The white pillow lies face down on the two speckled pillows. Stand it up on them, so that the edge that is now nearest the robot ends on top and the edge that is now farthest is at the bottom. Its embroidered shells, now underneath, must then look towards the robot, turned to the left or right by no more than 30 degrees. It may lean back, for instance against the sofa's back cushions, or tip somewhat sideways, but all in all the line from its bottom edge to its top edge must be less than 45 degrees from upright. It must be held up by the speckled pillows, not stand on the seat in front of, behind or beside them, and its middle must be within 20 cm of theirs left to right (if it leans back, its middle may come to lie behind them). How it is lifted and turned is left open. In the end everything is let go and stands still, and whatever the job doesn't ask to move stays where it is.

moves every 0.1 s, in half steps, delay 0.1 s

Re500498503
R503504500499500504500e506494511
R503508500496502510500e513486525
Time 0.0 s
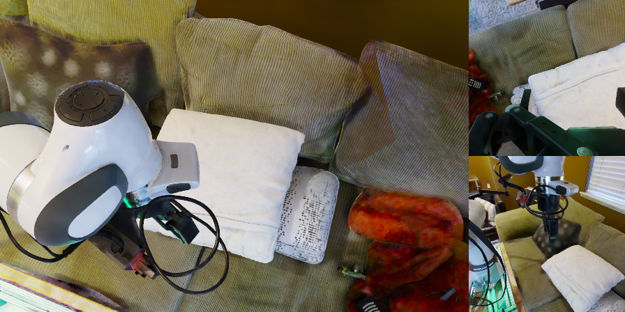C565 R471680300509599491421513560088e386592219

R507512501495502517500e522476544
R511516502496504526500e535466563
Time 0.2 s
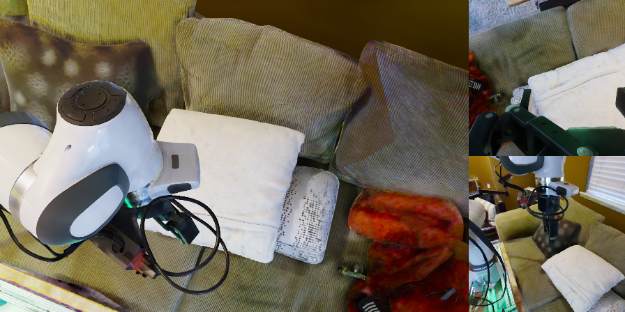C565 R471681300508599490421512560088e386591220

R519518503495504533500e547458582
R524520506495504541500e562454601
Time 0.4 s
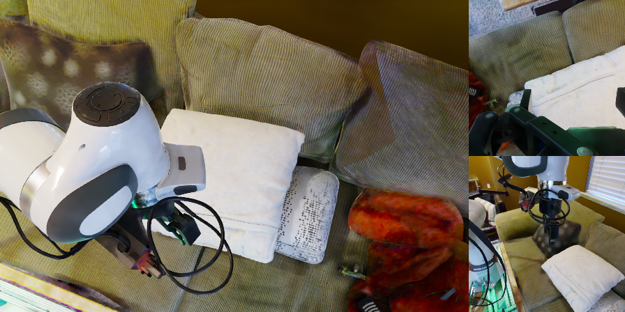C565 R471683300503599489421509561088e388590223

R529526510497504546500e580454617
R535534515497506551500e599458629
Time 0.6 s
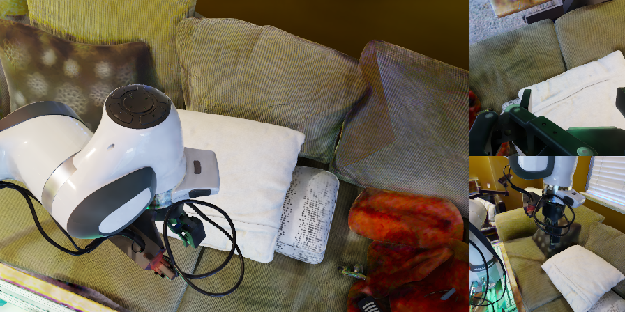C565 R472685300494599489421502562088e391587229

R541542520500506554500e618466638
R548552524505508558500e637476641
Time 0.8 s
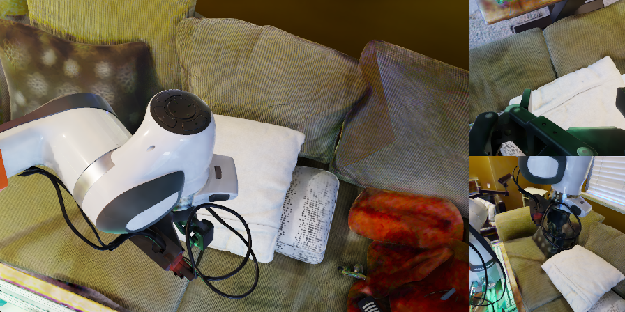C565 R473687300482598489423493563088e396584236

R554560529511508560500e654492643
R561570530515510561500e671510639
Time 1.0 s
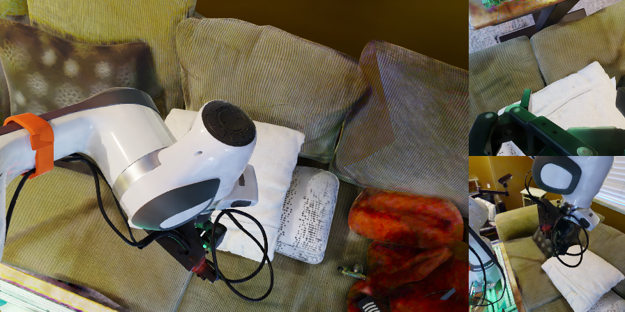C565 R476692302469595491426482565088e404582245

R569580534521512561500e685532630
R573592535526514561500e695554618
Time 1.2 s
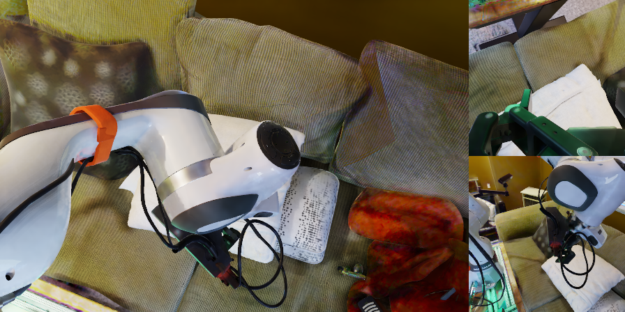C565 R479697303456590496432469566088e415582254

R577602537532516558500e702576605
R581612532539518556500e703598587
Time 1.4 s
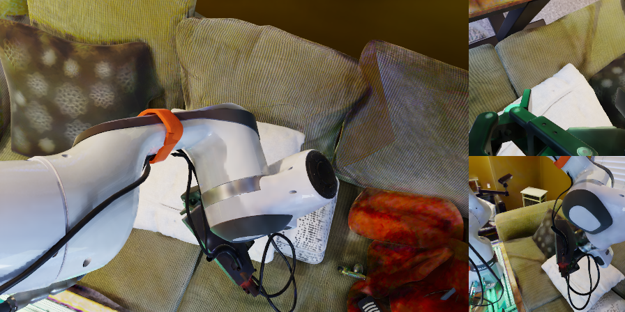C565 R483704305443582504440456567088e428585262

R585622528544520550500e702620568
R588630522548522545500e694640547
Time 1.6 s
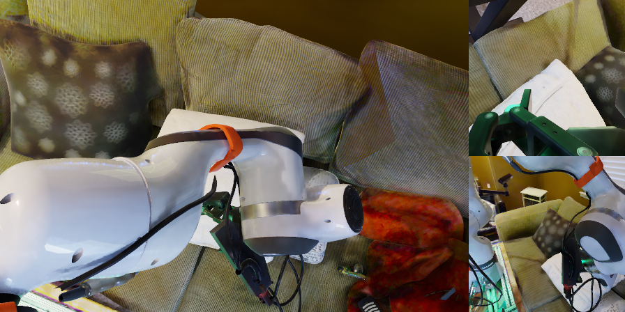C565 R487713307433573514451442565088e441591268

R586638515552526541500e684658528
R583642509554528535500e670672507
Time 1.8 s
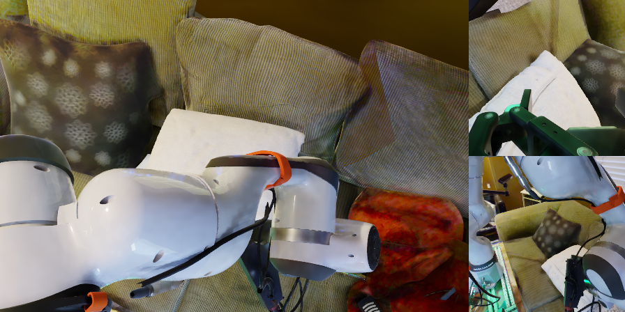C565 R492723307427563527462430561088e454600271

R577646504556530531500e654682490
R569646497557530524500e635690475
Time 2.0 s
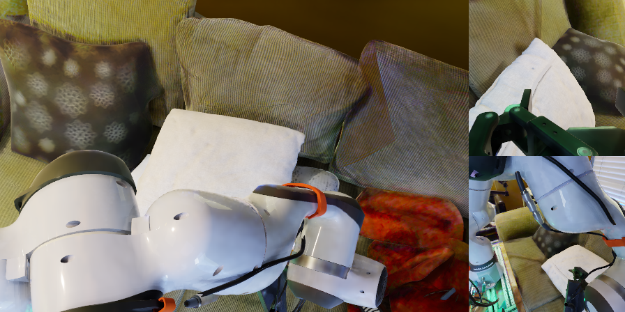C565 R497734307425552540473420554088e466611272

R563646492556532518500e613692464
R556642488553534513500e591690455
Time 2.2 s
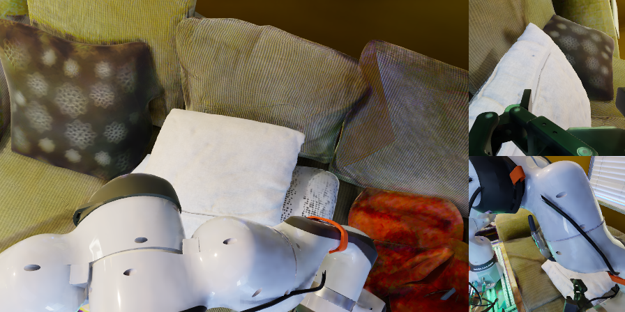C565 R500745307426542553482412544088e476624270

R547634483551534508500e571686451
R539626481548532503500e552678447
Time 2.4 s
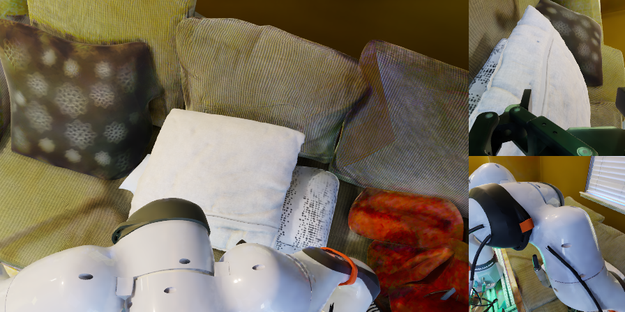C565 R503756305431532565489407535088e482636267

R531614480545532500500e535666448
R524604482541530499500e521654449
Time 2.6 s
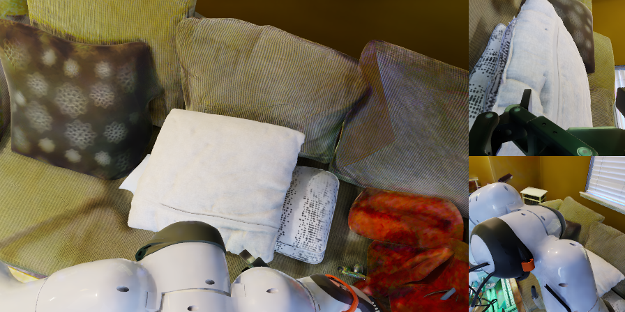C565 R504766303437523574493403525088e486648263

R520590483537528495500e510638453
R517576483532524494500e502620459
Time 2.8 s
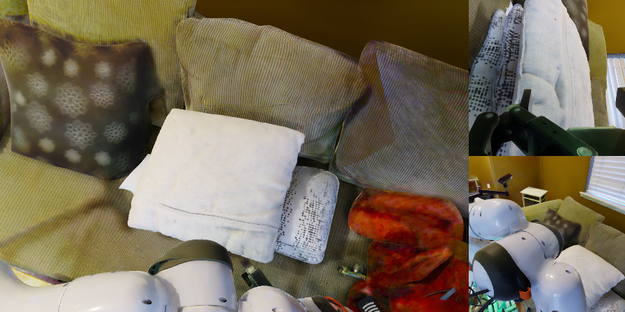C565 R505774302443516581495402517088e488659259

R515560486527520494500e497600465
R515542489521516495500e494578473
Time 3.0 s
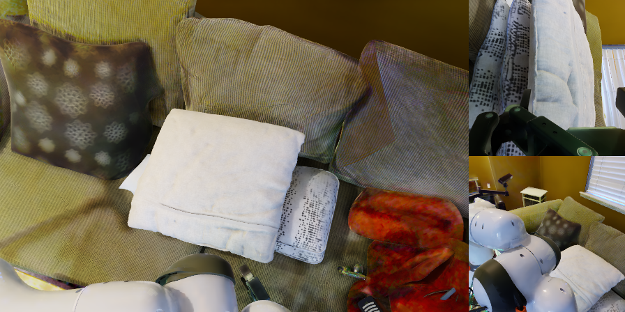C565 R505781300449511585495401510088e488667256

R517524493515510495500e495554482
R517508496511506497500e497534489
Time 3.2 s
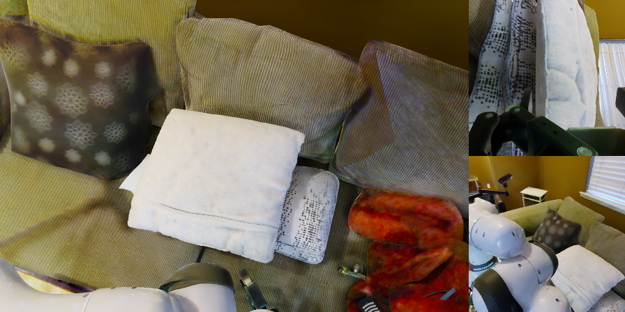C565 R504785299453508588495400506088e488672254

R517498499508502497500
R516494501505502497500
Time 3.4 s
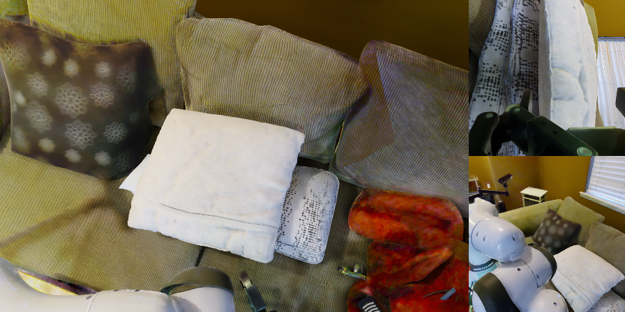C565 R505786299454507588494400505088e488674254

R514492499505502497500
R511494499
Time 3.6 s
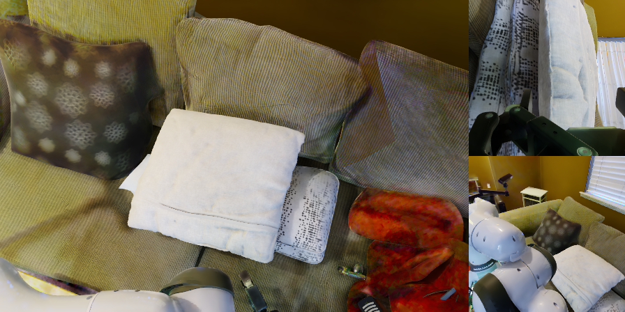C565 R505786299454507588494400504088e488675254

R507496498
hold
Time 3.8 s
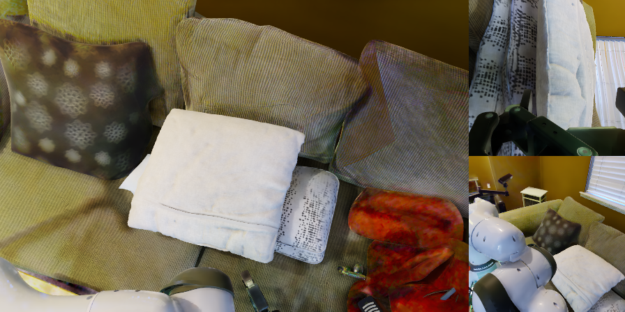C565 R506785299454506589493400503088e488675253

hold
hold
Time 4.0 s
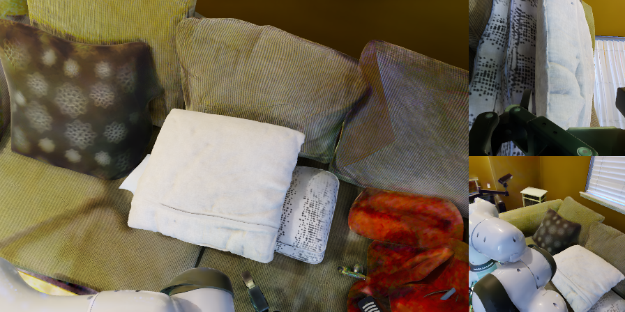C565 R507785299454505589493400503088e488675253

hold
hold
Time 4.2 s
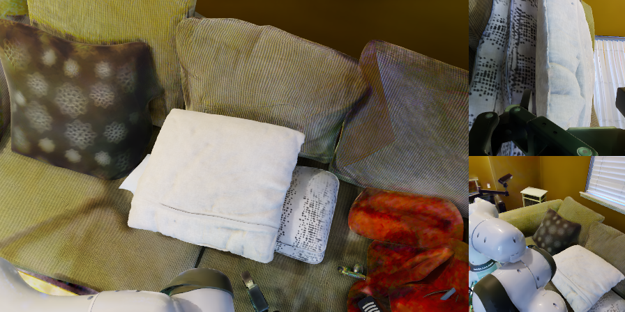C565 R506785299454505589493400502088e488676253

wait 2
R490506526507500495500
R479514554514500494500
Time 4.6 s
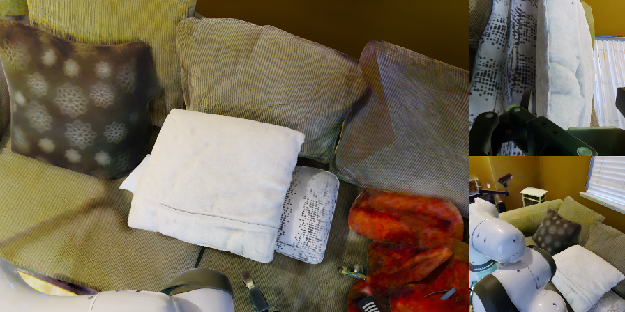C565 R506785299454505589493400502088e487676253

R469524577519500490500
R471524565515500492500
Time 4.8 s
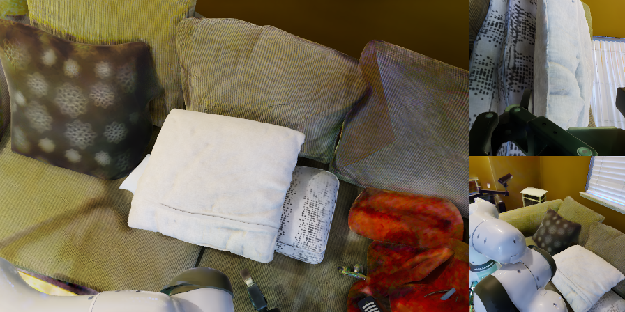C565 R506785303455502589491400498088e487677254

R458528562518500489500
R449526557520502486500
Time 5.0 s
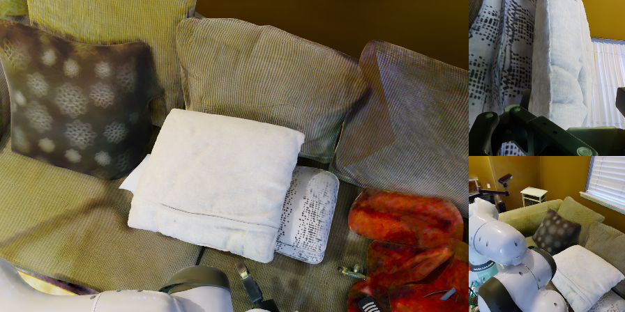C565 R503787308455498589489401493088e487679255

R445524556522502485500
R437520562520502486500
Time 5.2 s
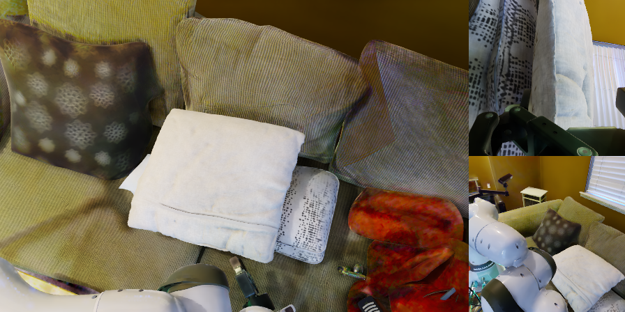C565 R499788312455495589486402487088e486682256

R433516566519502488500
R438512560515500489500e496510513
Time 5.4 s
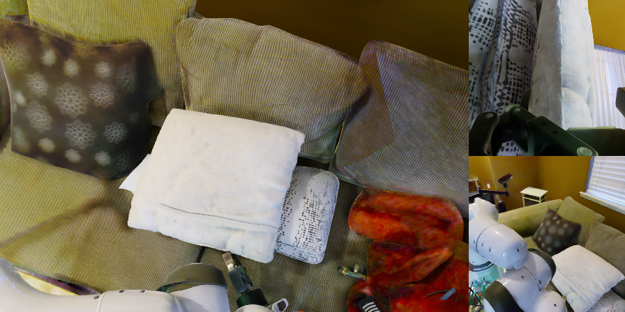C565 R495790316456490589482403481088e486684257

R437508565508500491500e500494521
R436506569
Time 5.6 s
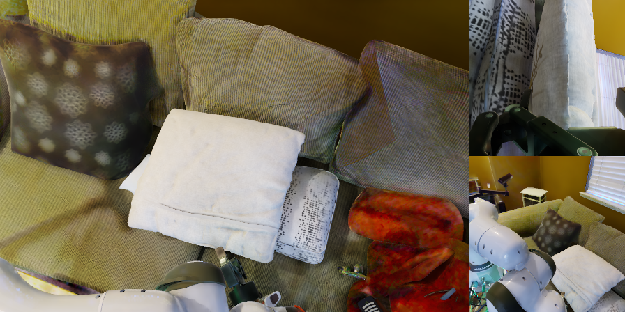C565 R490790320456487589480405476088e485686258

R441502563
R448500555
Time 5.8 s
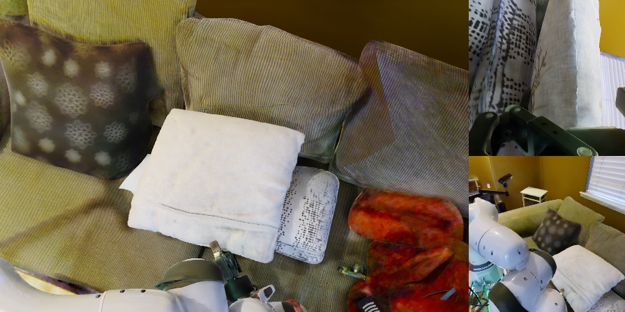C565 R486791325456485589479406474088e485687259

R457498548494498498500
R472492531495498503500
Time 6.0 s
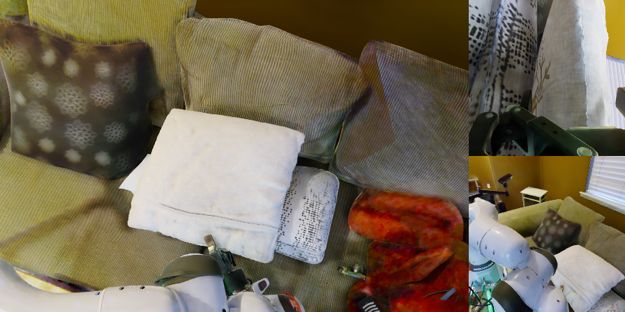C565 R483792329456485588479406473088e484687261

R483488519496498507500
R492478515498498517500
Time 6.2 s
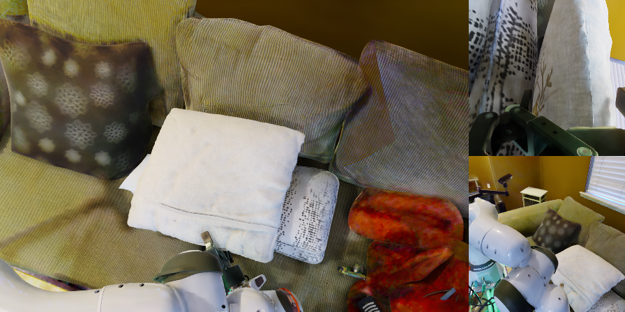C565 R481792330455485588479406473088e484687262

R498468514500498527500
R498468514500498524460
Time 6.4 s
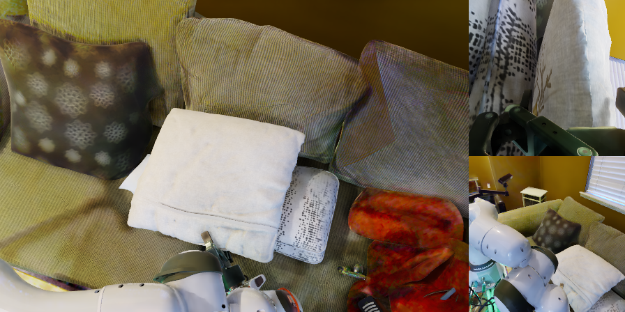C565 R481791330455484588482405474088e484687262

R499474516502498518460
R501480517502498513460
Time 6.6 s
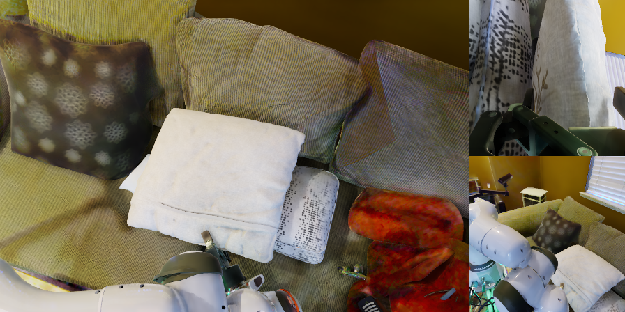C565 R481790330456482588486405474079e484687262

R500480518502498510460
R500480518502498510460
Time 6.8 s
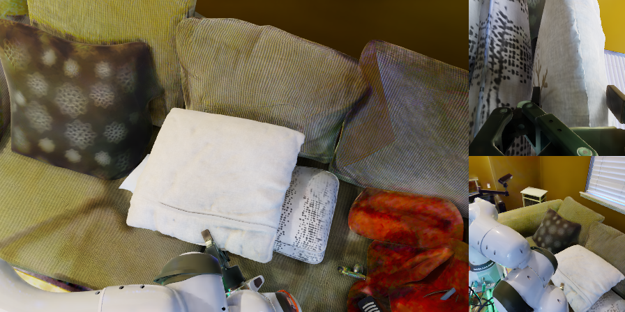C565 R481790330456482588487404474071e484687262

R500478518503498508460
R500480518502498507460
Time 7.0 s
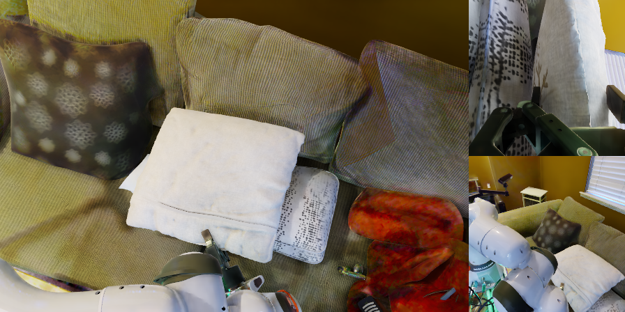C565 R481790330456482588488404474071e484687262

R500480518503498505490
R501480517503500505490
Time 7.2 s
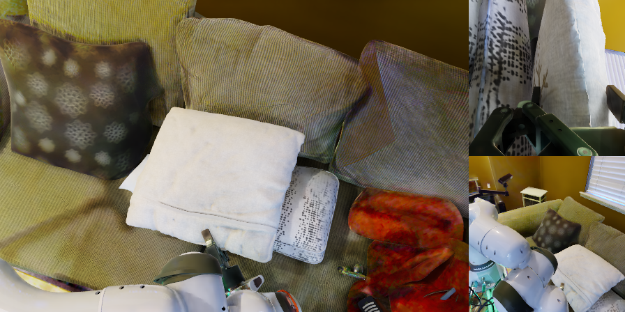C565 R481790330456481588488404474071e484687262

R501482517
R501482517
R498450506493500507490
R493420493482500511490
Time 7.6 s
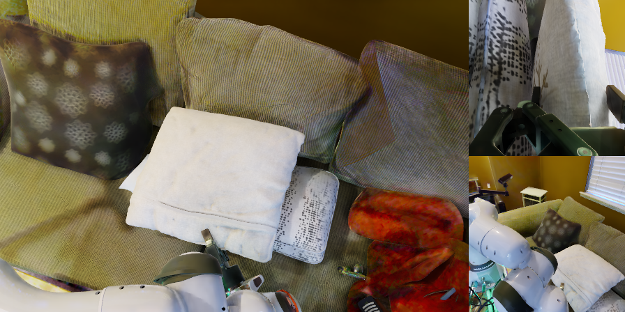C565 R481790330456481588489404474071e484687262

R489380479471500514490
R487352467458500514490
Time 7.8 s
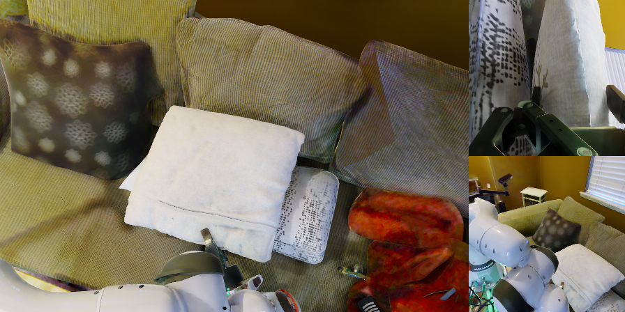C565 R480787330457481588492403476070e485683262

R487348467452500511490
R484352470452500508490
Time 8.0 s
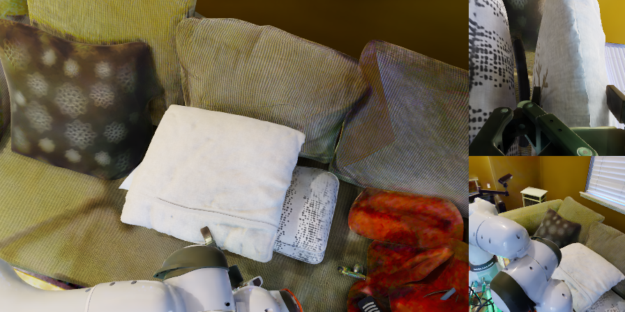C565 R481779328457486589496402483070e487672262

R478388480463500505490
R474426487475500501490
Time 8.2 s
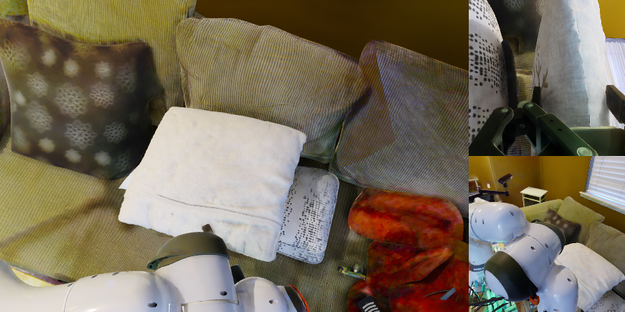C565 R482769326457494590499400492070e487658264

R473460492484502499490
R475482491490502499490
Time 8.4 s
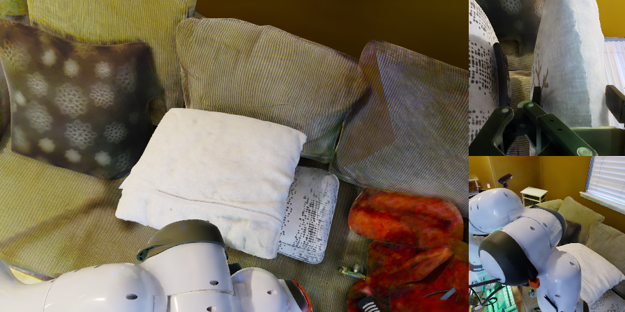C565 R481764326456498590499400497069e486649265

R480492490493502499490
R487492491
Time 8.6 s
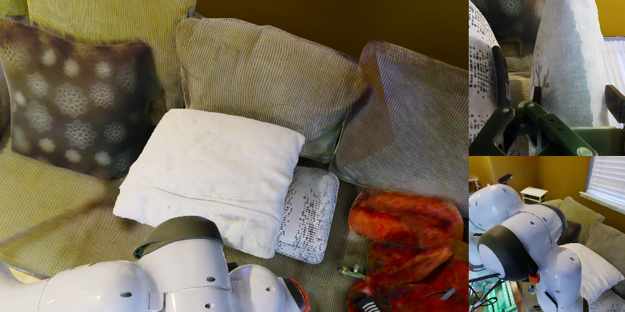C565 R480763326456499590500400499069e486647266

R493490493
R497486497
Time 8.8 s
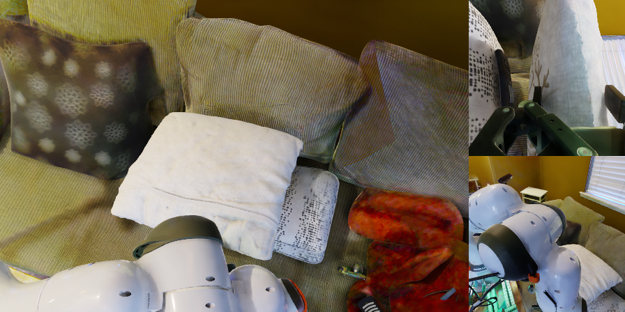C565 R479764325457500590501400501068e486646266

R500488500
R499492501
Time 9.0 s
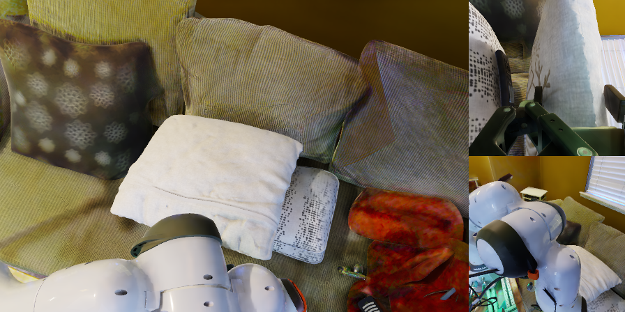C565 R479763325457501590501400502067e485645266

hold
hold
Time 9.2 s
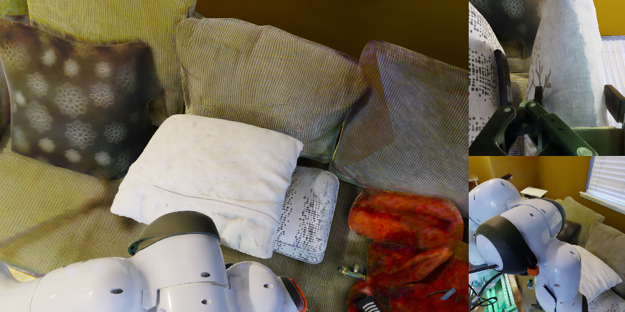C565 R479762325457502590500400502067e485643266

R499504499
R501504499
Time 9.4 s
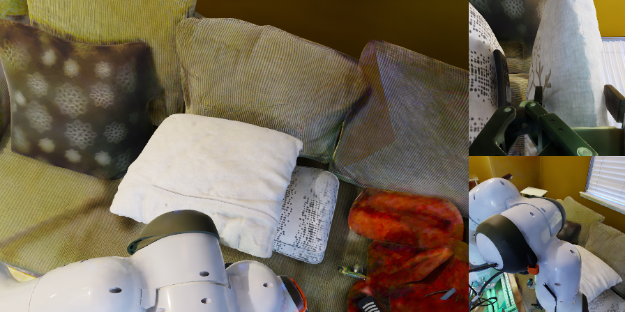C565 R478762325457502590499400502067e485643267

R501504499
R503504500
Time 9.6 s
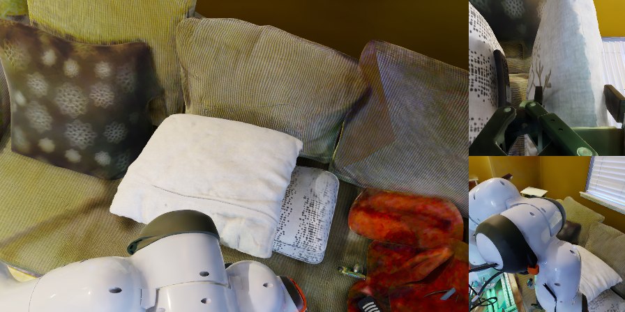C565 R478762325457502590499400502067e485643267

R503504500
R503504500
R503504500
R503504500
R501468501489500503490
R500430503476500506490
R499390507462498509490
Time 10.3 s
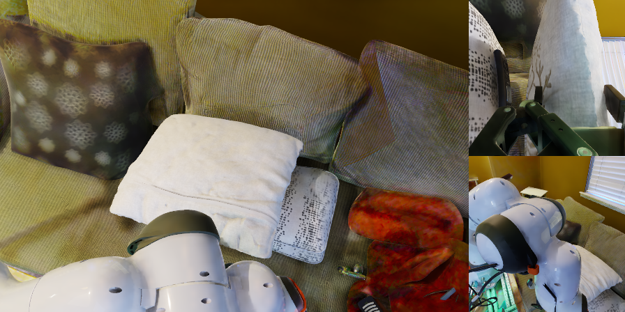C565 R478761325457503590499400503067e484642267

R496354513451496510490
R493336526444496512490
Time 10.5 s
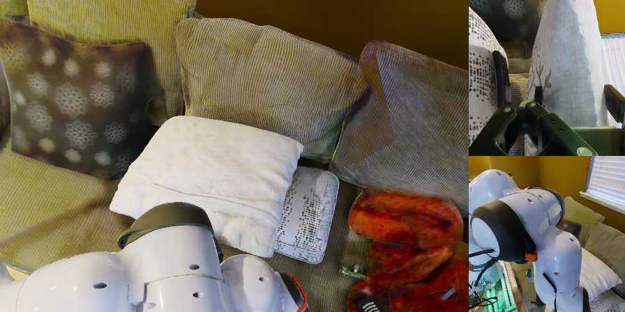C565 R479757325457508590502401510067e481634268

R488328535441498512490
R484334545441500512490
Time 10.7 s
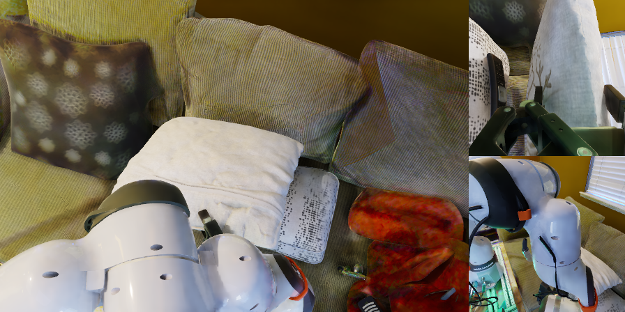C565 R481747327455518587505403522066e474621270

R483344549441502512490
R483358555443502510490
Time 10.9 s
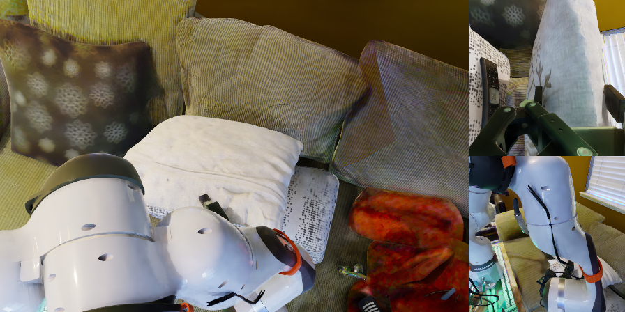C565 R481735332454528584507407535066e463608272

R486370557443502510490
R494382564443502510490
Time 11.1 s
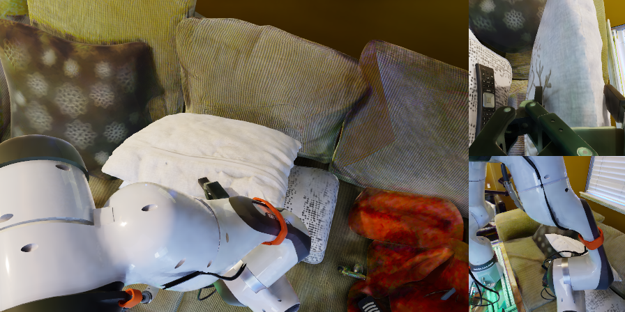C565 R481726337453538580510412547066e452598272

R500392572443502510490
R506412575447504509490
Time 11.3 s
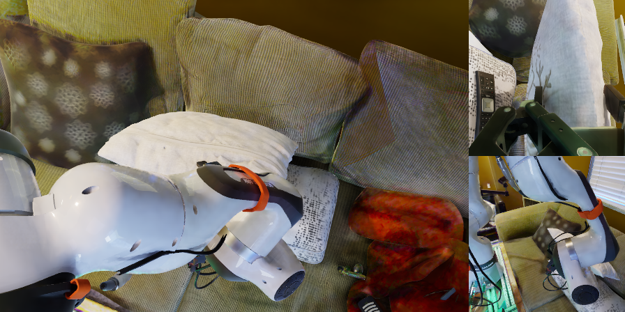C565 R480718343451546574512420559066e443593271

R514426577451504507490
R521444570458506505490
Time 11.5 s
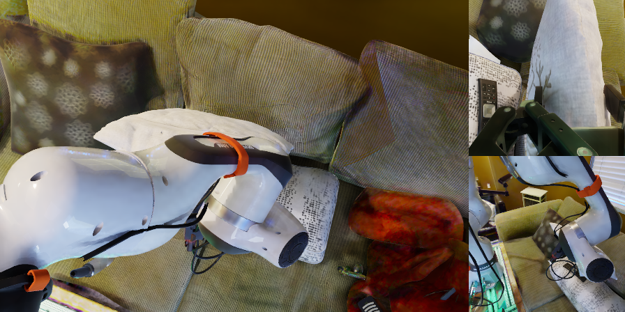C565 R479711349449554567514428568066e437590270

R527454572458506505490
R533460577459506504490
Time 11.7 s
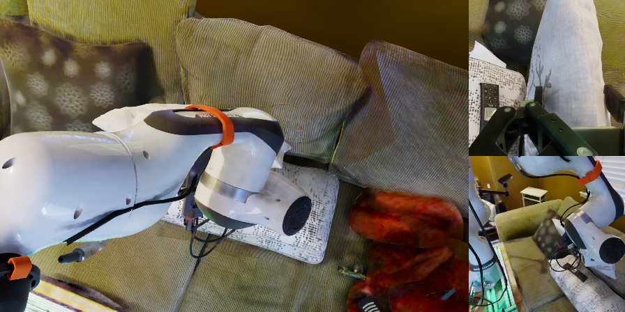C565 R479707354448559562515435575066e435589271

R534464582461506505490
R538470593462508504490
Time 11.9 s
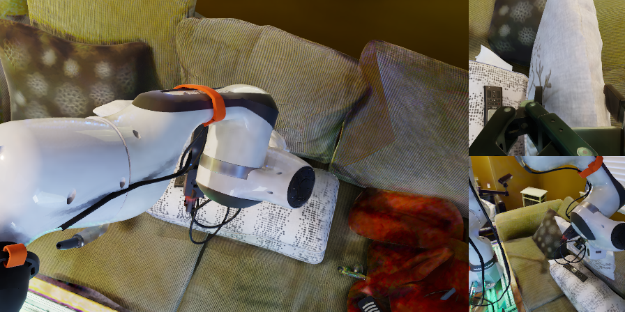C565 R480704359446563556517443580066e434589273

R541478598461508505490
R541484601461506505490
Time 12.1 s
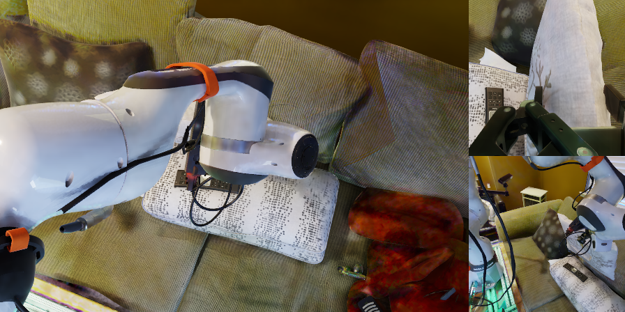C565 R480702365446567551518450585066e435590275

R544492604461506505490
R546498605461506505490
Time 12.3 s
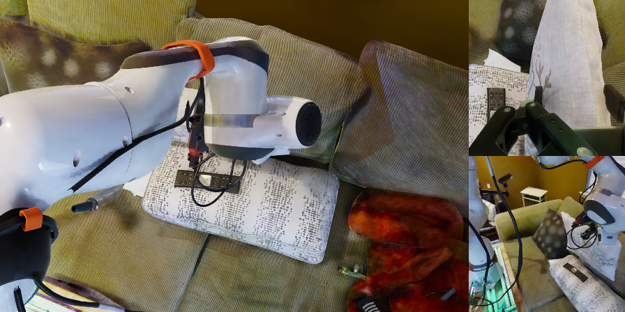C565 R482701372445570546520458589066e436592279

R549502608461506508490
R550506609461506508490
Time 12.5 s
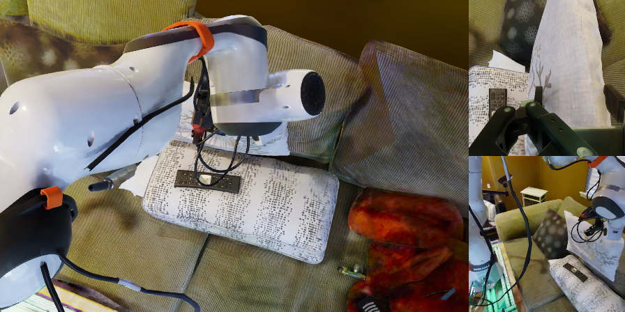C565 R483701378444573540521466592066e439595284

R552510608464506508490
R553514600466506505490
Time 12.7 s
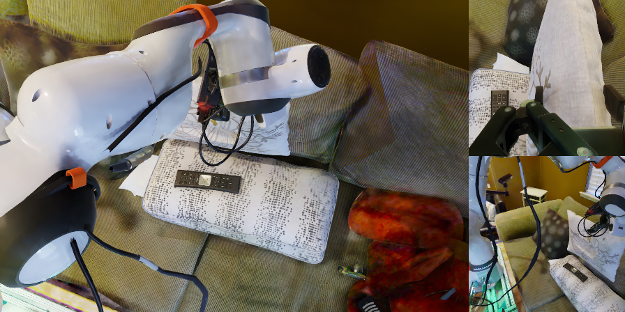C565 R484701385442574534522475594065e443600289

R549514589470506503490
R543510565477506501460
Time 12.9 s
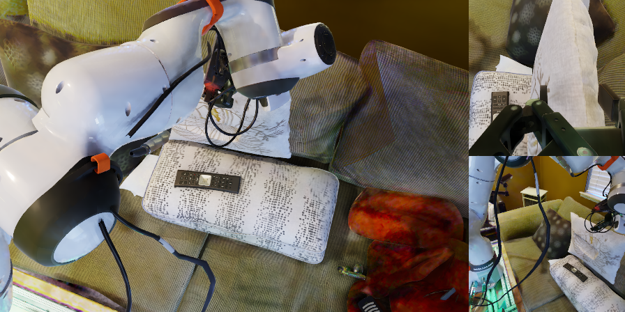C565 R486701392440575529523481596052e446606294

R540518552479506500460
R536522543480506498461
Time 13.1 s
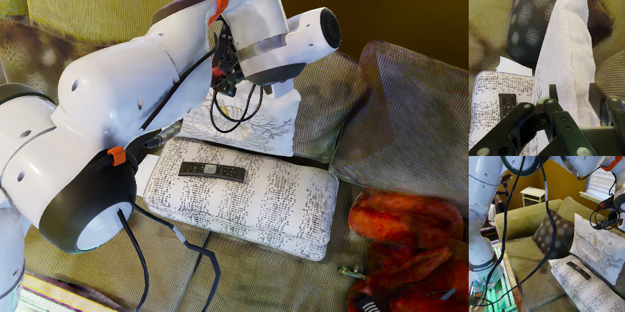C565 R488701396439575526523485596034e449610298

R536526540481506497472
R535530539483506495482
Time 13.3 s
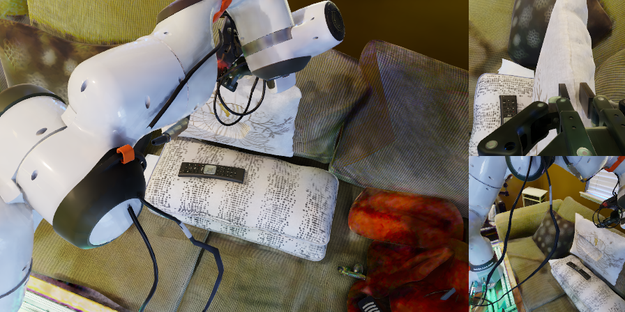C565 R488701398438574524524488596018e451613300

R533534535483506495482
R532536534484506494482
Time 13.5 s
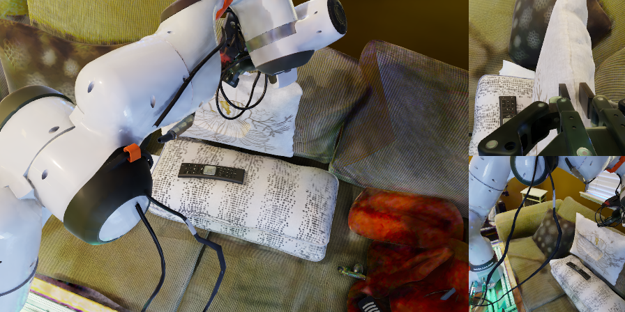C565 R489701400437574523524491597018e452616302

R533540532484506494490
R534542531483506493490
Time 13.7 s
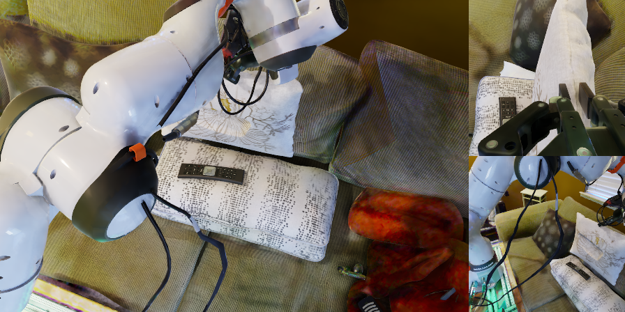C565 R489700401436574522524492597017e453619303

R533544529485506492490
R531544522487506491490
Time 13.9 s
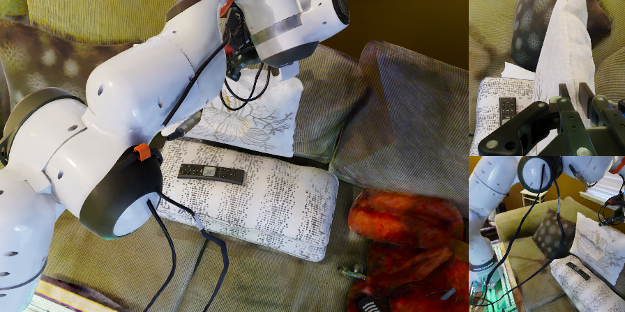C565 R490700403436574520524494597017e454621304

R531544517488506489490
R528544514489506488490
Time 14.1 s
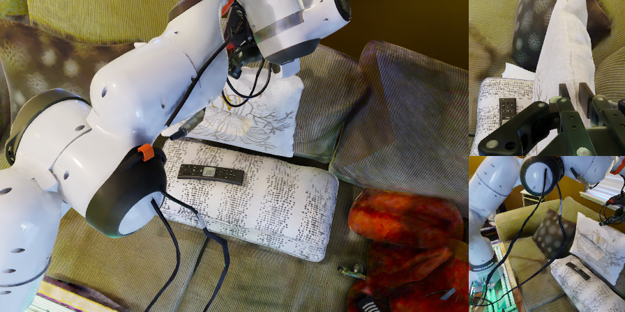C565 R490700404435574520524495597017e455623305

R529546512491506489490
R528546511491506489490
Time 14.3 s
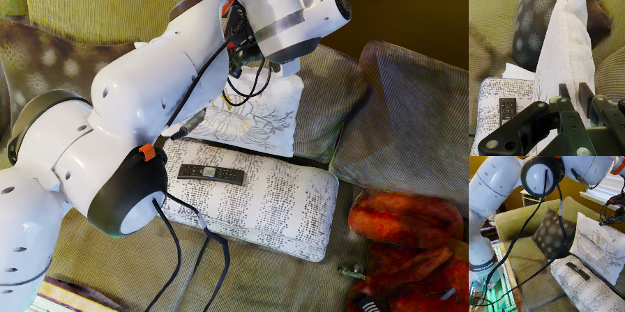C565 R490700404435574519524496597017e455624305

R528544511491506489490
R529544510491506489490
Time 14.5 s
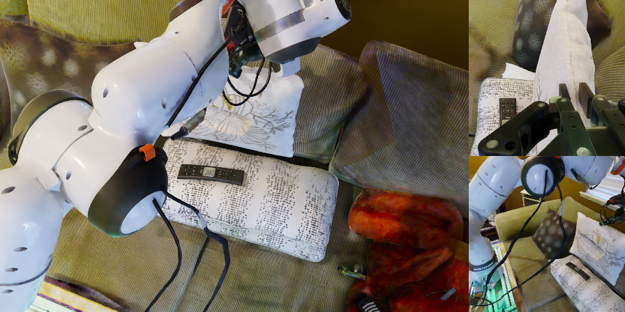C565 R490700404435574519524496597017e455624305

R529544510491506489490
R529544510491506489490
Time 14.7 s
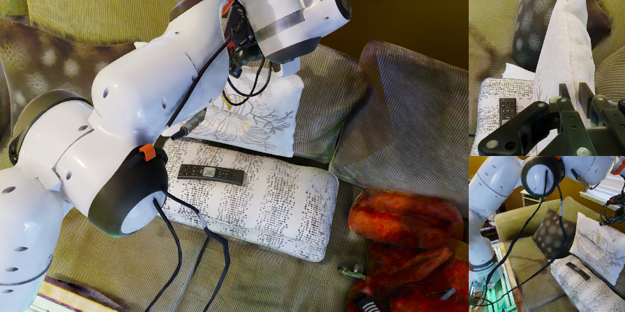C565 R490700404435574519524496597017e455624305

R529544510491506489490
R529544510491506489490
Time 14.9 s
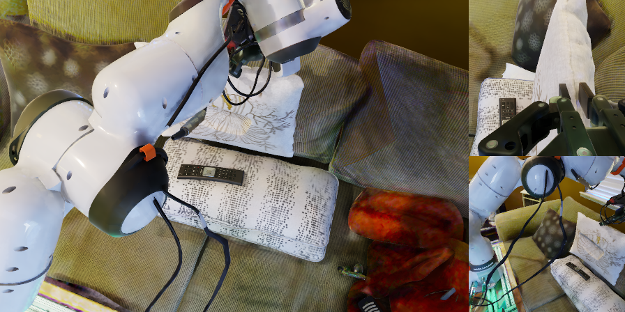C565 R490700404435574519524496597017e455624305

R529546510491506489490
R527546508491506489490
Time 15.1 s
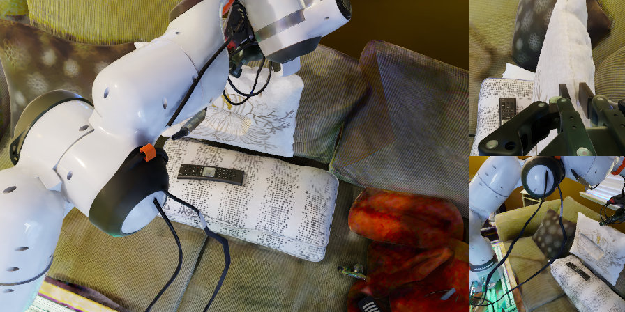C565 R490700404435574519524496597017e455624306

R500500500500500500490
hold
hold
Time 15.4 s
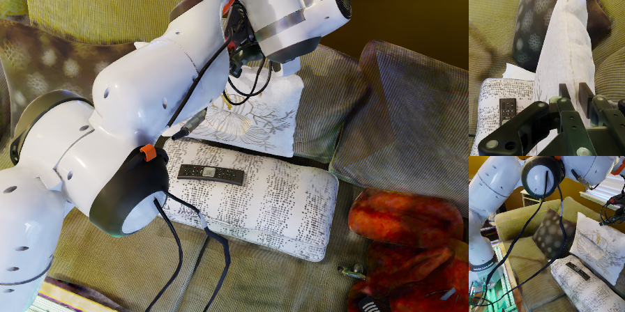C565 R490700404435573519523496597017e455624306

R503502503
R504504504500502497486
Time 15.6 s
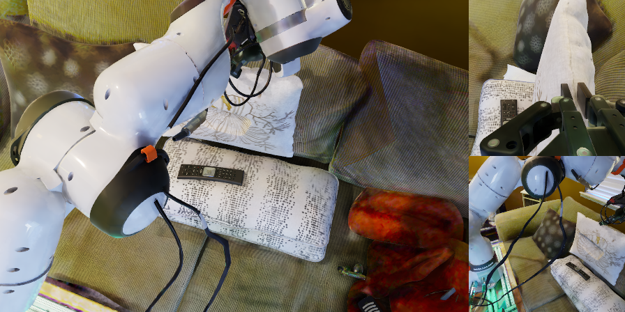C565 R489700403434573519523496597013e455624305

R504506504498502496488
R504506504498502496488
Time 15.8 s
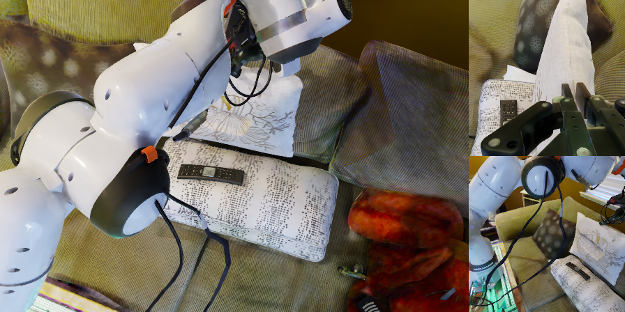C565 R489700404434572519523496597011e455624305

R504506504498502496489
R504512504498502496526
R504518504497502497526
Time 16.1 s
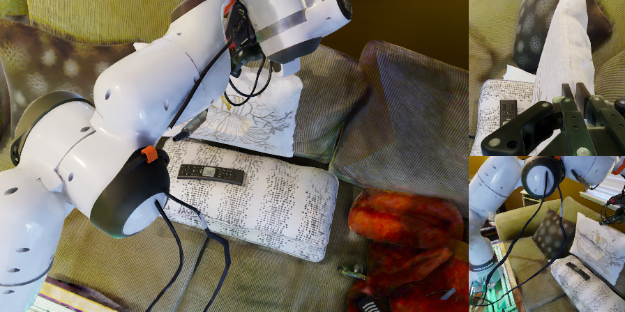C565 R489700404434573519523495597011e455624305

R506530505497504497540
R507542504499502499540
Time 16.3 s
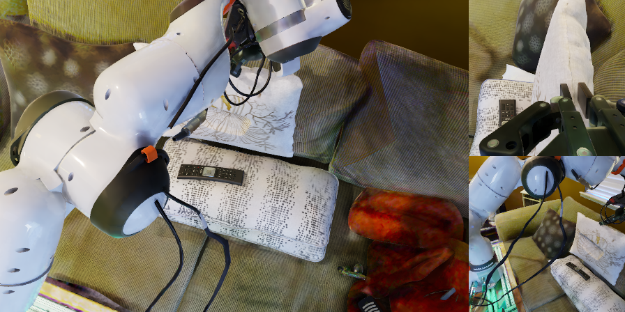C565 R490700404434573519523495597020e455624305

R506548508497502500540
R506552511497502500538
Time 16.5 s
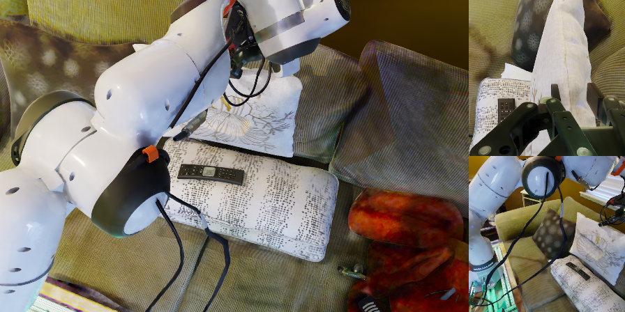C565 R490702405435573519523495597039e456625306

R510546522500500494540
R513538533499500489534
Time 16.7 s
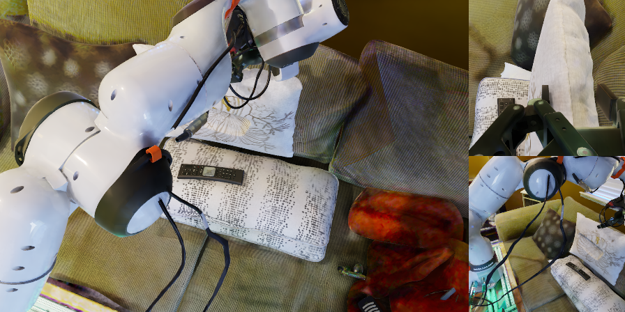C565 R490705405434573519524496597059e456626306

R522522557505498480524
R528510576510498471514
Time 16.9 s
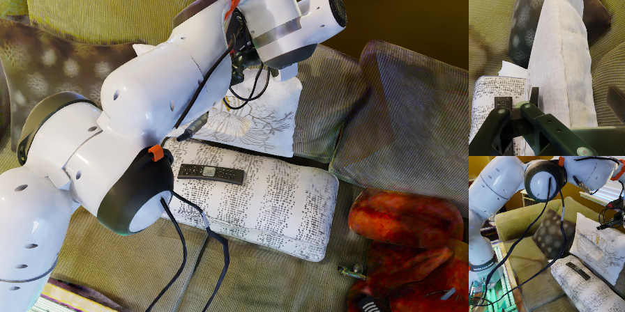C565 R490707407436574520524495597078e456627307

R535504584511498467505
R536502583511498467500
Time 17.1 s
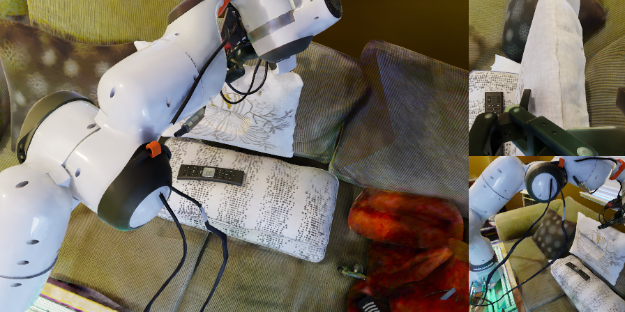C565 R491706412440577521523491597088e455628309

R534508573508498470500
R532512560507498474500
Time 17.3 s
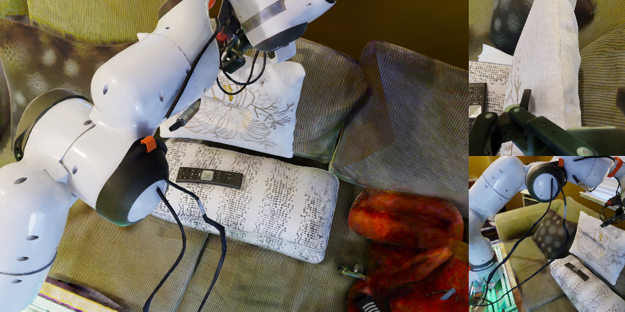C565 R492705418446581524521486597088e453629310

R530514548506498478500
R528512538503498481500
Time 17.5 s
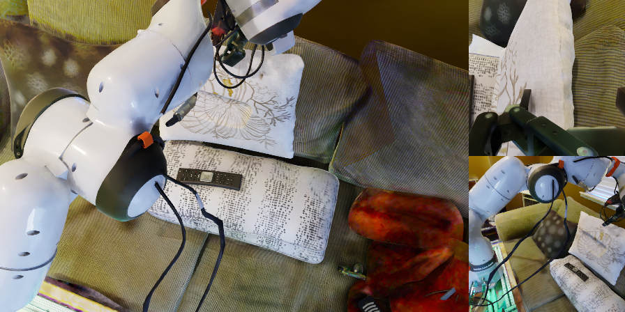C565 R493705422451583526520482596088e452631312

R524510530503498484500
R521510527502498486500
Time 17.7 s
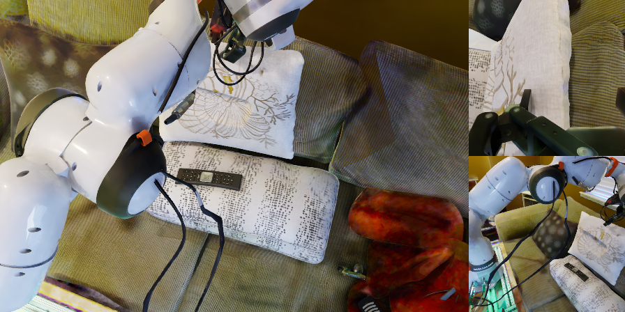C565 R495705425454584527519480596088e452632313

R518508524502496486500
R517506523501496487500
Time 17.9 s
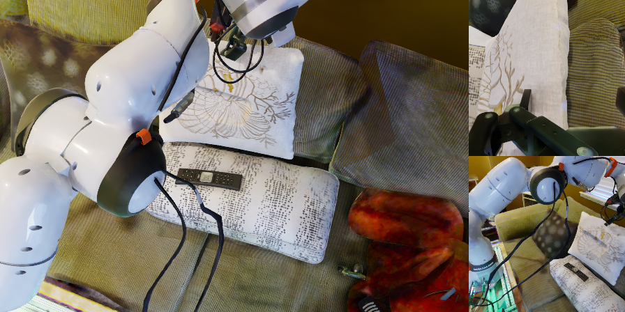C565 R495705426456585528519478596088e452633313

R514506523501496487500
R514506518501496490500
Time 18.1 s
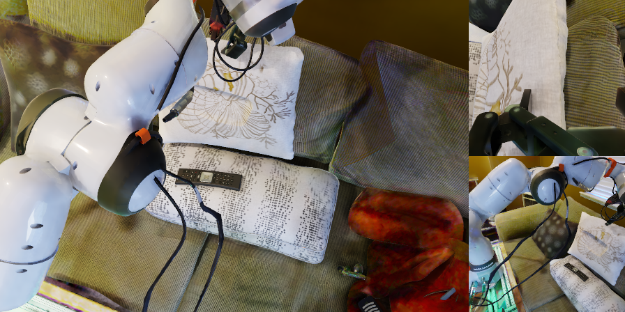C565 R496705428458586528518478596088e452634314

R512508513500498492500
R510508509500498494500
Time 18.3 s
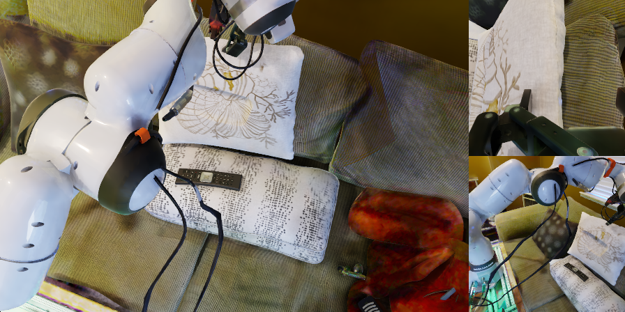C565 R496705429459587528517477596088e451634314

R510506506
R509506505
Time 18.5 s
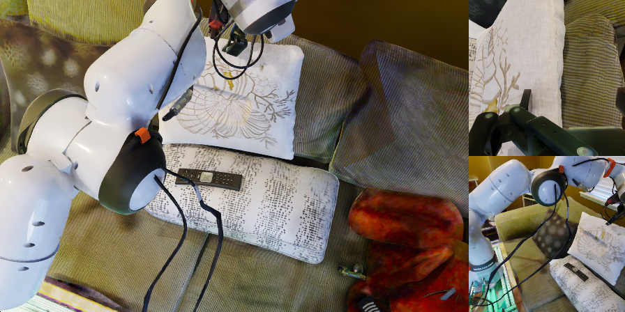C565 R496705429459587529517477596088e451635315

R510506504
R506506502
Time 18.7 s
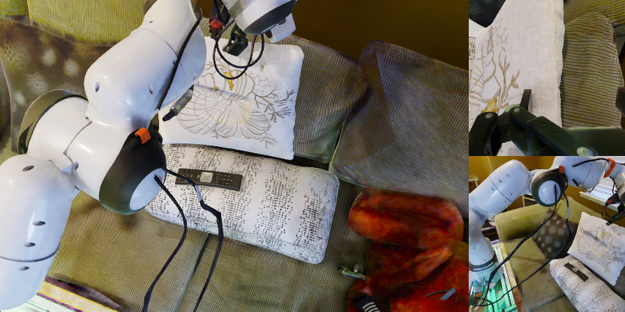C565 R497705429460587529517476596088e451635315

R503506500
R501506499
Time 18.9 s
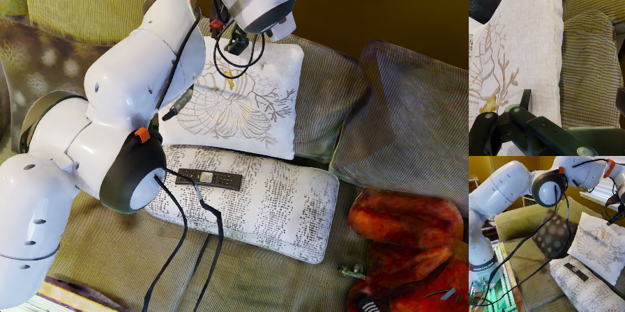C565 R497705430461587529516476596088e451636315

R500504497
R500504494
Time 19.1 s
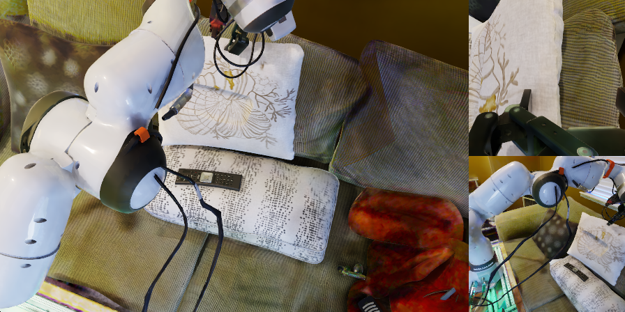C565 R498705430461588528516476596088e451637316

R500502494
R498502496
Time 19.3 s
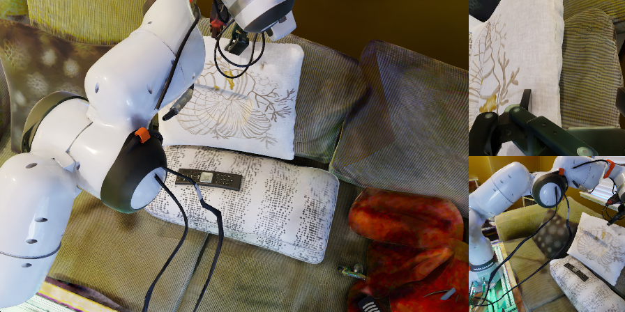C565 R498706430461588528516476596088e451637316

R497500497
R497498497
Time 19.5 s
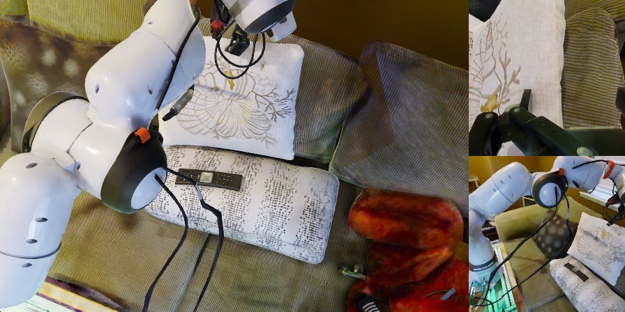C565 R498706430461588528516477596088e451637316

R496498499
R496498499
R497498500
R497482500501500499500
R497466500504500496500
R499424489504500493500
R502384477505500491500
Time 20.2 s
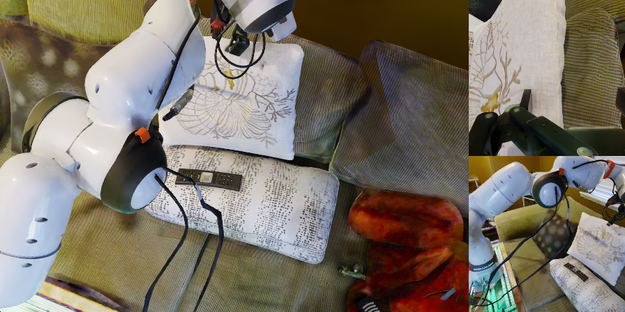C565 R498705430461588528515476596088e451637315

R494362447505500488500
R482356417504500490500
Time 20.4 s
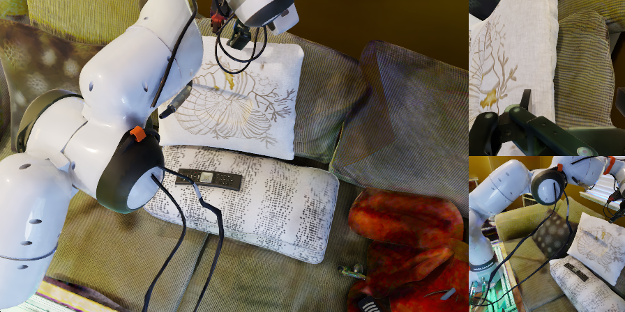C565 R499698430464588530515474595088e450633314

R477398423501500493500
R474440439
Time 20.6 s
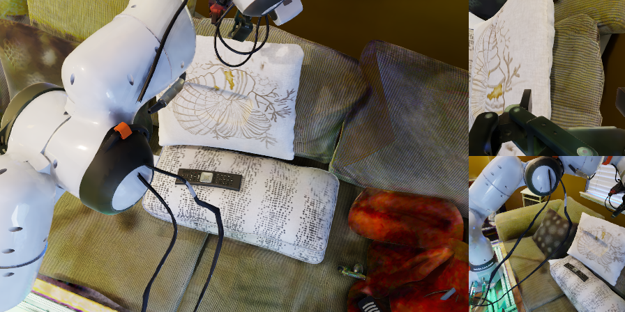C565 R500687426466589531514472595088e448625311

R476482460
R483506477
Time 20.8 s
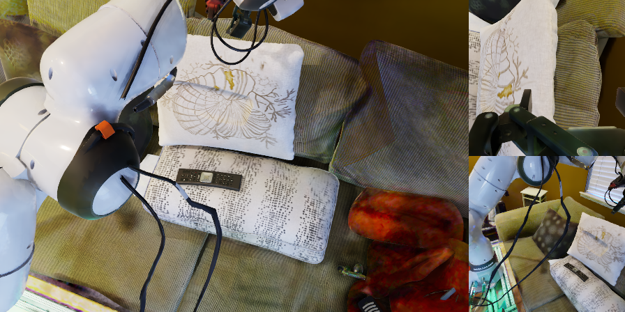C565 R499681422466589531514472595088e446618308

R488510487
R492506491
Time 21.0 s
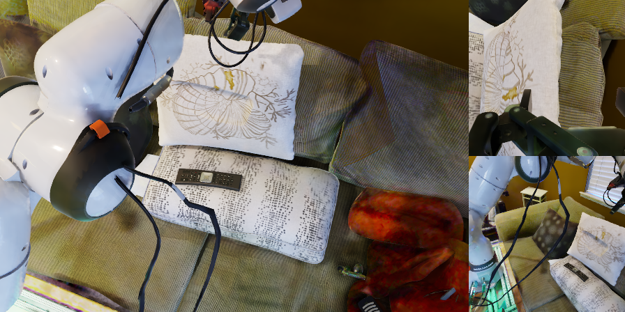C565 R498682421465589531514472595088e445616307

R494498489
R492498488
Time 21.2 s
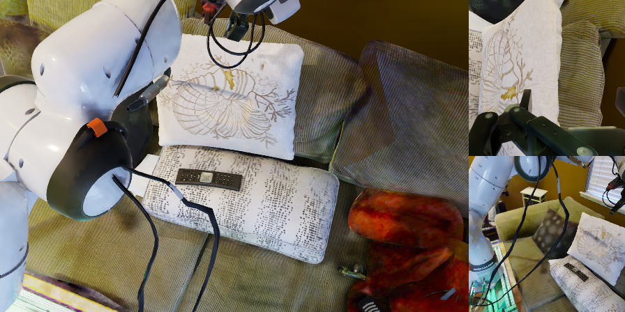C565 R497682421467589531514472595088e444615307

R497502489
R498506493
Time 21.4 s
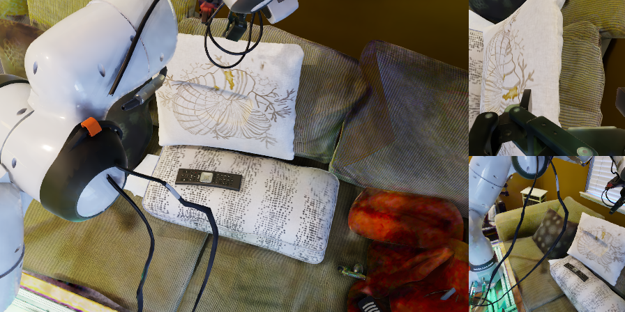C565 R497682420467589531514472595088e443614306

R501506499
R501506501
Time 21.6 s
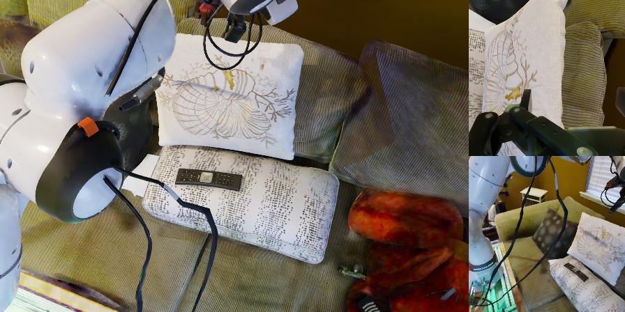C565 R497682419467589531514472595088e443613305

R502502504
R503500505
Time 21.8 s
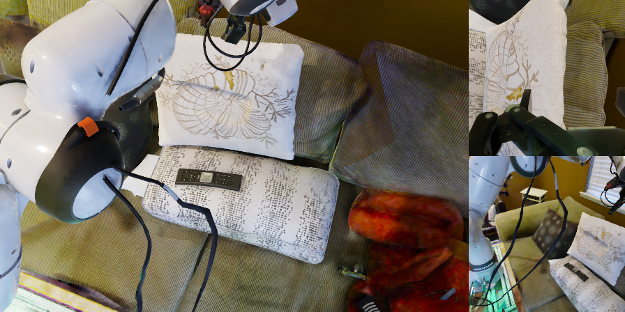C565 R497682419467589531514472595088e443613305

R503500505
R503500505
R503500505
R503500505
R503500505
R503500505
R503500505
R502500504
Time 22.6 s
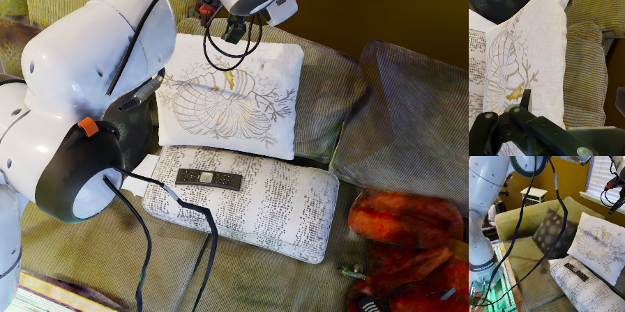C565 R497682419467589531514472595088e443613305

R502502504
R500502503
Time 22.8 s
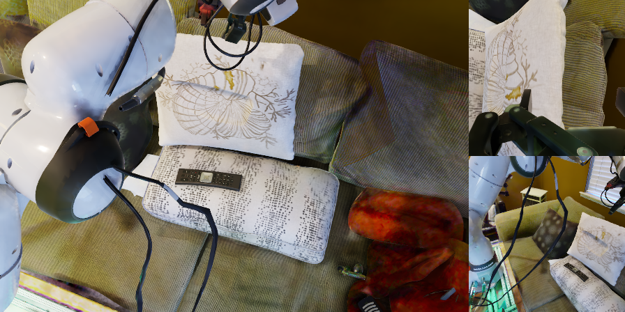C565 R497682419467589531514472595088e443613305

hold
hold
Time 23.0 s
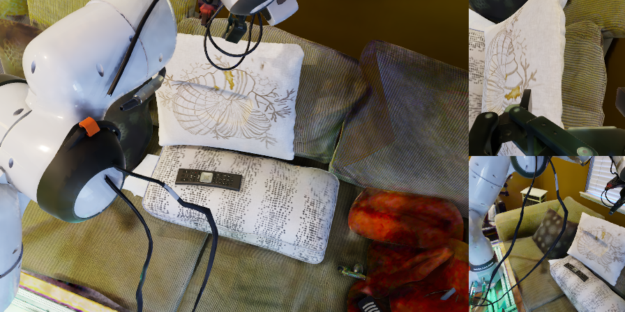C565 R497682420467589531514472595088e443613306

hold
hold
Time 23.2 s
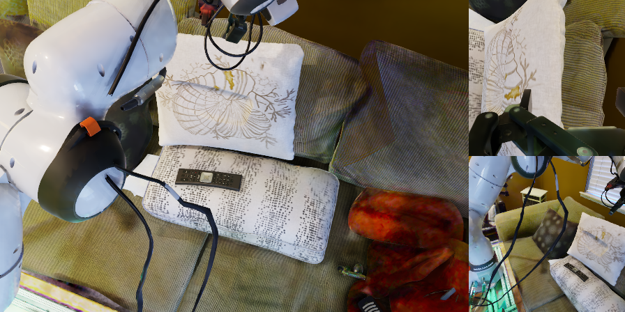C565 R497682420467589531514472595088e443613306

hold
hold
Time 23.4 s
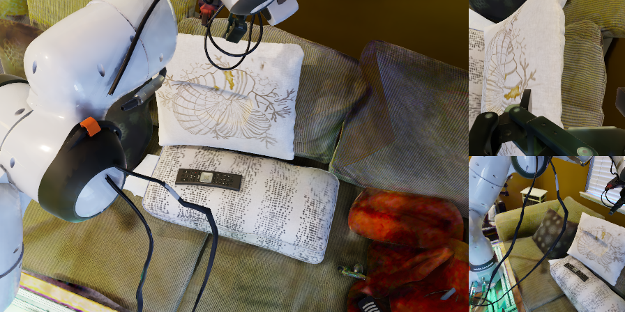C565 R497682420468589531514472595088e443614306

done
